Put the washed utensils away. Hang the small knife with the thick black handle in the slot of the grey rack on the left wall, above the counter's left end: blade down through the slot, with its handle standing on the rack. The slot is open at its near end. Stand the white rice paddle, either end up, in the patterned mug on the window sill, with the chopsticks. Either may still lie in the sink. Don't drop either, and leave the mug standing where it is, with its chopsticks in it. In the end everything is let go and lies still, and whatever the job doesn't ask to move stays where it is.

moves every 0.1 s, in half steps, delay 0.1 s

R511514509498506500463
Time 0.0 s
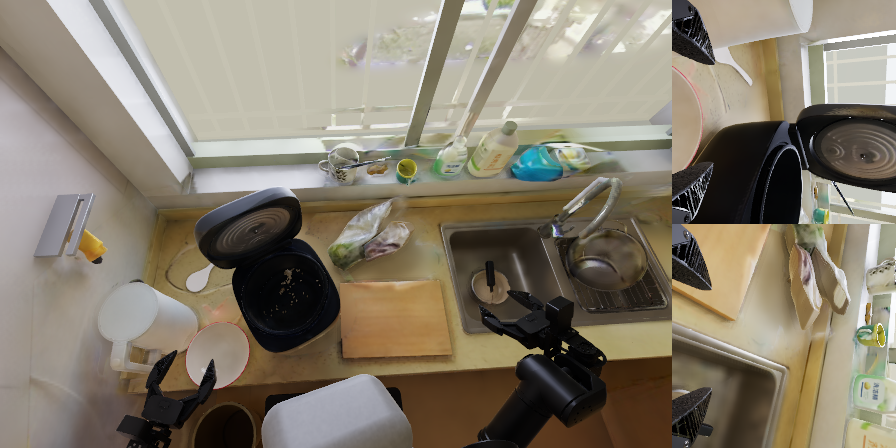C562 R608727313466561572591502541093e577718211 L413723277519525595598502480092e431677141

R523528519496510498464
R538550536494518496469e518496503
R549566547492524495485e521494509
R557584552488528493500
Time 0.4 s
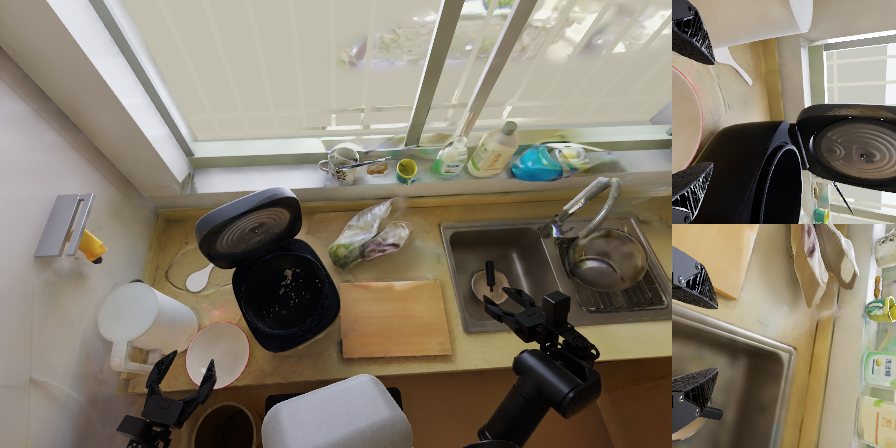C562 R616737320478564573596500529057e577718215 L413723277519525595598502480092e431677141

R564592562488532493500
R564592566488532493500
R562594566488532495500e508492563
R560594564488532495500e510488567
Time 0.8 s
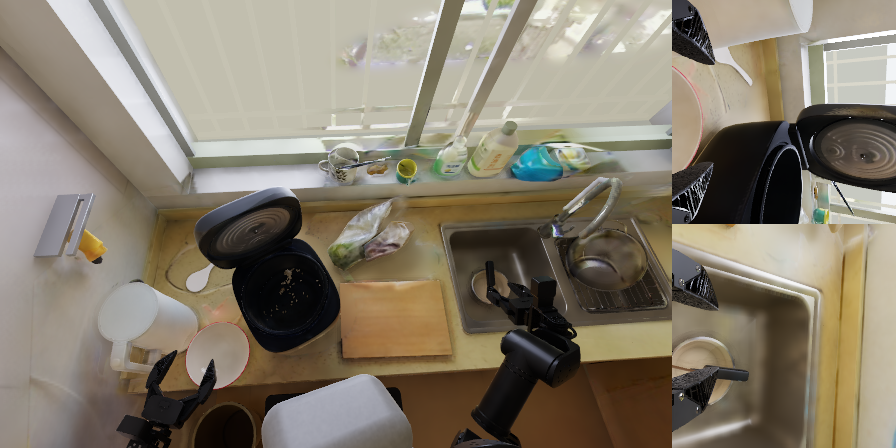C562 R631756332500571570600496504057e578717225 L413723277519525595598502480092e431677141

R562592560487534491500
R547584555488526493500
R529576550492518497500
R518560531496510500500e516484533
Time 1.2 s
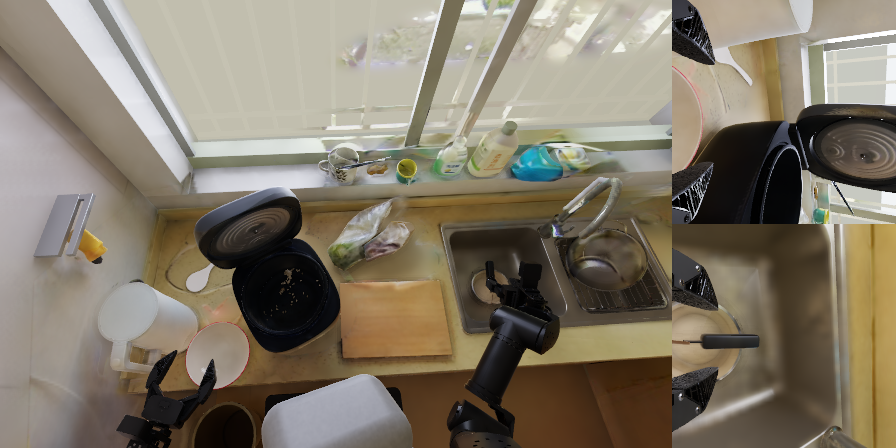C562 R643774342518576562598489485057e578714237 L413723277519525595598502480092e431677141

R507542518e519490509
R508522505
R498510500
R500496504
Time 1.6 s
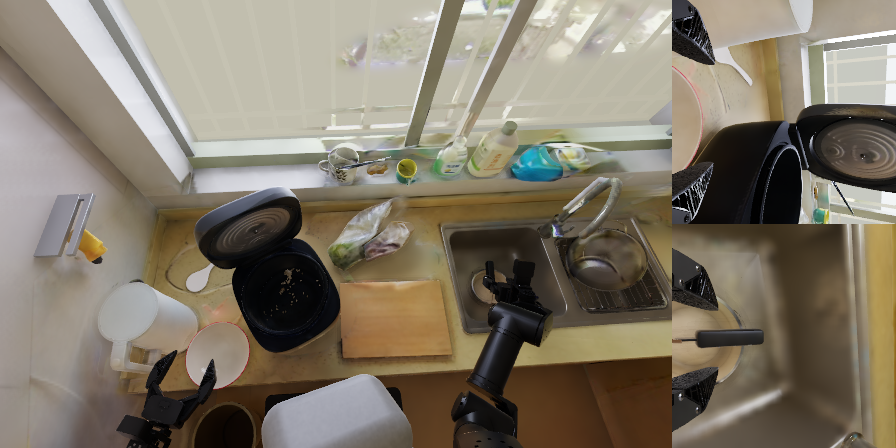C562 R643780344518577562598490484057e580713240 L413723277519525595598502480092e431677141

R500496504
R500496504
R500496504
hold
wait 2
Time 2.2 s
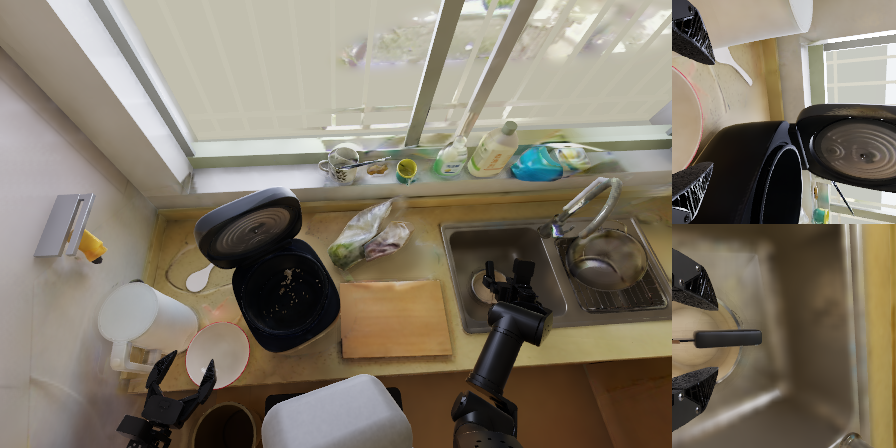C562 R643780344518576562598490484057e581712242 L413723277519525595598502480092e431677141

hold
R504516502494500500500
R506530502488498501500
R508552506484498503500
R511566511480498503500
R505564512486498503500
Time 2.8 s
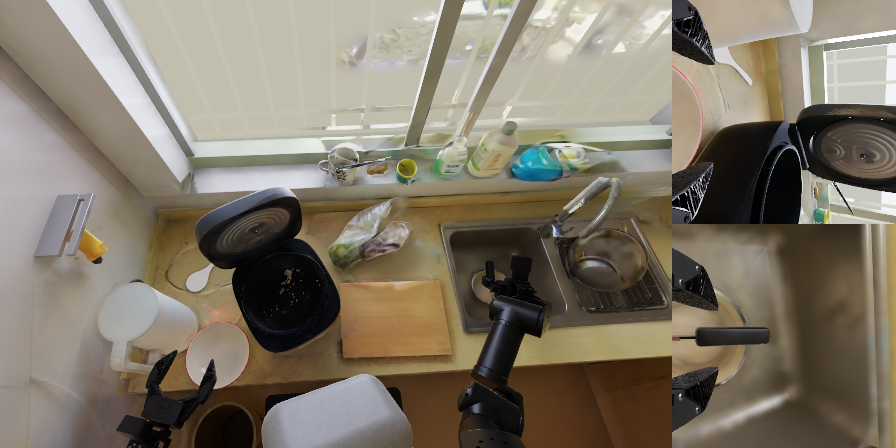C562 R645787345517582555598489485057e584709247 L413723277519525595598502480092e431677141

R503550514492498501500
R500540506
R500530506
R500516502500500500460
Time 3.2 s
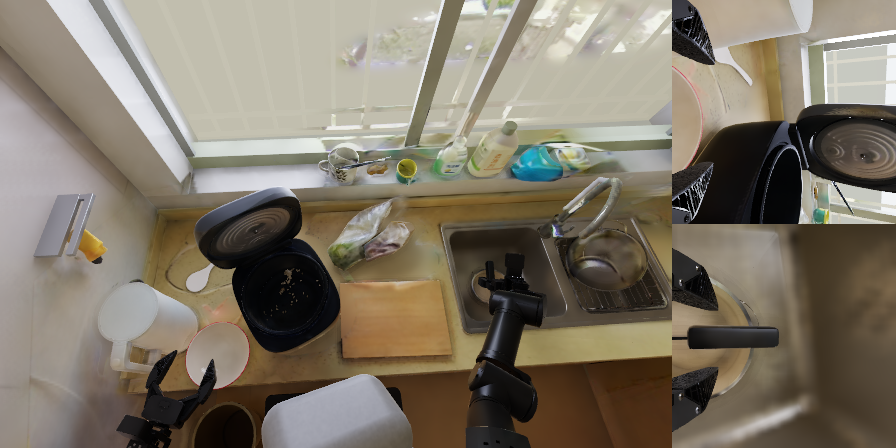C562 R646798348516584551599489487057e589701256 L413723277519525595598502480092e431677141

R496506500500500502460
R496502500500500500460
R496504498500500500470
R498502498500500500477
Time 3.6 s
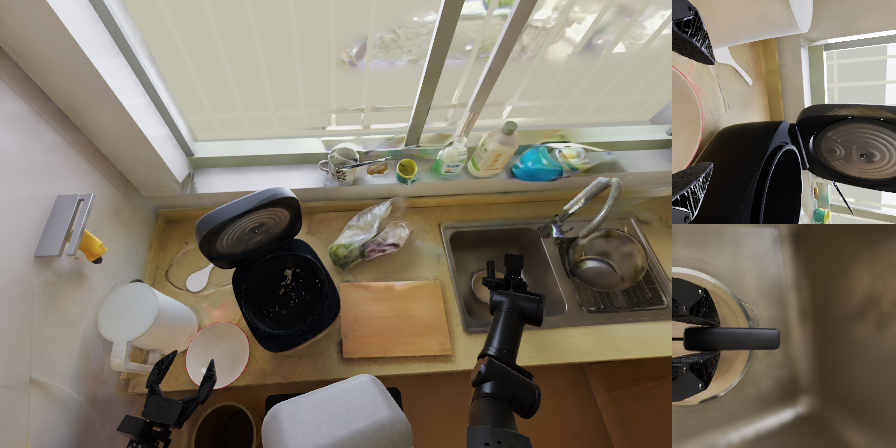C562 R646798348516584551599489487024e590700257 L413723277519525595598502480092e431677141

R498504498500500502477
R498502500500500502477
hold
hold
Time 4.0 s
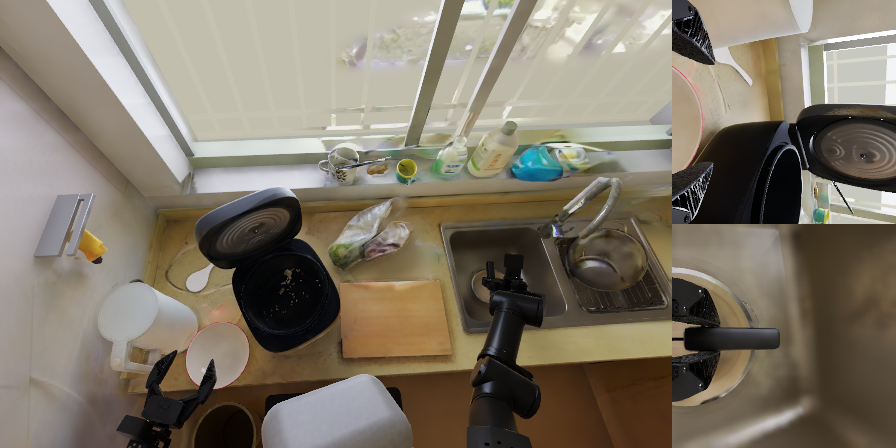C562 R646798348516585551599489487024e589700257 L413723277519525595598502480092e431677141

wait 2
R498478494
R495454488
R485426487504496500490 Le460474497
R471412484506494502490 Le448466497
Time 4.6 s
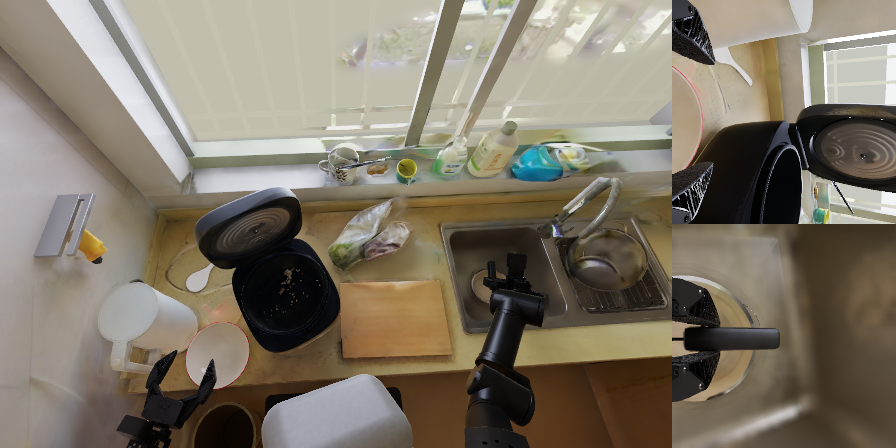C562 R644790345513585551599492487024e587705251 L412723278518524595598502481092e430676141

R443402486511486511490 L506506496
R414400493517480519490
R400406492519478523490 Le458472501
R392412493518476525490 Le448466503
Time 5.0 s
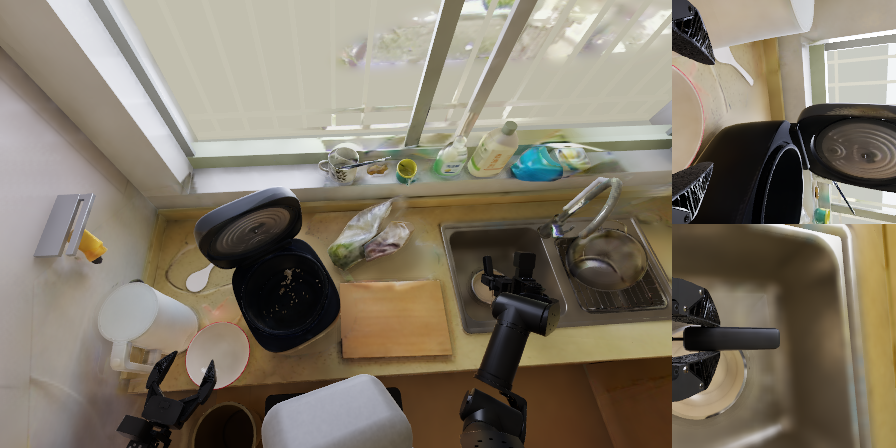C562 R628770343495580560600506499024e584711240 L413723278519524595598502480092e425672141

R392414493518474525490 L502506496
R392414493518474527490e510506463
R392416491516474527490e514502469 L511492509504500494464
R397414487514472525490 L527484518507502490464e465492510
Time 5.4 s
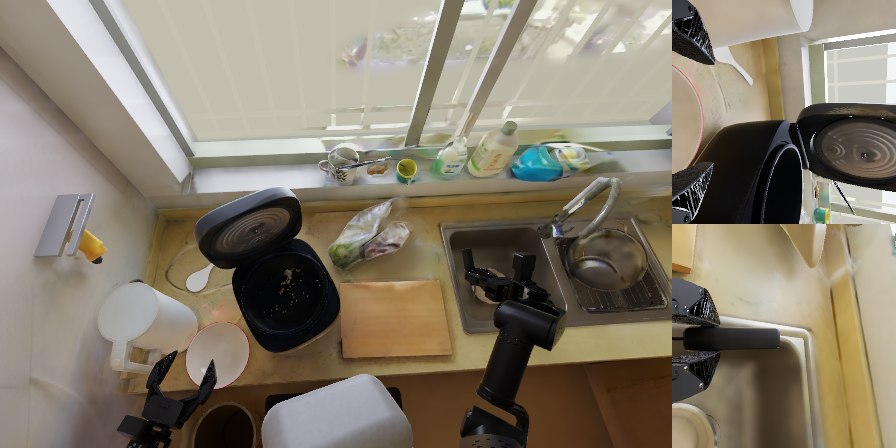C562 R607754342471570566595524517024e584714233 L414723277520525595598501479090e421670141

R391414487514470527490 L552474533511504485469e465506516
R393416487514468527490 L571466543513506479484
R391416487514468527490 L591450556518508471500
R391416487512468529490 L600442563522510467500
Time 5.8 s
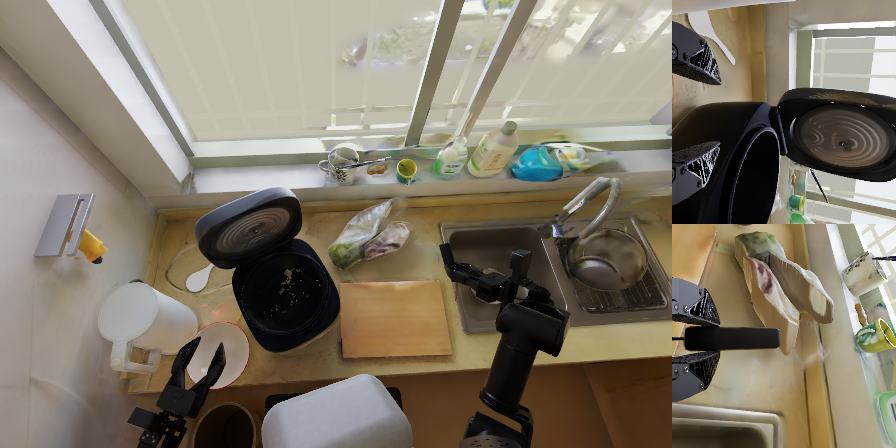C562 R581735339440552561580542543024e585714231 L427717286526512596596488475057e418676145

R387416487512466529490 L604438565522510467500
R385416485512464529490 L602436565520510467500
R383416483510462529490 L602432565518512467500
R383418483508462529490e506488530 L600432565516514469500
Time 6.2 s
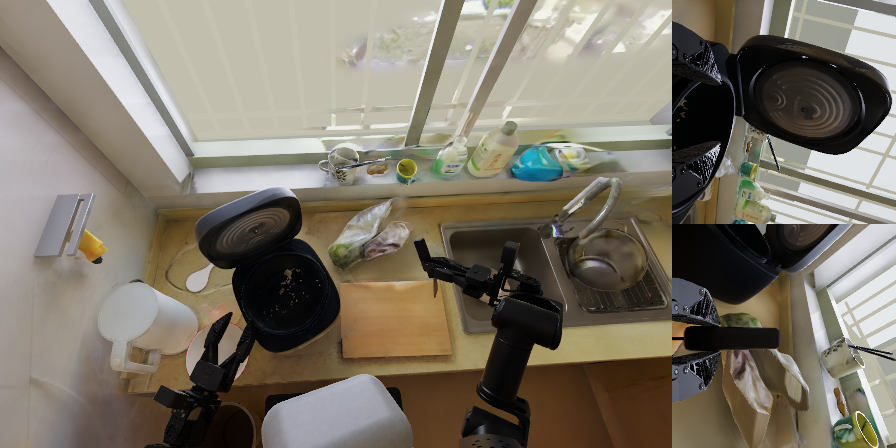C562 R558717335417532546555552565024e585713235 L448704299534492594589471465057e419691155

R383420481508460529490e508486535 L596428564514516471500
R389424479508460527490 L592426566514518471500
R385422479506460528490 L586422566512524473500
R381420476506458528490 L580424565508530476500
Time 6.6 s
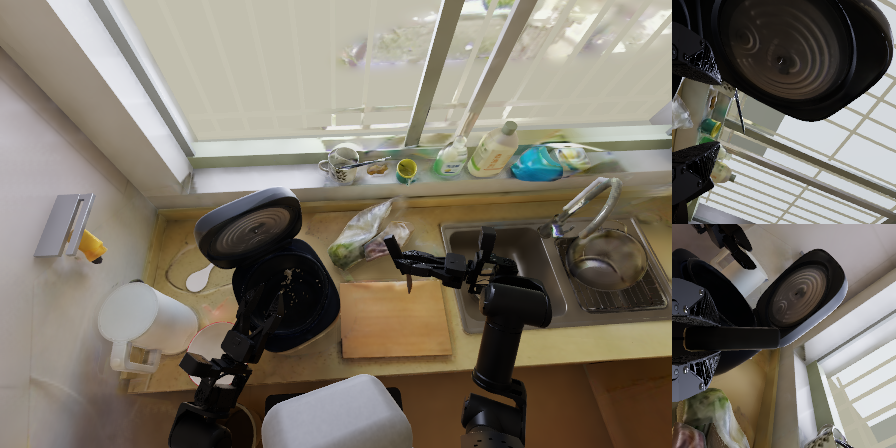C562 R534701330403511521523557579024e583710243 L467690312544475587575457450057e419705171

R381418474506458526490e482480555 L561422546503534484500
R384418473506458526490e480476557 L546424527501536490500
R389424473504460524490 L524428502498536498500
R388420471504460526490 L511432485496538504500
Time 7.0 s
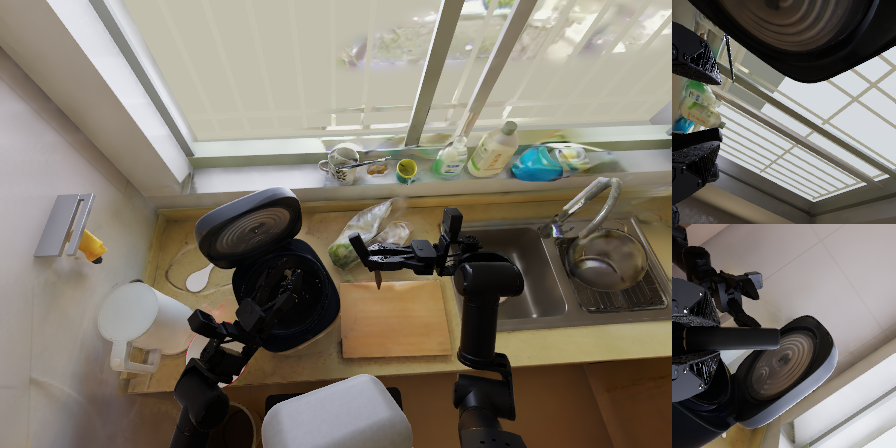C562 R514687325400493495492556582024e579707253 L478676318560470574556450434057e414711188

R402428472505464522490 L507450486497528508500
R419442477505470518490e475472547 L506464496497518508500
R445460484503480512490e496476532 L513484509496508504500
R466480492500488506490 L513494523
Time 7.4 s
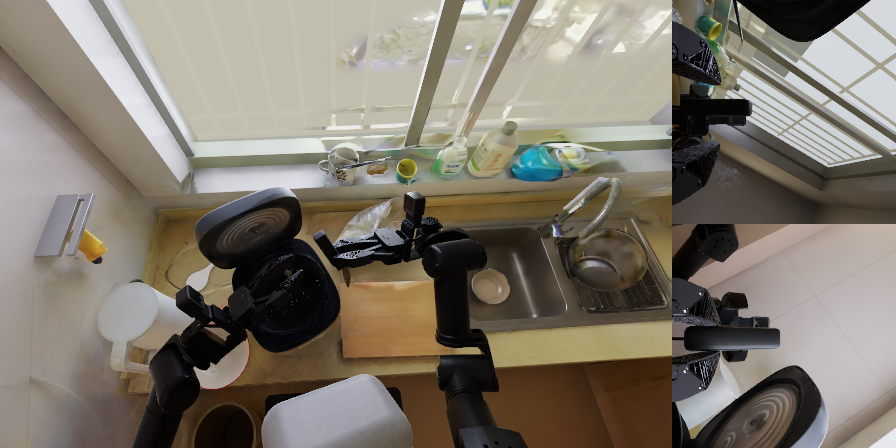C562 R494672319407478470463550578024e570703263 L481664315575472560543450424057e402708200

R484490497500494502490 L509506517
R492494497 L499508508
L496512506
L496510506
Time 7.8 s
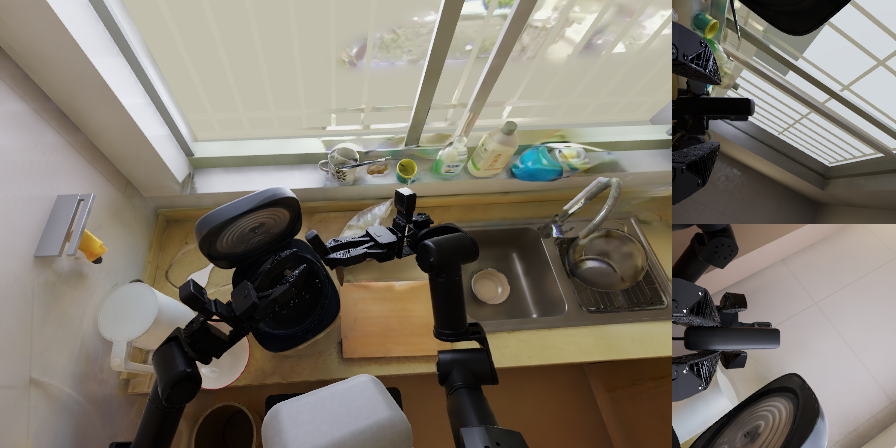C562 R493671319408477468461550577024e570701265 L483664316575472560542450424057e402708203

L496510506
L496510506
L496508504
L498506502
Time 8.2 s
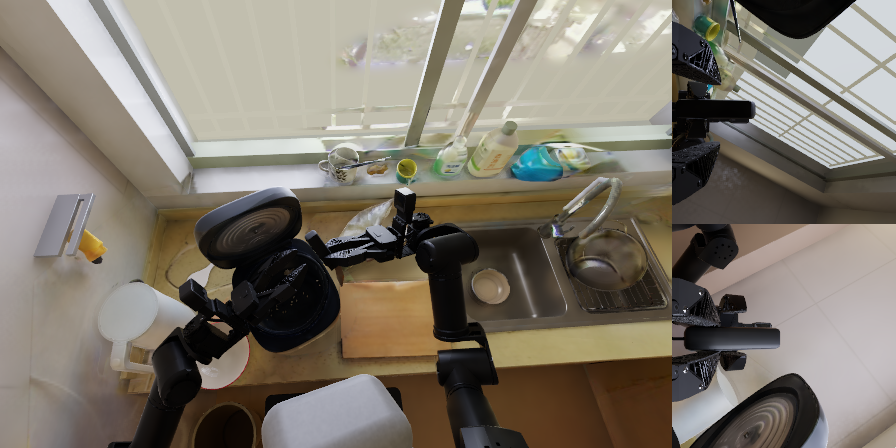C562 R493671319408477468460550577024e570701265 L483664317574473561543450425057e402708203

L498504502
hold
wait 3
L515496513
L530490526
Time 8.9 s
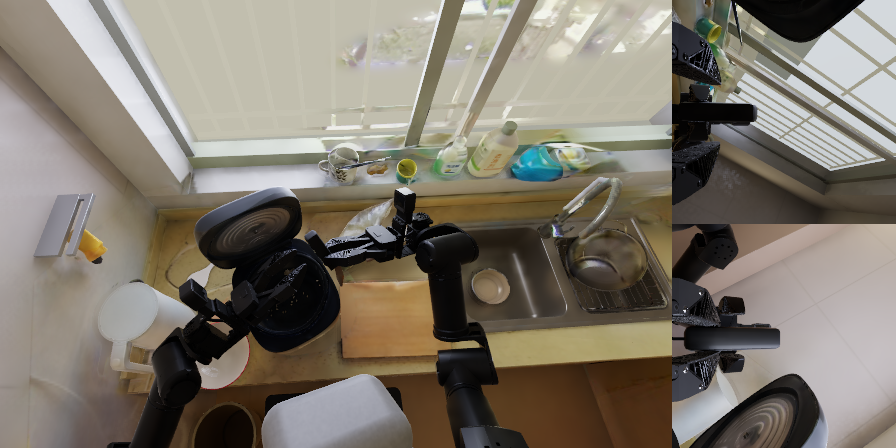C562 R493671319408477468460550577024e570701265 L483665318574474562544449426057e403708205

L544484533502502502500
L548480537
L538482528
L529486518
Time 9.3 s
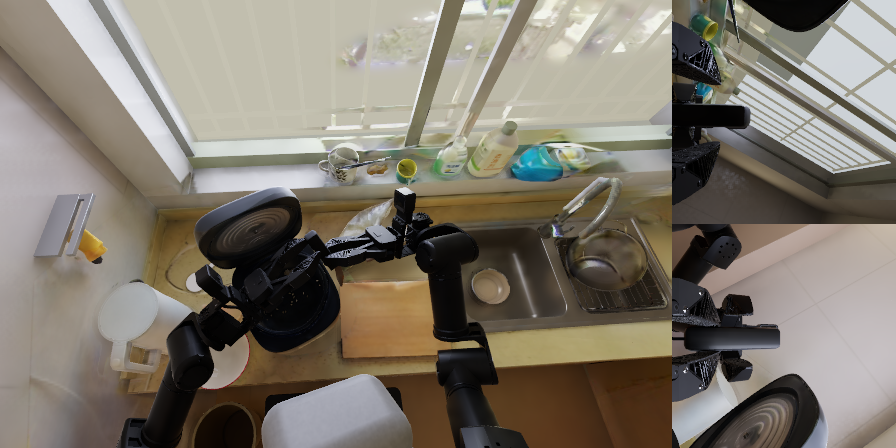C562 R492671319408477468460550577024e570701265 L491663324575474561544450426057e405710213

L515494509500502500460
L506496504500502500460
L500498502500500500460
L500498500500500500470
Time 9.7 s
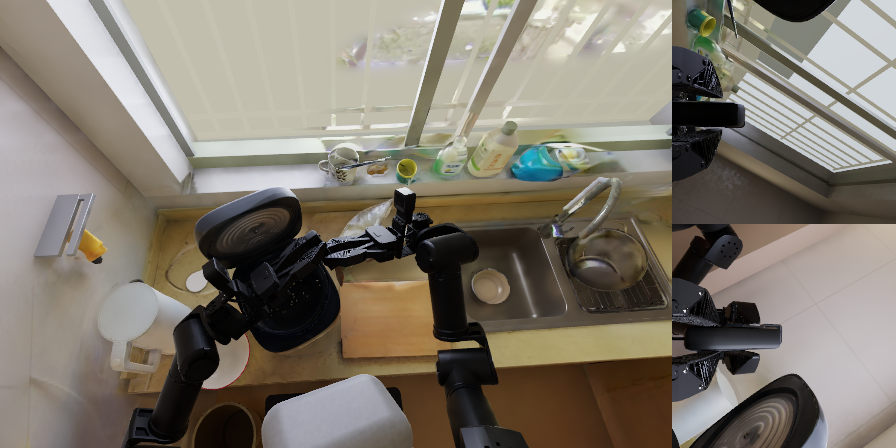C562 R492671319408477468460550577024e570701265 L493662326575474561543450425024e407711217

L500498500500500500477
L500498500500500500477
L500498500502500500477
hold
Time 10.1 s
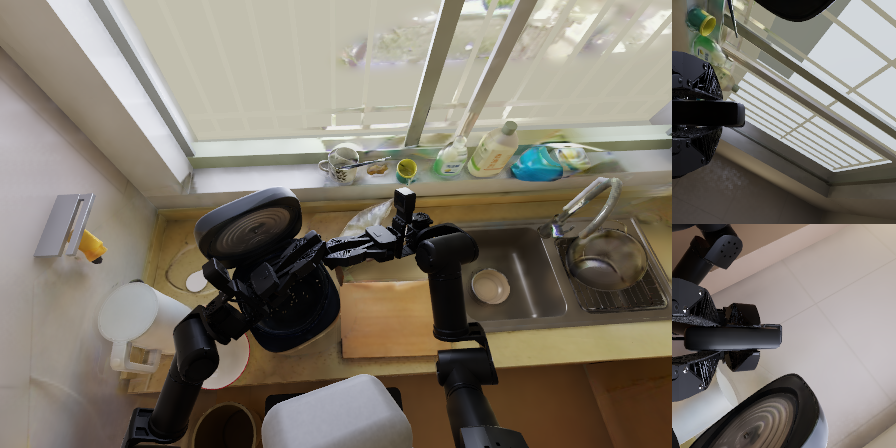C562 R493671319408477468460550577024e570701265 L493662326575474561543450425024e407711217

hold
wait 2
R500502500500500500533
R500502500500500500533
R500502500500500500529
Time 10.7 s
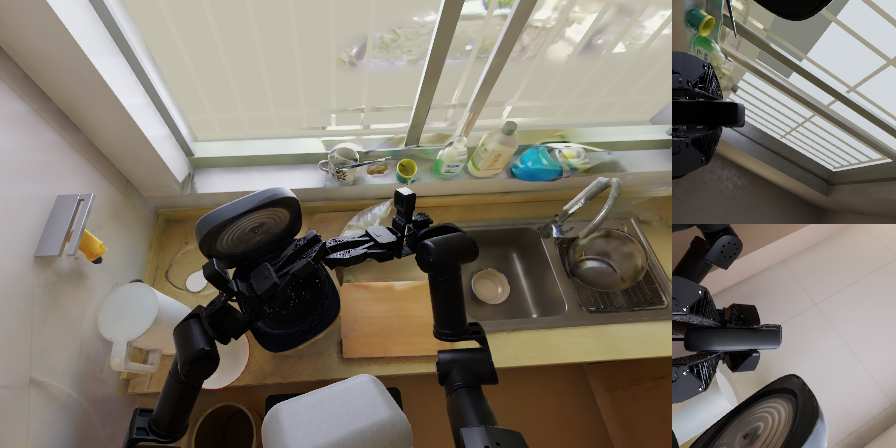C562 R493671319408477468460550577034e570701265 L493662326575474561543450425024e407711217

R500502500500500500513
hold
hold
hold
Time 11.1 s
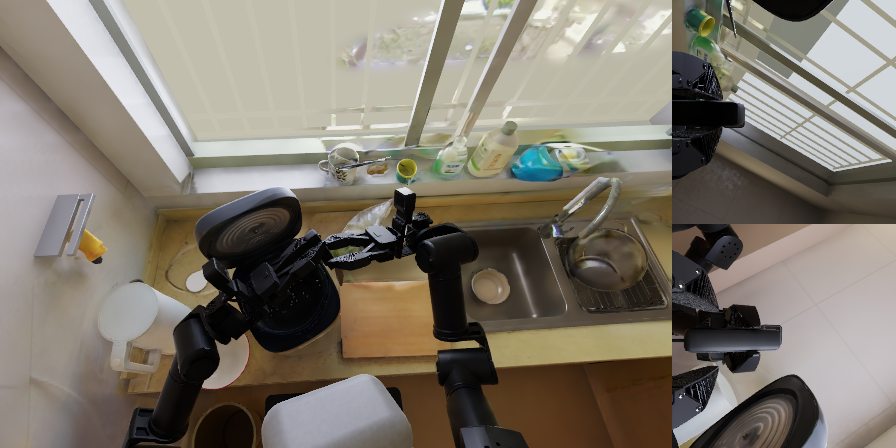C562 R493671319408477468460549577055e570701265 L493662326575474561543450425024e407711217

hold
R527508510 L487504487
R553514519 L471510476
R580522533 L469504480502494500490
R594524538e569466510 L475492488506488500490
R574520533e563466510 L480466499516478501490
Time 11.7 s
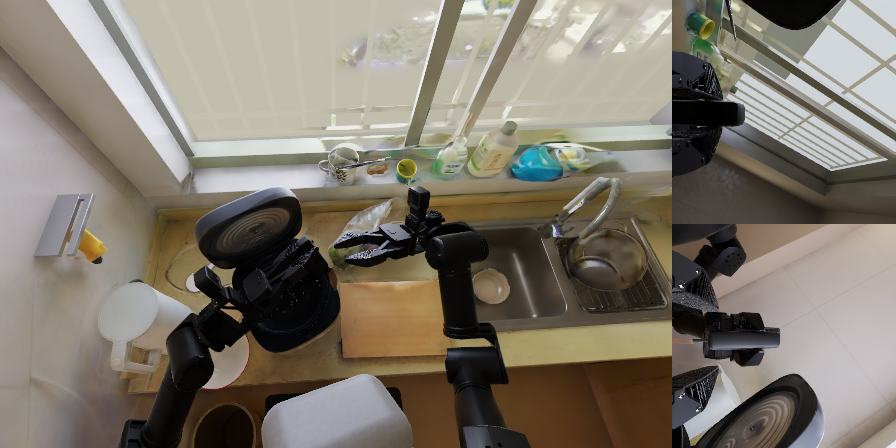C562 R504674323409476467459549577055e576699266 L489662323574473562545451425024e406711212

R551516521 L480446507522470499490
R522506507 L481418511530462498490
R510502505 L479402517534452498490
Re524486500 L469384520534448498490
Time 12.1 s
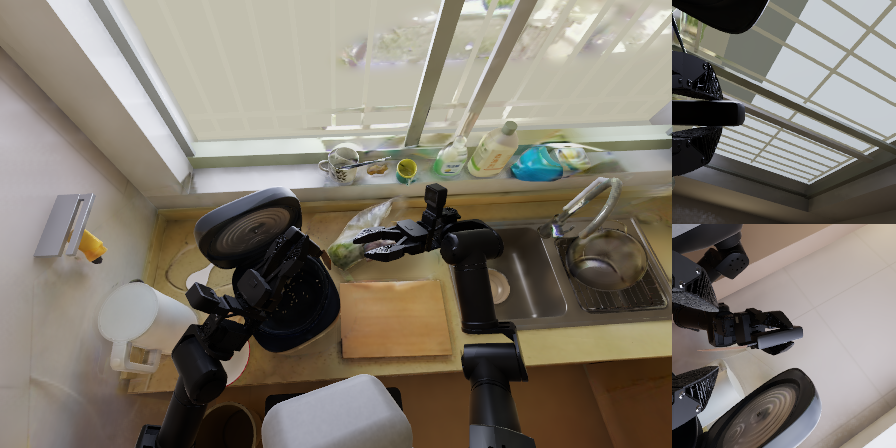C562 R513677326409476467460550577055e584694267 L482647327552459575568468434024e414715211

Re530484500 L461378522534448500490
L444376525530448504490
L434382528524448506490
R498496500 L416392531515450509490e486474591
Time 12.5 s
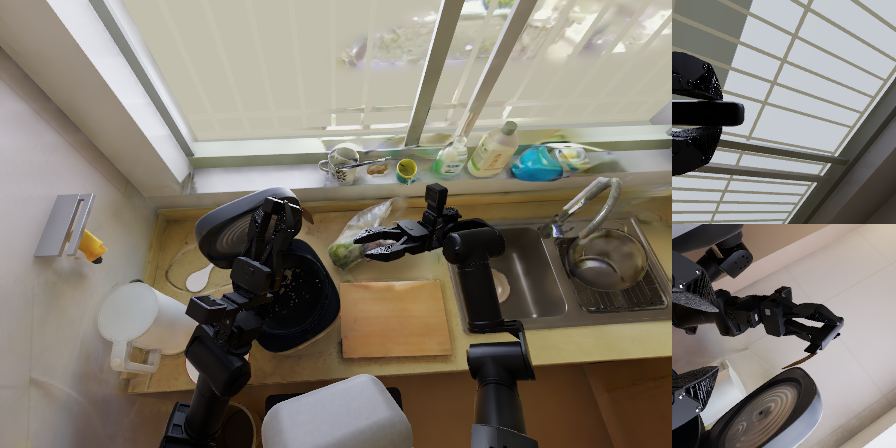C562 R513677326408477467460550577055e586693267 L472627332526446580588480457024e423717221

Re524486500 L406402532509452511490e468464590
Re528482500 L388418531505452514490
R502504502 L378432532499456514490
L368450534491458513490
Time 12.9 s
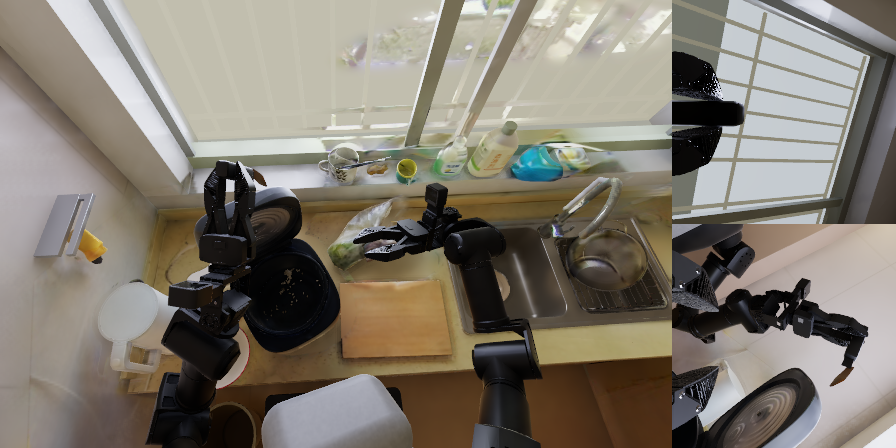C562 R513677326408477467460550577055e589691267 L452611340503444583599489488024e419710237

L362458529489462511490
L356468523487466509490
Re520486499 L352476521483470509490
Re520486499 L351482513482474505490
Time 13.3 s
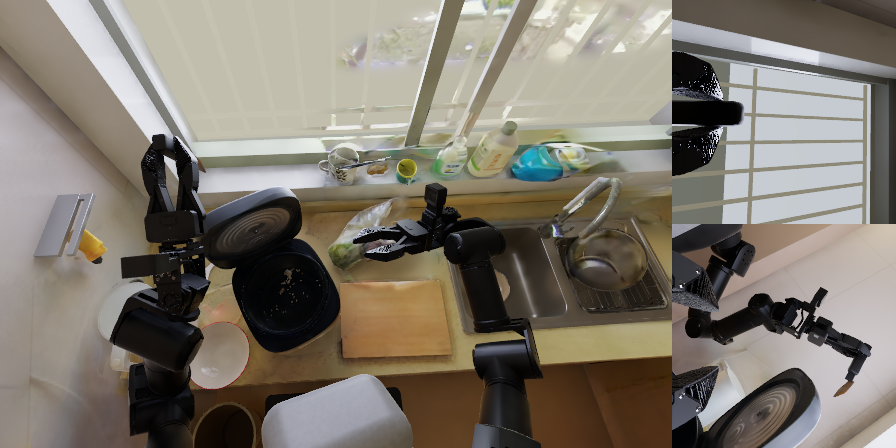C562 R513676326409476467460549577055e589690268 L423605347486454588599499515024e409701246

R502504500 L349484506480478503490
L350488498480484501490
L346488490480486497490
L345494484478490495490
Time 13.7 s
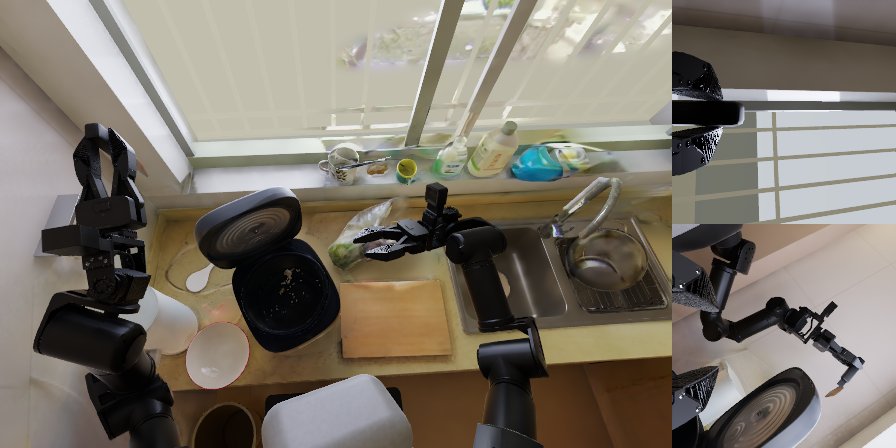C562 R513677326408477467460550577055e591689268 L395605349477469592597503525024e399691248

L347494480478492493490
Re516488499 L353500475479494491490
Re516486501 L365504473479498491490
R502504500 L395508477485498491490
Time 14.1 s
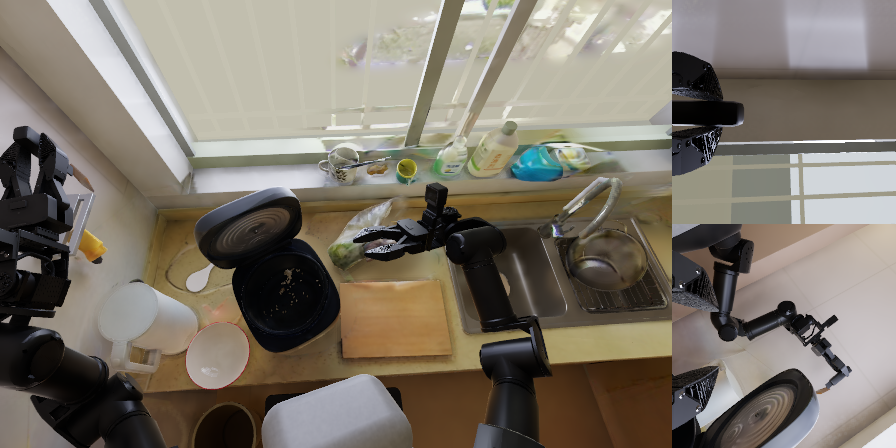C562 R513677326408477468460550577055e592688268 L368606346475486596597502525024e389682246

L423512481488496493490
L464522492494500498490e476494462
L482524495e484510461
L490524497
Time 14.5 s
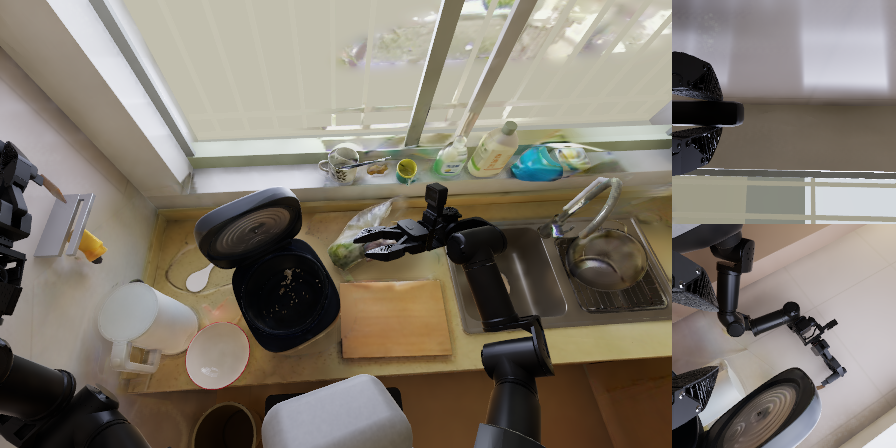C562 R513676326408476467460550577055e593688268 L359609344474491596597500526024e384677241

L494510498
L496496496
L496498498
L498498498
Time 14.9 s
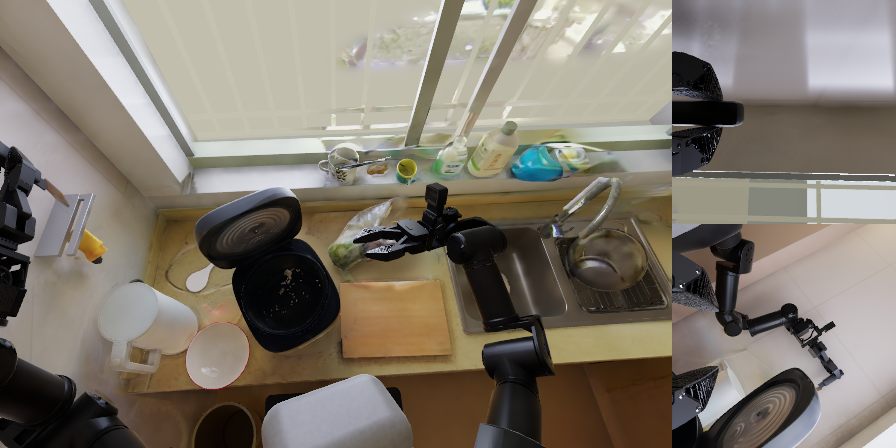C562 R513676326408477468460550577055e593687268 L358611343474491596596500526024e384680238

L498498498
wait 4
L492518503
L485534509
L489552511
L495560510
L502562504
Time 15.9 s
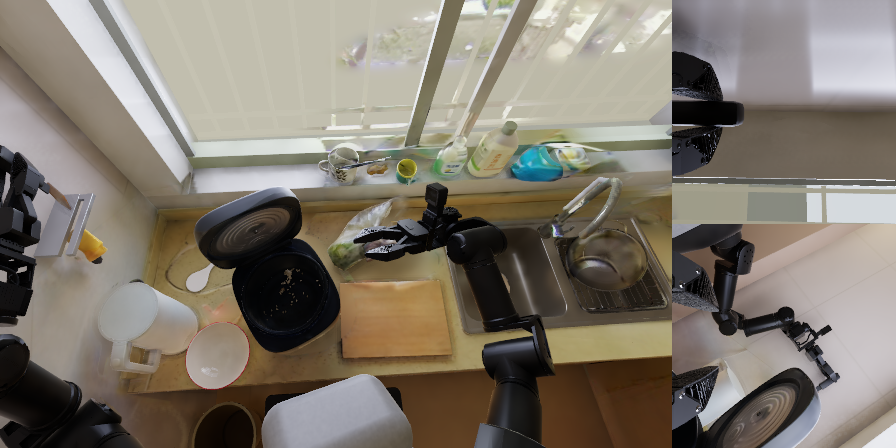C562 R513676326408477468460550577055e593687268 L356619345473491596596501527024e385684234

L506562502
L508560503
L510562503
L506560500
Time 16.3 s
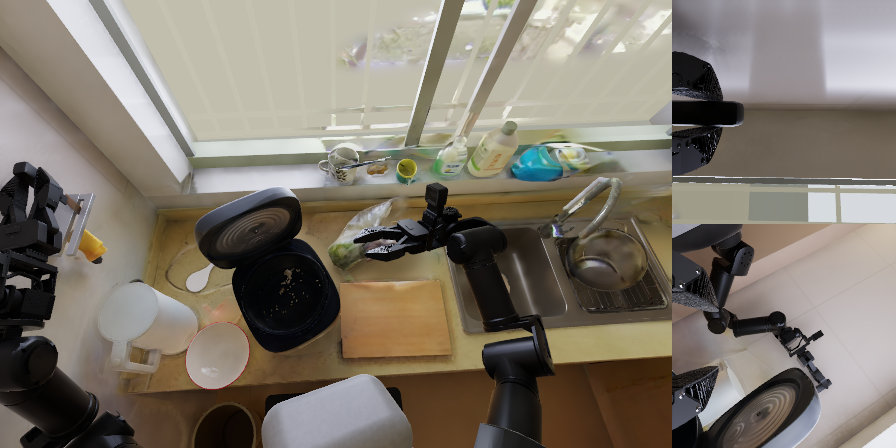C562 R513676326408477468460550577055e593687268 L356629345473491596596501527024e388691230

L504556500
L500542500
L500530500
L500514500
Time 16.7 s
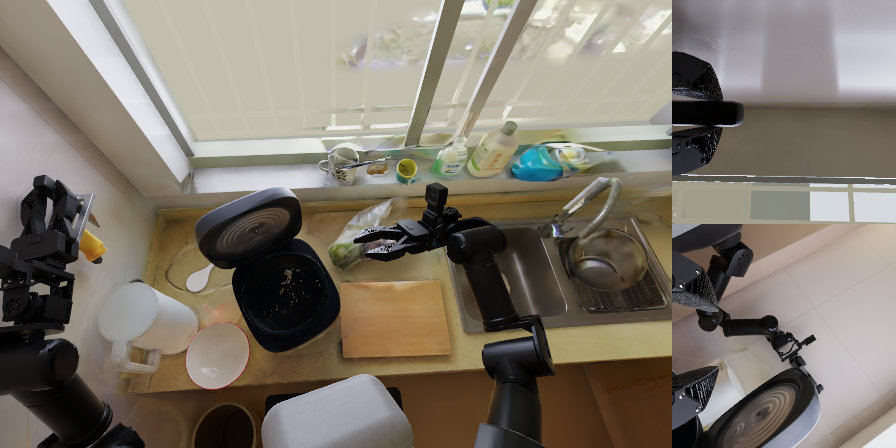C562 R513676326408477468460550577055e593687268 L357638345474491596596501527024e391697225

L500506500
hold
hold
L504504500
L504510500
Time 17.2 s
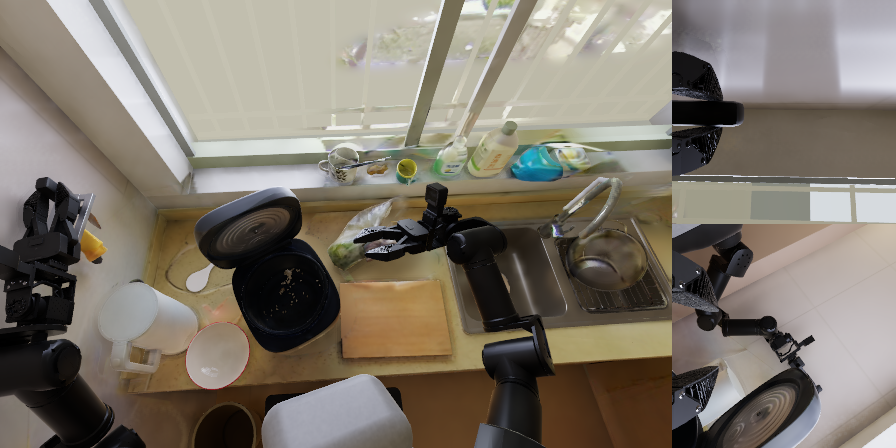C562 R513676326408477468460550577055e593687268 L357639345474491596596501527024e392698224

L502508500500500498519
L502504500498500498519
L502502502498500500517
L500498502500500500508
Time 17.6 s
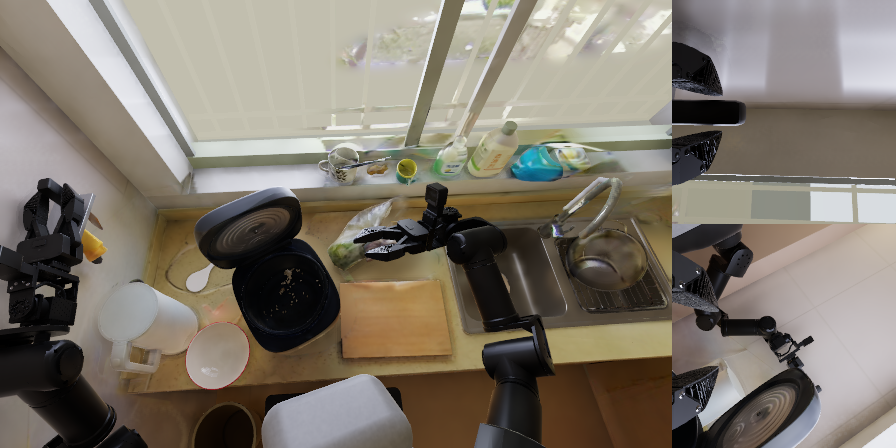C562 R513676326408477468460550577055e593687268 L357640345473492596596500527040e392698224

hold
hold
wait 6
L506502476
L513502455
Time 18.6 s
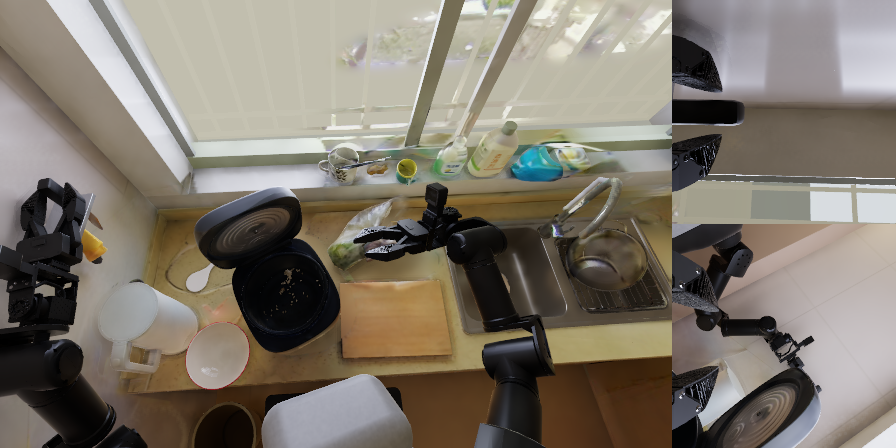C562 R513676326408477468460550577055e593687268 L357640344474492596596500526042e392698223

L514500443
L514500443
L522506463498500504500
L533510484494502508500
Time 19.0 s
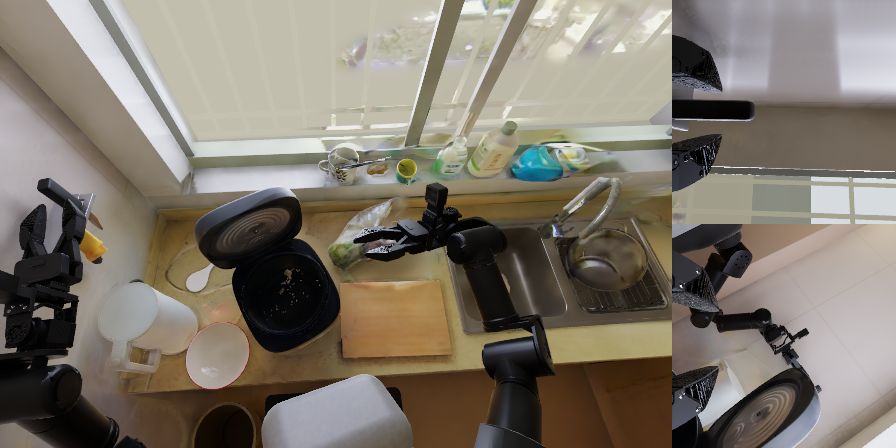C562 R513676326408477468460550577055e593687268 L361641334474492596596501526042e394701219

L559526510483508513500
L578536527477512517500
L593556548473516518506
L594568558469516518506
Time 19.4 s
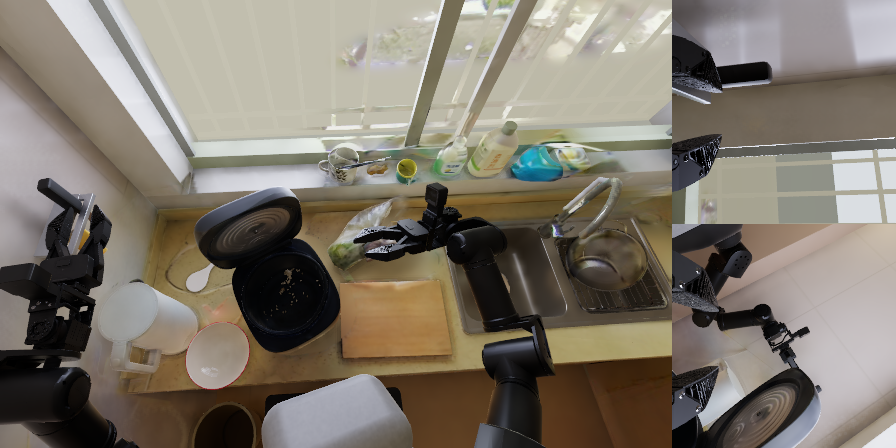C562 R513676326408477468460550577055e593687268 L375649339481505598597514518043e391698219

L582592561465516516505
L566600562465516514500
L548616559463516512500e465450520
L537620554463516512500e467446522
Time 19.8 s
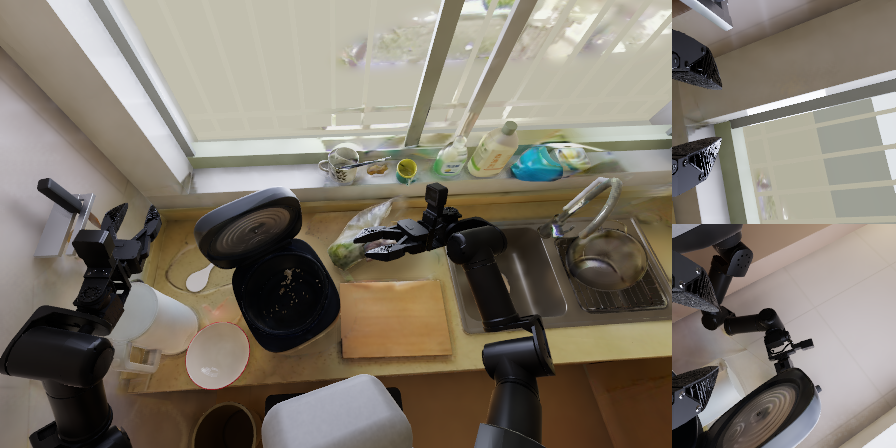C562 R513676326408477468460550577055e593687268 L390669351491528596597525502048e386691225

L523628546461514512500
L523630542459516511500
L520632529455520513500
L517632517451522515500
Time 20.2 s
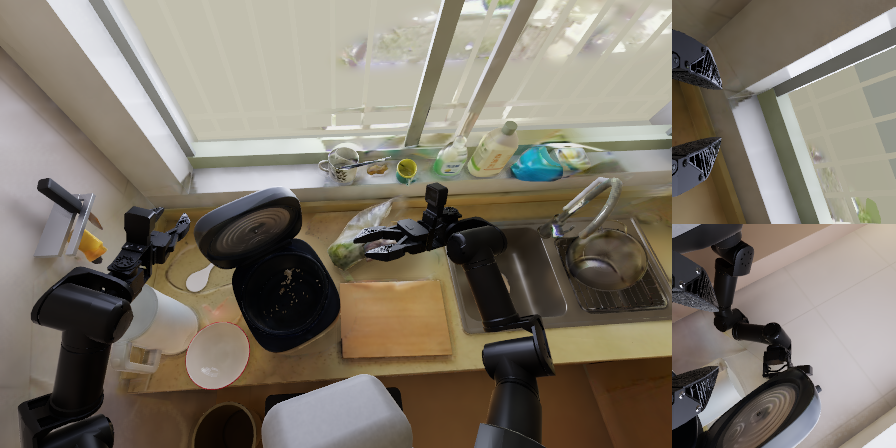C562 R513676326408477468460550577055e593687268 L395696360499554584593531481048e382680233

L510624501449522515500
L507616490447522513500
L492612471445518507500
L483612459442514502500
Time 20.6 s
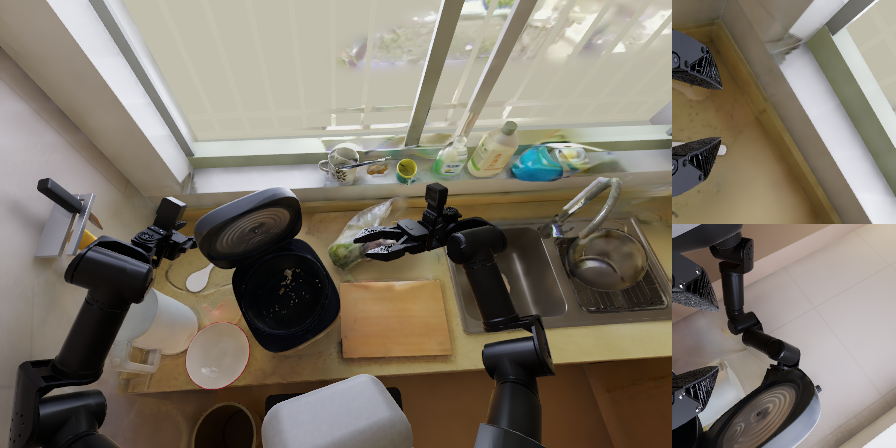C562 R513676326408477468460550577055e593687268 L397721357506582557586525456048e383670245

L471606450444508498500
L467598448450504495500
L470584464464500494500
L477576477474498496500
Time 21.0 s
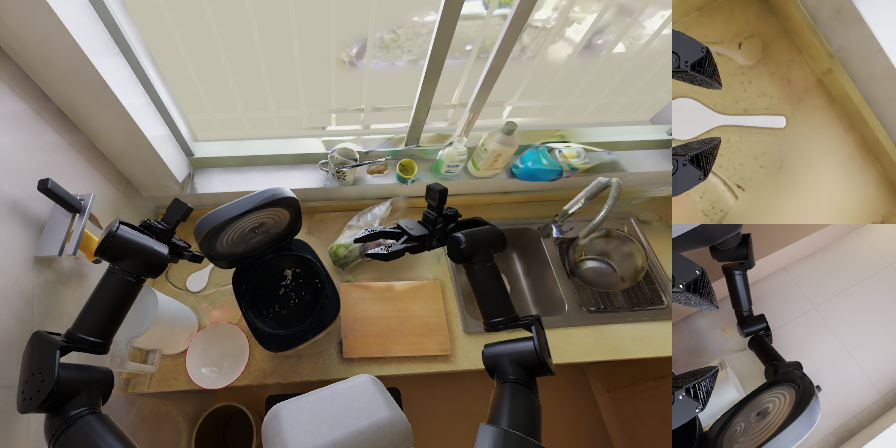C562 R513676326408477468460550577055e593687268 L392738348511595528585506447048e386664254

L495558492488500497500
L502544502
L504524502
L502510500
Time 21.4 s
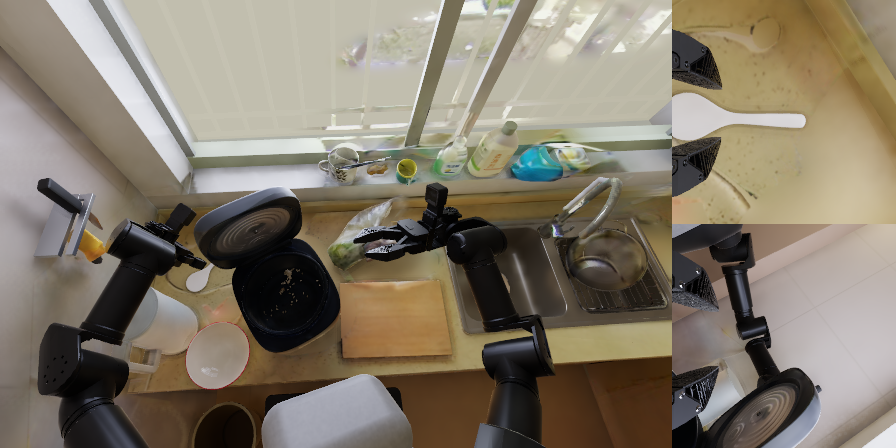C562 R513676326408477468460550577055e593687268 L390749347513597521585500447048e390666258

hold
hold
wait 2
L506518502
L510534503500504500500
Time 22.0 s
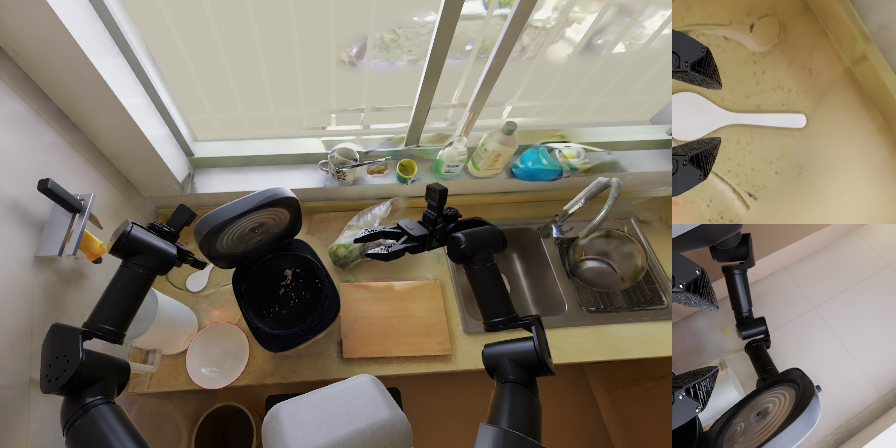C562 R513676326408477468460550577055e593687268 L391750347513597521585500447048e392668258

L514556503
L512570505498504500500
L512564503
L508550503
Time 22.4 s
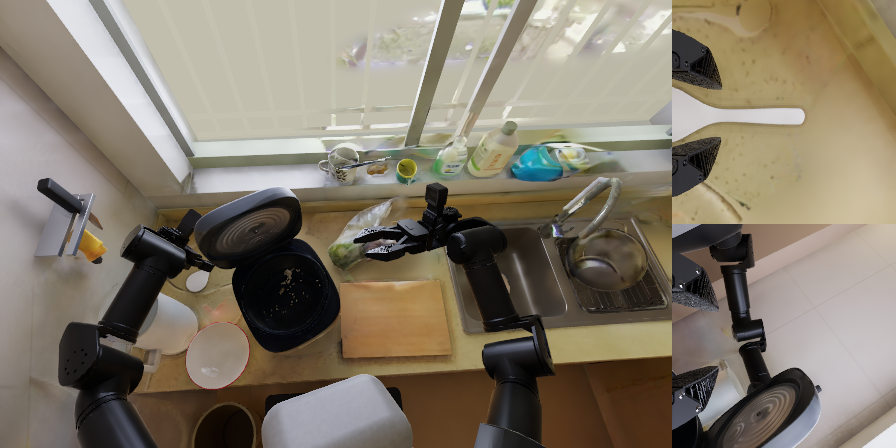C562 R513676326408477468460550577055e593687268 L393762349514597520583500444048e396671260

L504536504
L502528502
L500516500500500502460
L500508498500500502460
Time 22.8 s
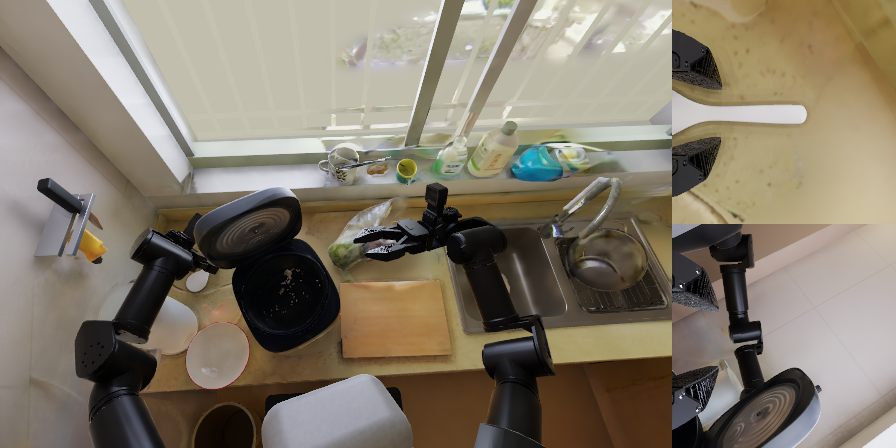C562 R513676326408477468460550577055e593687268 L394767350514597520583500445040e399674262

L500502498500500500461
L498504498498500500480
L496504496498500500485
L496504496500500502485
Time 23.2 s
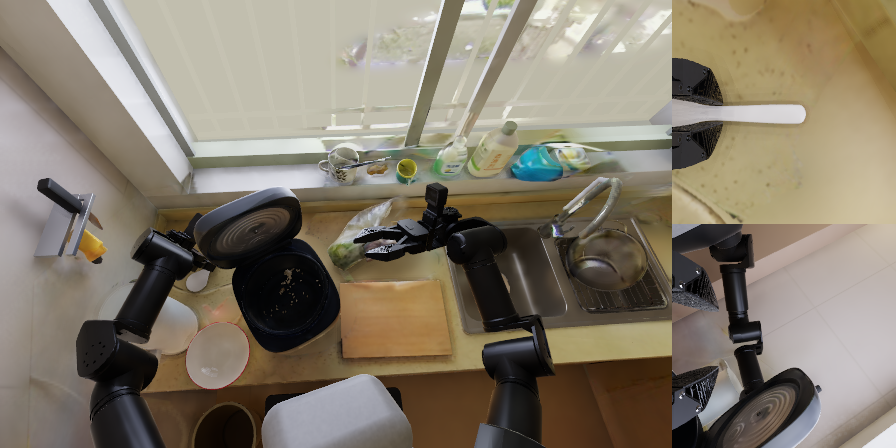C562 R513676326408477468460550577055e593687268 L394767350514597520583500444016e399674262

L498504496500500502485
L498504496
L498504496
L498504496
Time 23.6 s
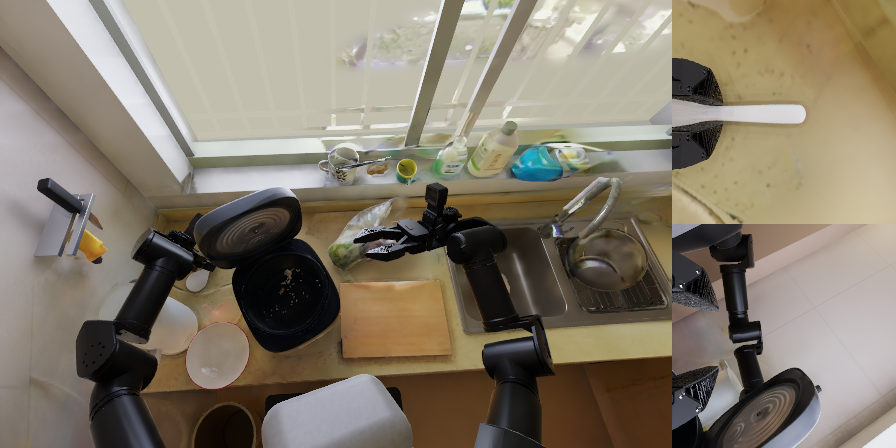C562 R513676326408477468460550577055e593687268 L394767350513597521583500444016e398673262

L498504496
L498504496
L498504496
L498504496
L498504496
L498504496
L498504496
L498504496
L498504496
L498504496
L498478494
L497454490
L498408494
L500374496
L500354498
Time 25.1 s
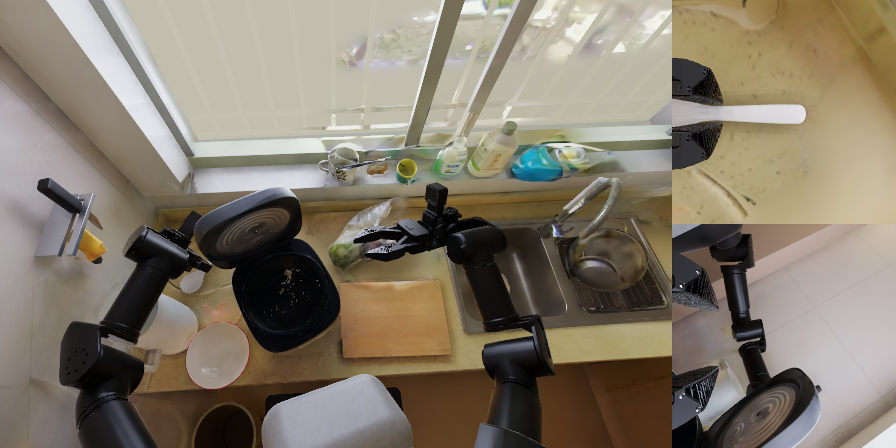C562 R513676326408477468460550577055e593687268 L393753346513597518584499445016e393668259

L500350494
Re510490501 L500348496502502502490
Re512490501 L500346498500502506490
R500504500 L508348503497506512490
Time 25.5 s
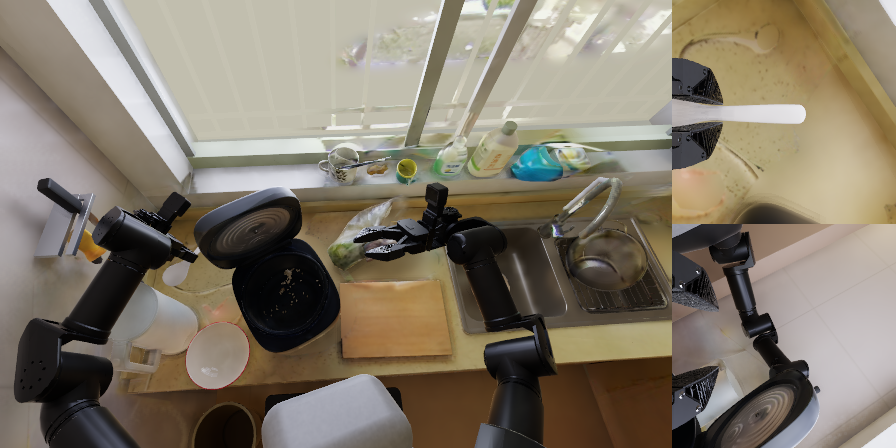C562 R513677326408477468460550577055e594686268 L393724343512598517584499445016e388654258

L512350501493508518490
L513364485487510521490
L506378468484512525490
L490410433483514521490
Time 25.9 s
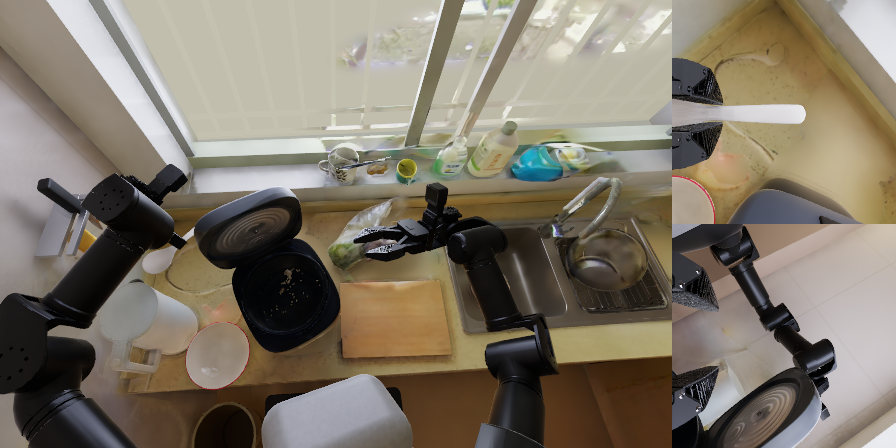C562 R513677326408477467460550577055e594686268 L396698339500600507580504440016e389637259

L484432405481518517490
L482458379481520511490
Re510490501 L490470367484524505490
Re512490501 L516478377490526495490
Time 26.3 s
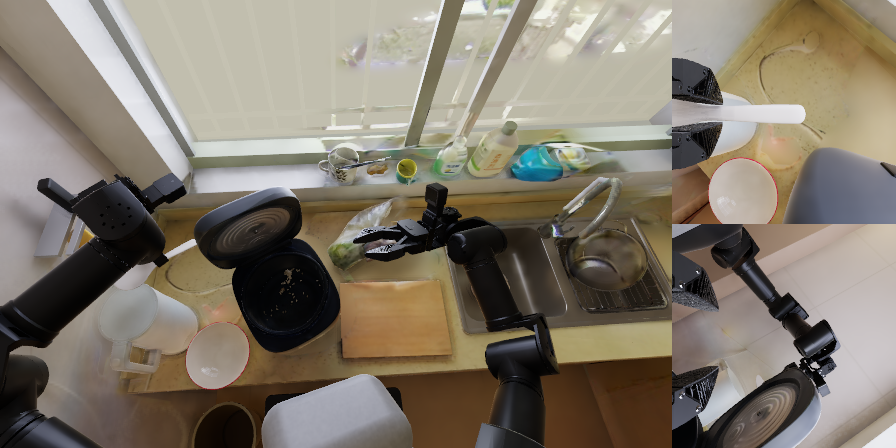C562 R513676326408476468460549577055e595686268 L393688316493600493570500429016e384625249

L539478394495528490490e463474413
L575470425501532484490e478478438
L597458452507532480490
L622456480512532475490
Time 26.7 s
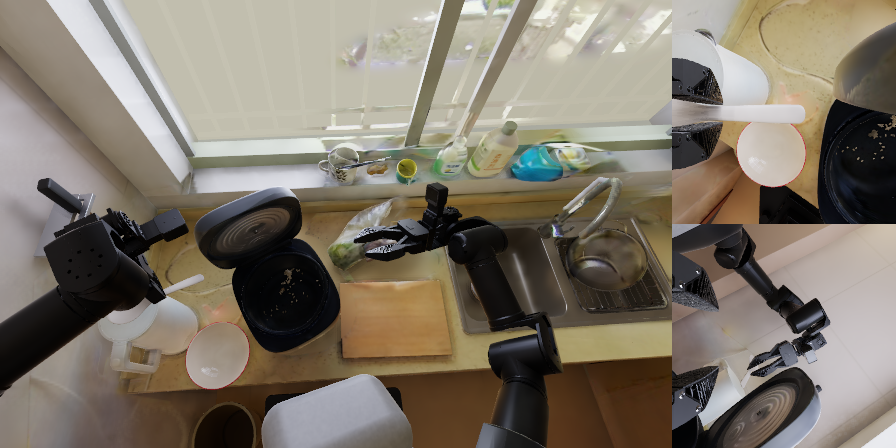C562 R513677326408477468460550577055e595685268 L404685300501600491556492418016e378622237

L634452499514530471490
L637452515516528467490
L639454525518524467490
L638456535520520463490e516508537
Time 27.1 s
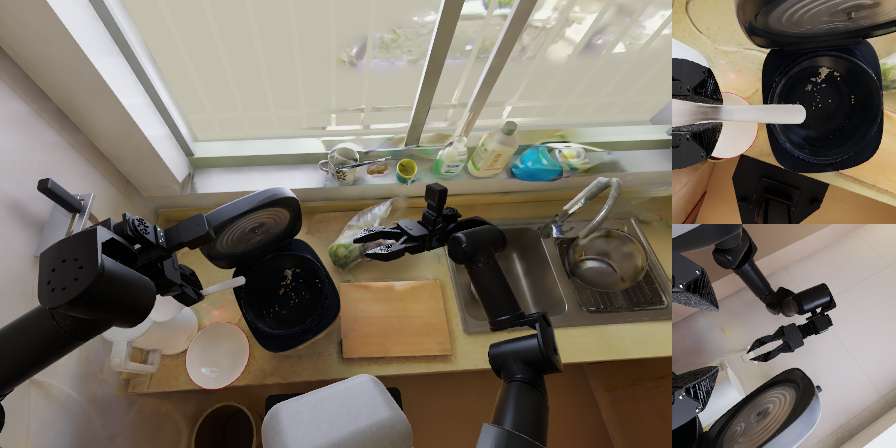C562 R513677326408477467460550577055e596685268 L434676300524597499535490407016e379624240

L636456541521518461490e516514537
R500490506507506508493e506498496 L631454552521512457490
R499482512515510515493e502506494 L633460555521510453490
R503474518522514525494 L626464560519506449490
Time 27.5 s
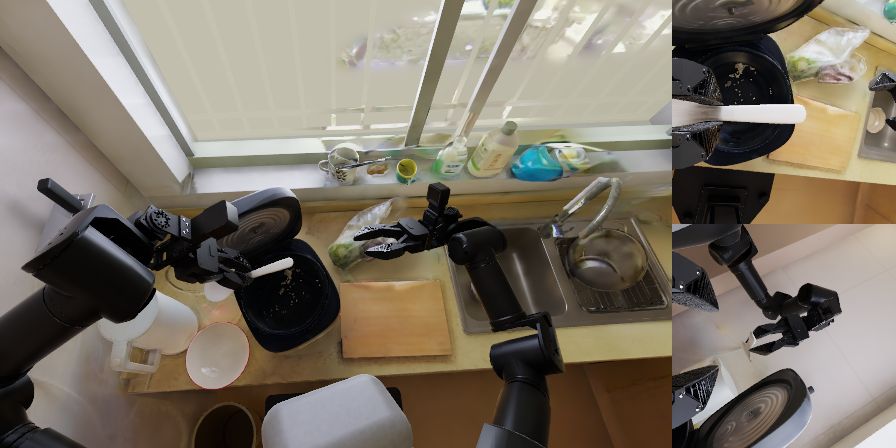C562 R513675328408474469460544580053e596685268 L459669309549587508525495403016e382628247

R504458526532520536500 L624468564519502447490
R508452529533524542500 L614474565517498451490
R512448529531526542500 L606478561513496453490
R507458518522520533500 L583484549510496463490
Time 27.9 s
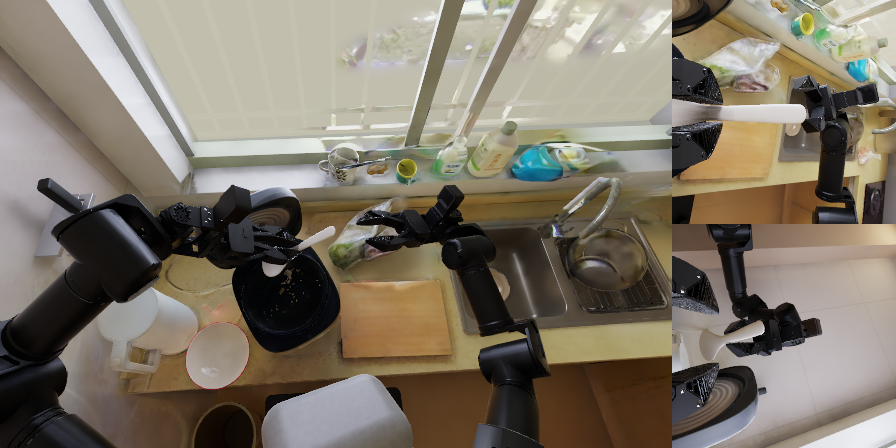C562 R515666333413458475467514593049e591690266 L483663323576562518524500403016e383639253

R499466512515514523500 L564492536508496472490e517554521
R484474503507508512500 L543492523505496482490e513540517
R474478494502502504500 L527492510503498488490
R483486491 L512490505
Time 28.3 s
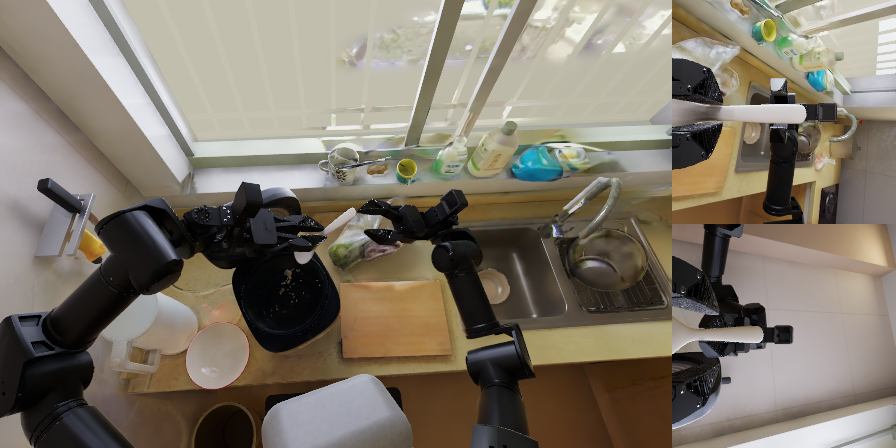C562 R513658335417448479475501597049e586694266 L495662330585547524527499404016e386648257

R494494496 L504492500
R498500498 L502492500
L502492500
L502492500
L502492498
L500494498
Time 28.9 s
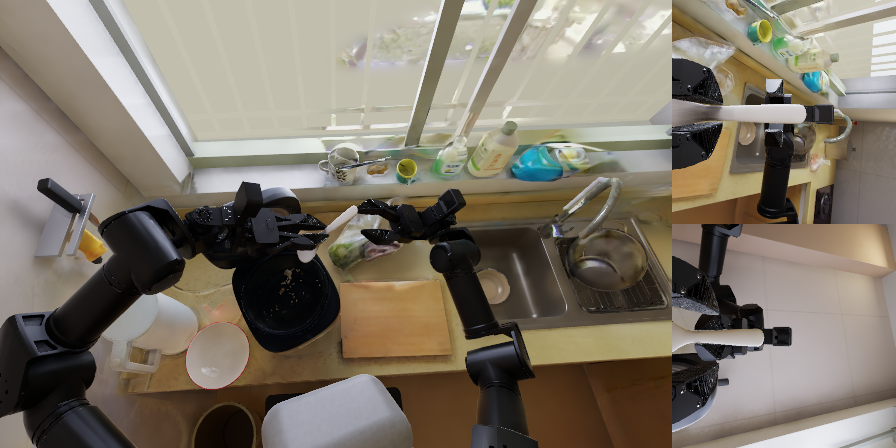C562 R512658335417448478474501597049e586695266 L496662330586546524527499404016e386648257

L500496498
hold
hold
R482492495500498502500
R467482490502496504500
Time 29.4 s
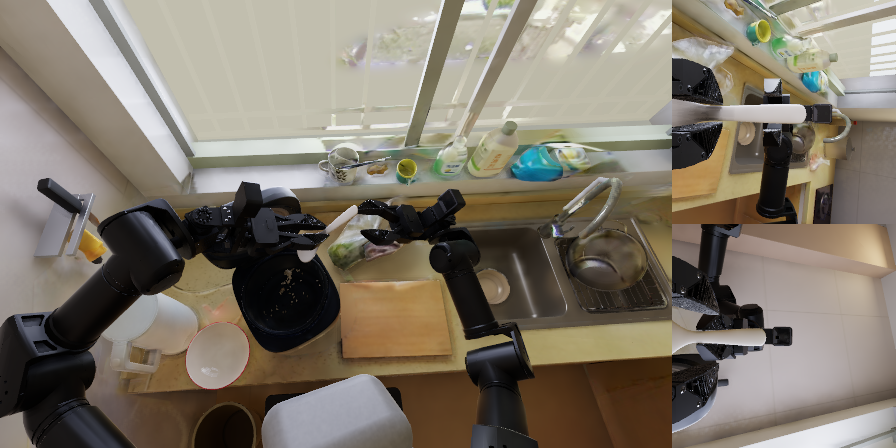C562 R511657335417448478474501597049e586695266 L496661330586546524527500404016e386648257

R457476485
R455472485
R465478486
R475486488
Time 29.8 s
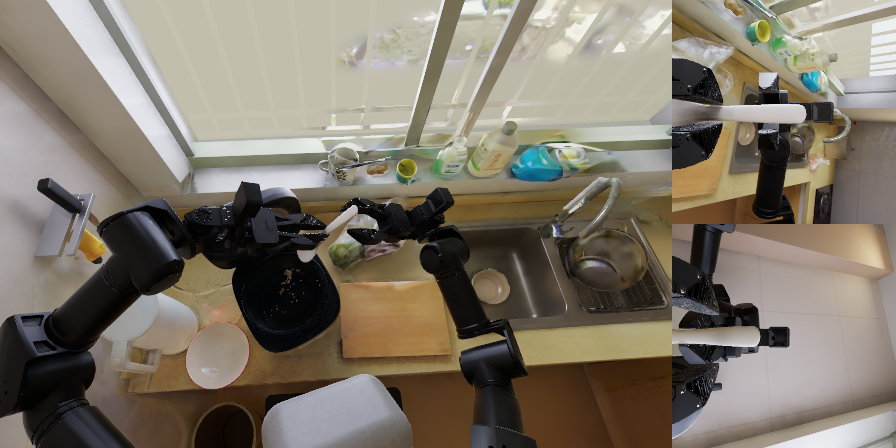C562 R503652332419446477472500596049e583696266 L496661330586546524527500404016e386648257

R488496495500500500460
R494500498500498500460
R498504500500500500460
R498502500500500498479
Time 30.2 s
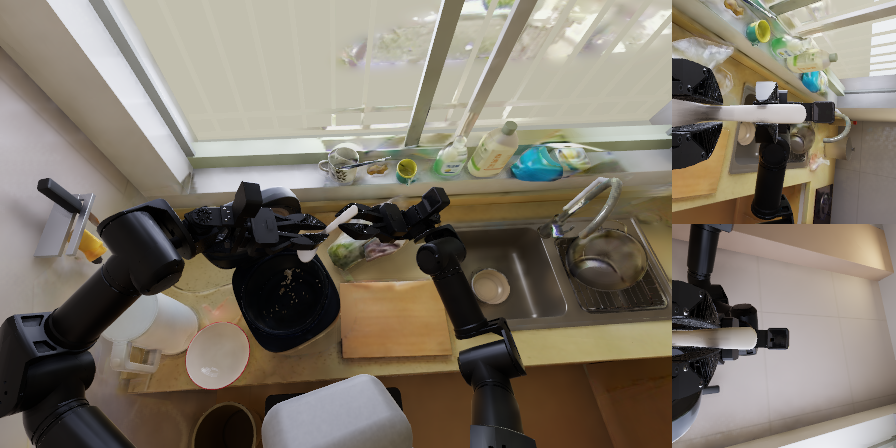C562 R501651331419446476472500596019e582696266 L496661330586546524527500404016e386648257

R498502500500500498482
R500502500500500498482
R500502500500500500482
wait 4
L502500500500502500533
L502500500500502500533
L500500502500500500528
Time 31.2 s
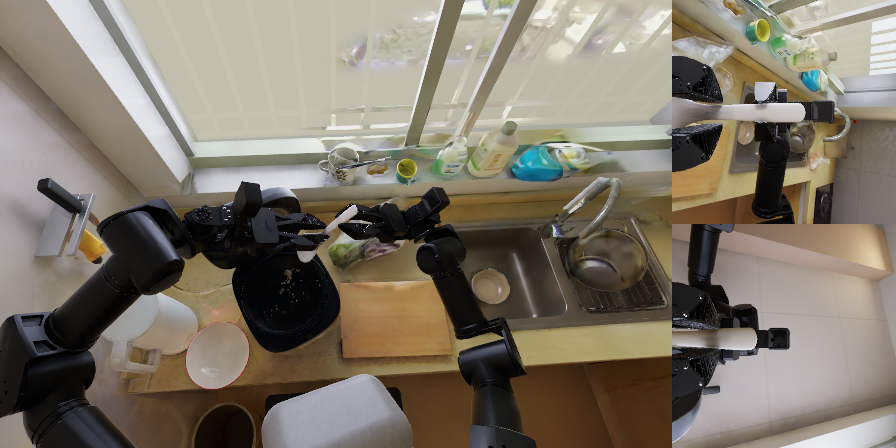C562 R501652331419446477472500596019e582696266 L496661330586546523526500403028e386648257

L498502504498498500512
L498502504
hold
hold
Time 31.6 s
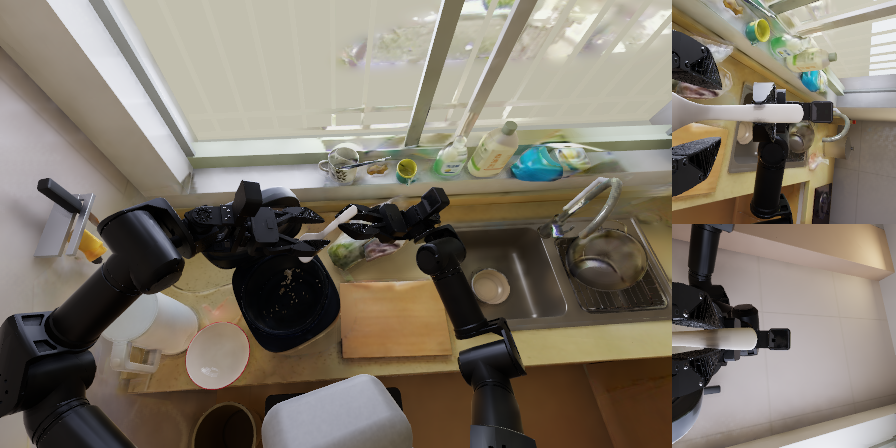C562 R501652331419446477472500596019e582696266 L496661330586546523527499404048e386648256

hold
R516510505 L474488492
R531520510 L449474485
R530520526498506496490 L423456483
R524516538497512492490 L413450478
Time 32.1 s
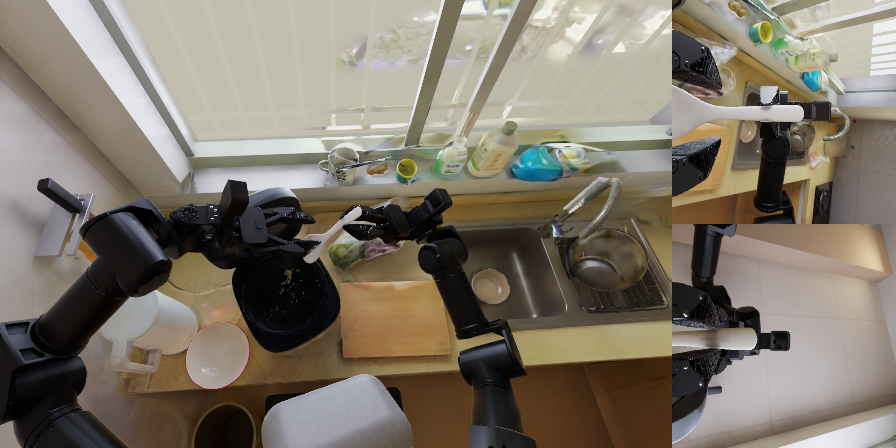C562 R505655333418447478473501596019e583695266 L487657327586546522526498403048e382646252

R510508563493522486490 L429458485
R501506586489530479490 L452472491
R495500612488540473490 L478488495
R492500630486548469490 L490494499
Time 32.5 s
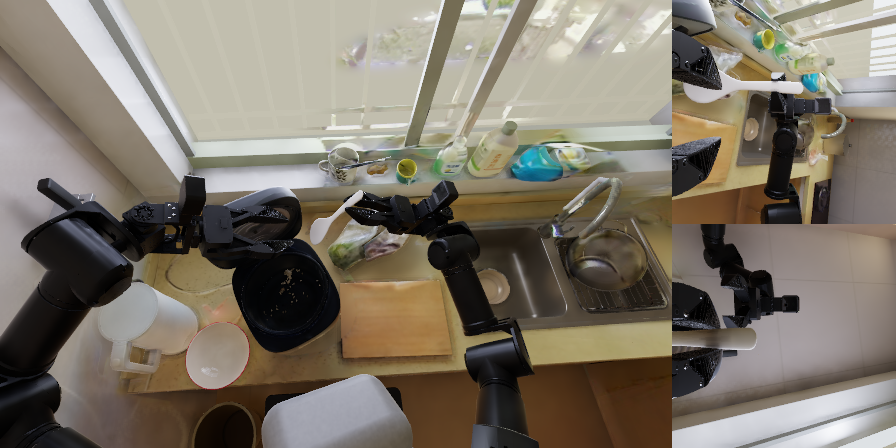C562 R505657351409458501496512599019e585692268 L477651325586546523527499404048e378644246

R490498632486550469490e497478520
R488500631486550469490e484478525
R491492636488552471490
R493492636488552469490
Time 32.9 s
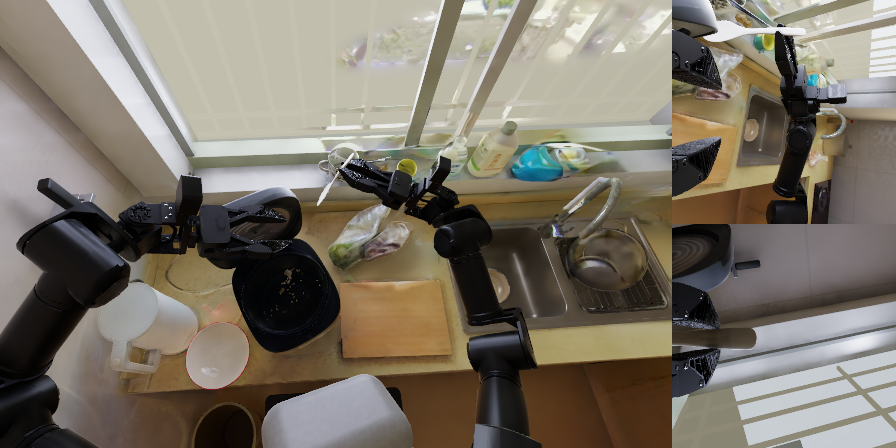C562 R503660381410483541537520591019e584686273 L477651325586546523527499404048e378644245

R492494632488552469490
R492496632488554469490e437452550
R492494622488554469490e425448549
R495486616490554471490
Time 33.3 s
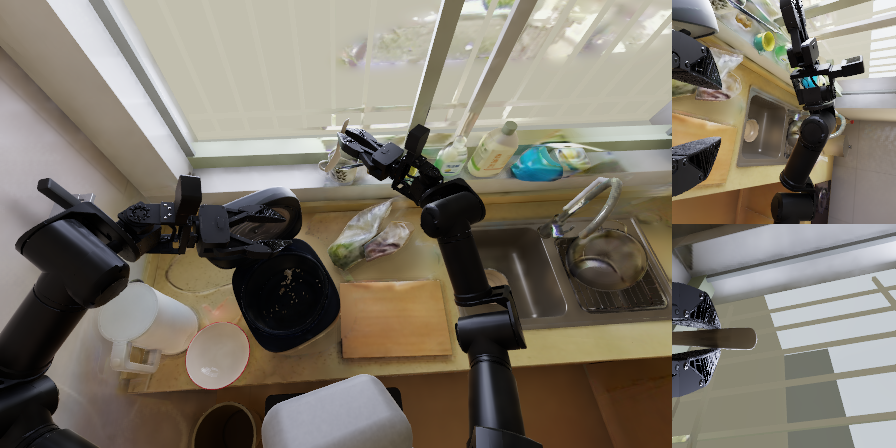C562 R503662409434509574575515565019e574677282 L476651325586546523527499404048e378644245

R500486598494550474490
R499494582494546476490
R500506558493536480490
R499510540495526486490
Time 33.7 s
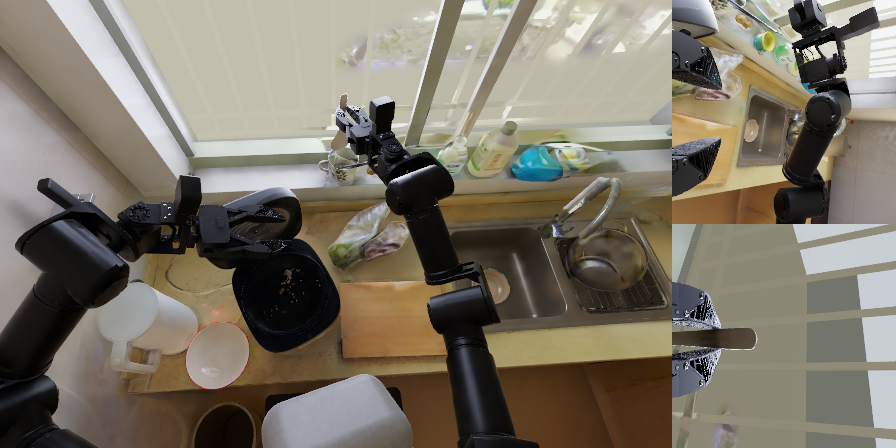C562 R504662425462521590592504538019e560666289 L476651325586546523527499404048e378644245

R503518522499512492490
R501526508
R504520502e512500501
R502510500e512496501
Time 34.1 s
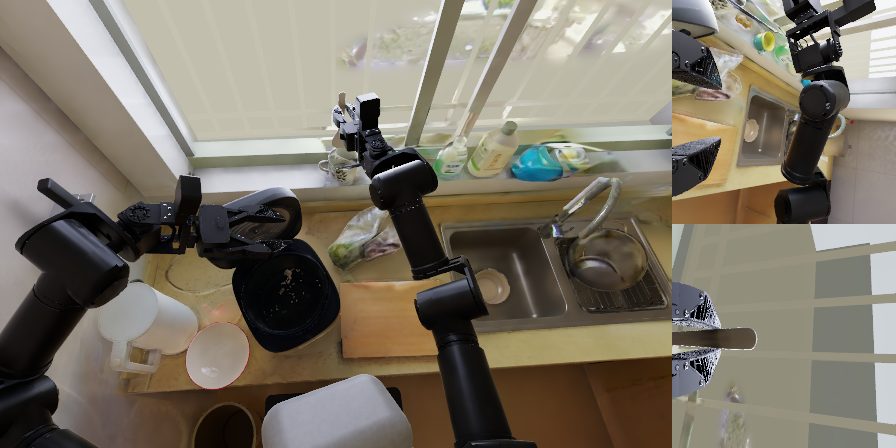C562 R504666429470524592595501531019e553661290 L476651325586546523527499404048e378644245

R508498503
R506494502
R506496502
R506496502
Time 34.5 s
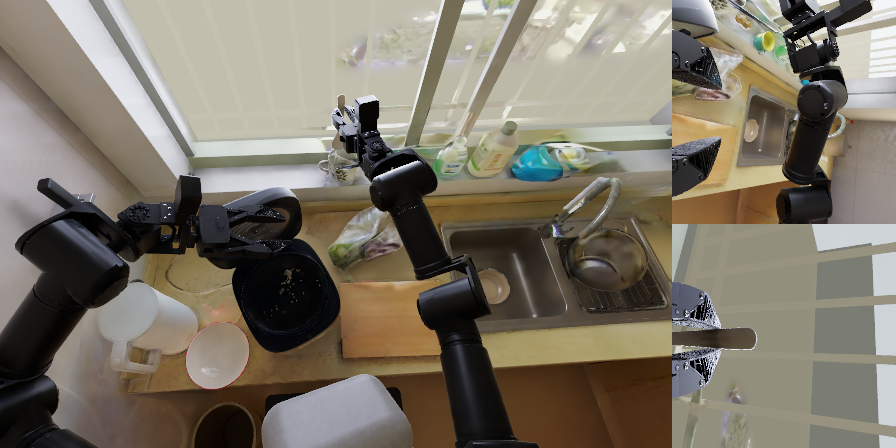C562 R504667429470524592595500531019e554661290 L476651325586546523527499404048e378644245

R502498500
hold
hold
hold
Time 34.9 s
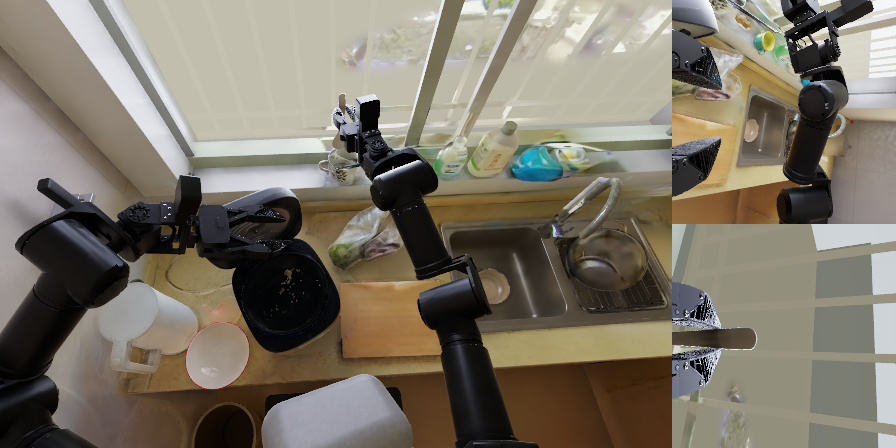C562 R504666429470524592595500531019e555661290 L476651325586546523527499404048e378644245

hold
R502524498
R502544498
R502564498
R500568498
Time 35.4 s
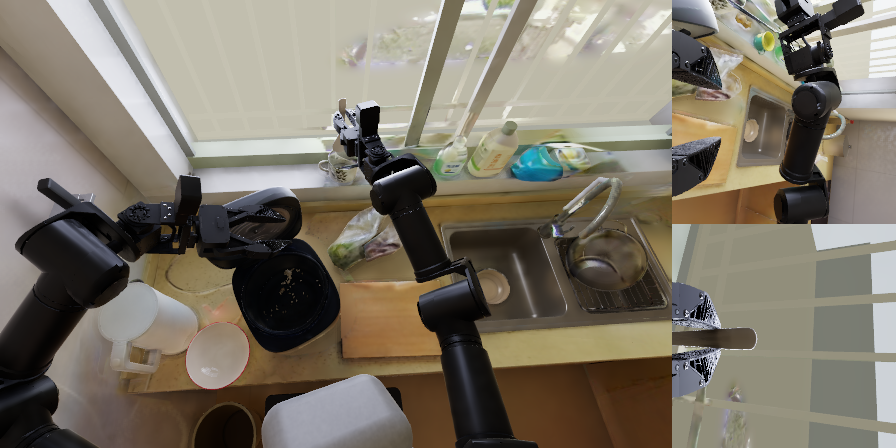C562 R505673429470523593595500531019e555664289 L476651325586546523527499404048e378644245

R500572500
R498572500
R494566500
R494562500
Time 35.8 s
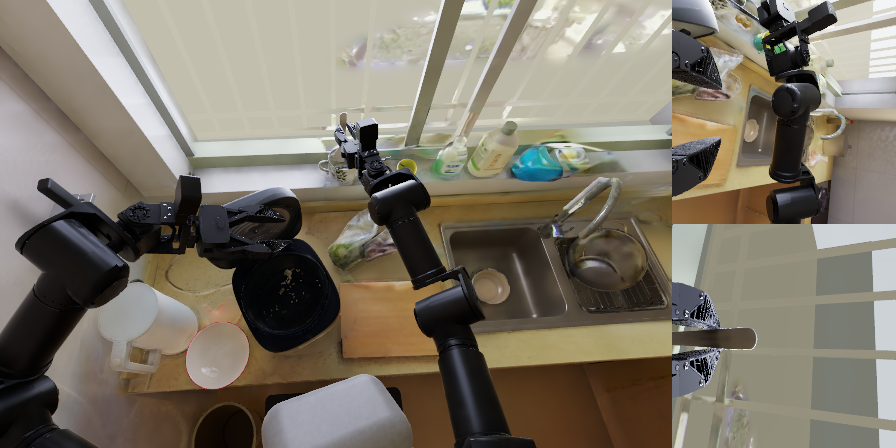C562 R505686430471523593595500530019e554669288 L476651325586546523527499404048e378644245

R496546500
R496534500
R496516500e502494502
R496506498e506494502
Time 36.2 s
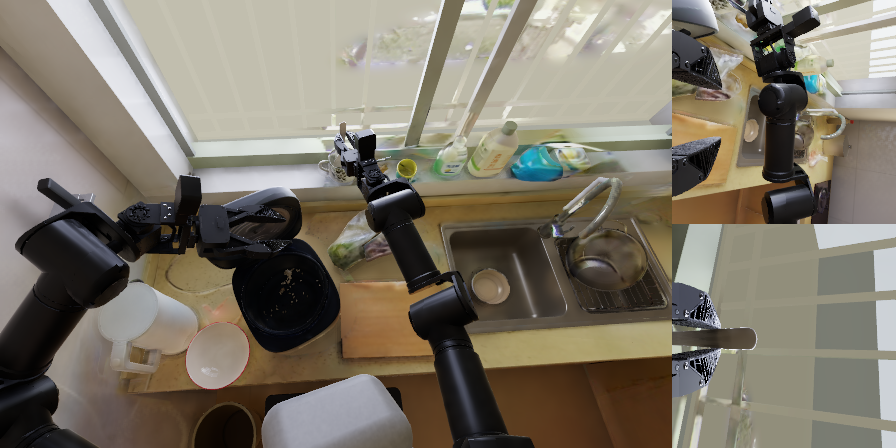C562 R504693429470524592595501531019e552669287 L476651325586546523527499404048e378644245

hold
hold
hold
hold
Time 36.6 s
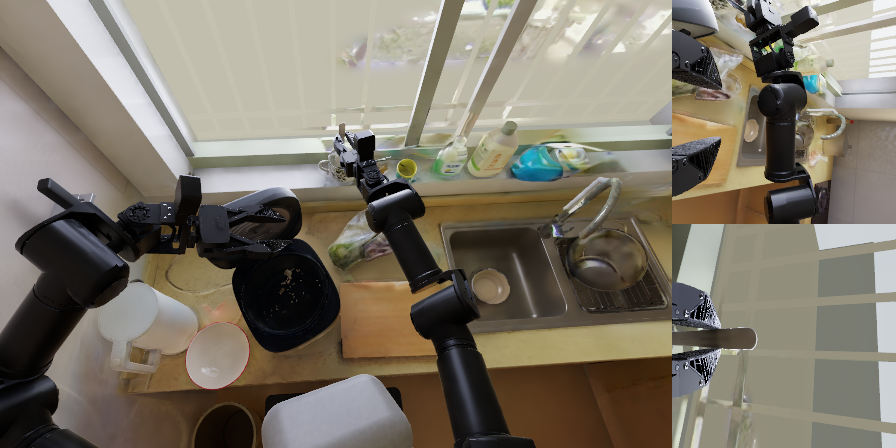C562 R505693429470524592595500531019e553669287 L476651325586546523527499404048e378644245

R498500500500502500526
R498500500500502500526
R496500500500500502523
R496500500500498502510
hold
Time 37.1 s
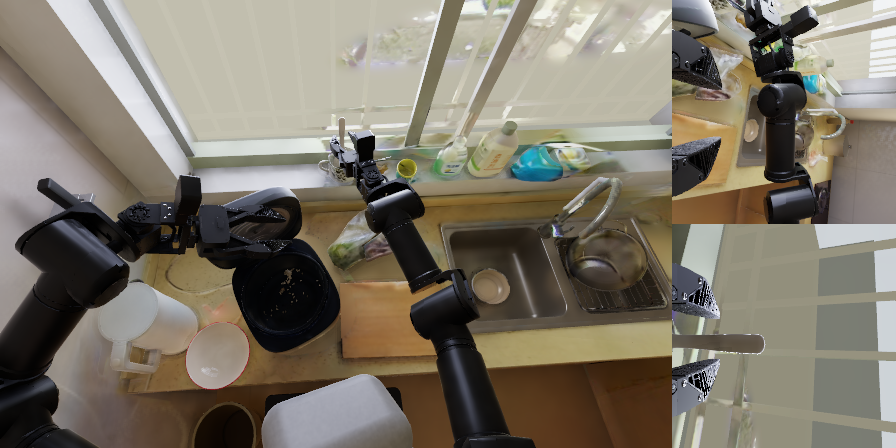C562 R505693429470524592595500531043e552669287 L476651325586546523527499404048e378644245

hold
hold
hold
R505496482
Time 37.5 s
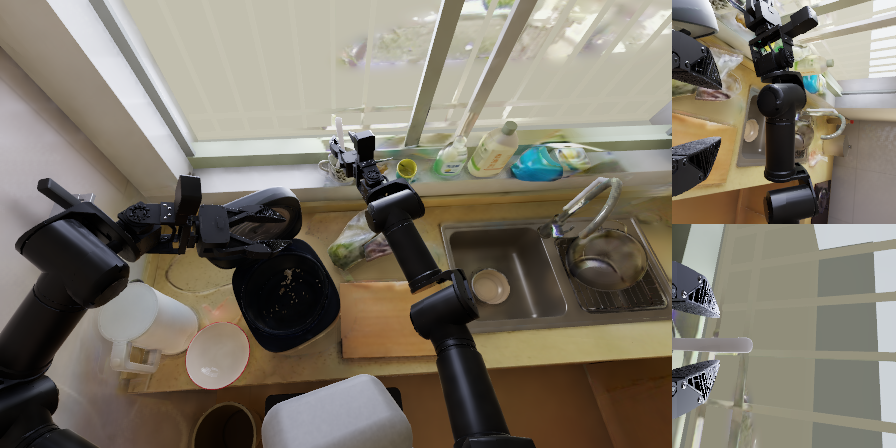C562 R505693429470524592595500530043e555671287 L476651325586546523527499404048e378644245

R510494467
R521492447
R522488433
R522468431
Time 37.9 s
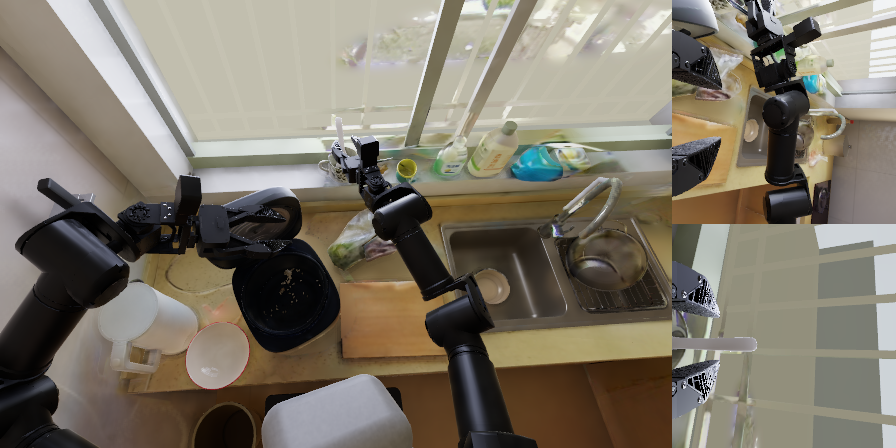C562 R508690420471524593595500530043e565678283 L476651325586546523527499404048e378644245

R520456435
R515460455
R510474471
R505494484
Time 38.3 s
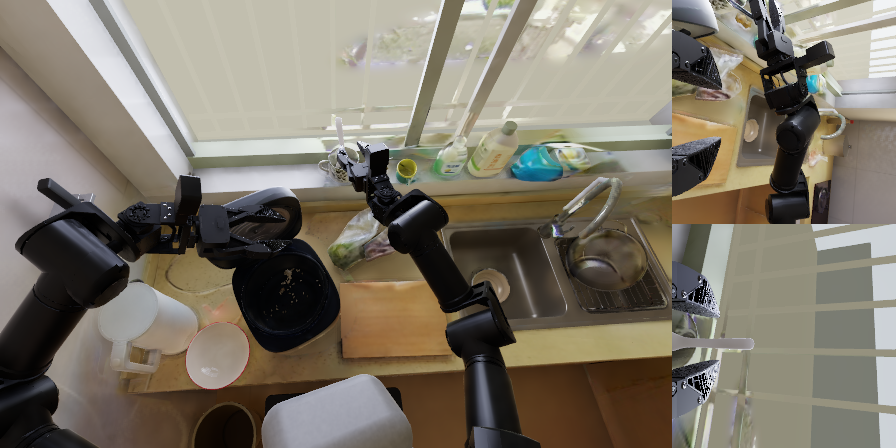C562 R510683410470524592595501531043e574683279 L476651325586546523527499404048e378644245

R504500494
R504504498
R504504500
R504504500
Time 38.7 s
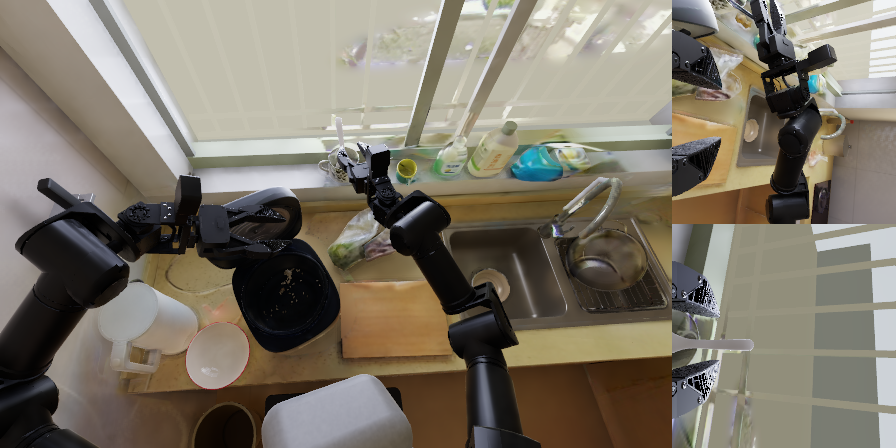C562 R510682409470523593595501531043e575683279 L476651325586546523527499404048e378644245

R504504500
R504504500
hold
hold
hold
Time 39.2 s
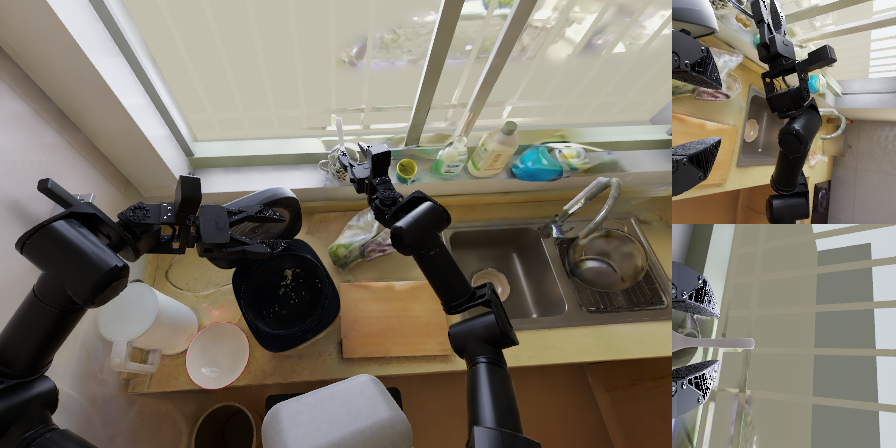C562 R511683409470524593595500530043e575683279 L476651325586546523527499404048e378644245

hold
hold
hold
hold
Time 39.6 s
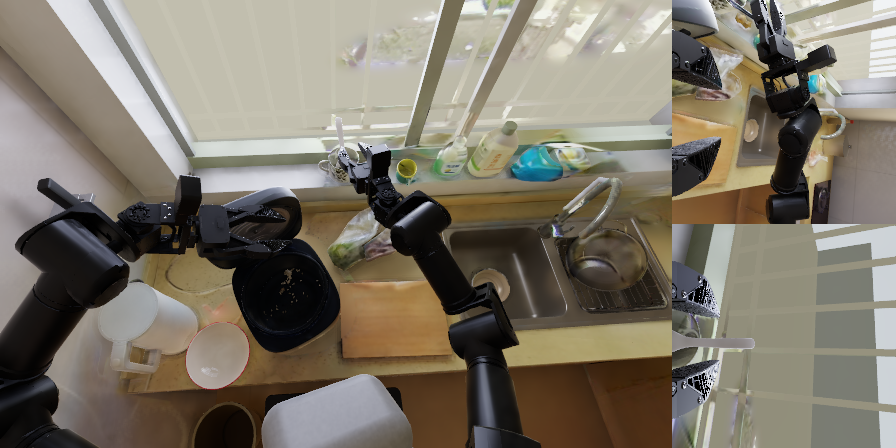C562 R511683409470524593595500531043e575683279 L476651325586546523527499404048e378644245

hold
hold
hold
hold
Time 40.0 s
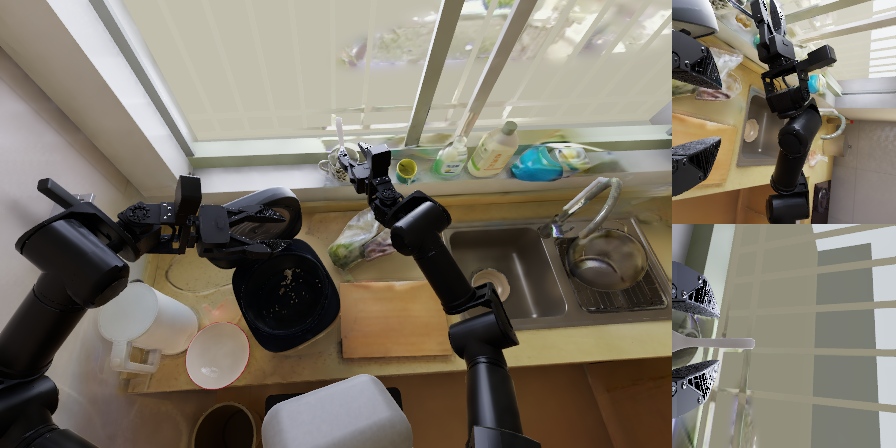C562 R511683409470524592595500531043e575683279 L476651325586546523527499404048e378644245

hold
hold
hold
hold
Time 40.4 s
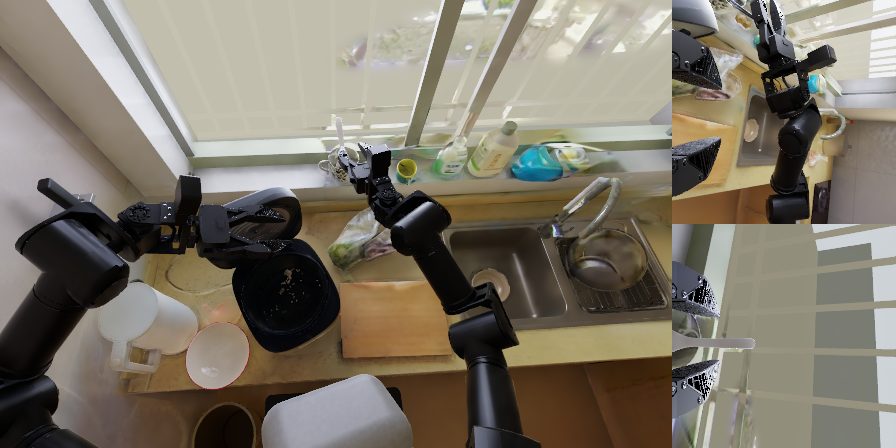C562 R511683409470524592595500531043e575683279 L476651325586546523527499404048e378644245

done
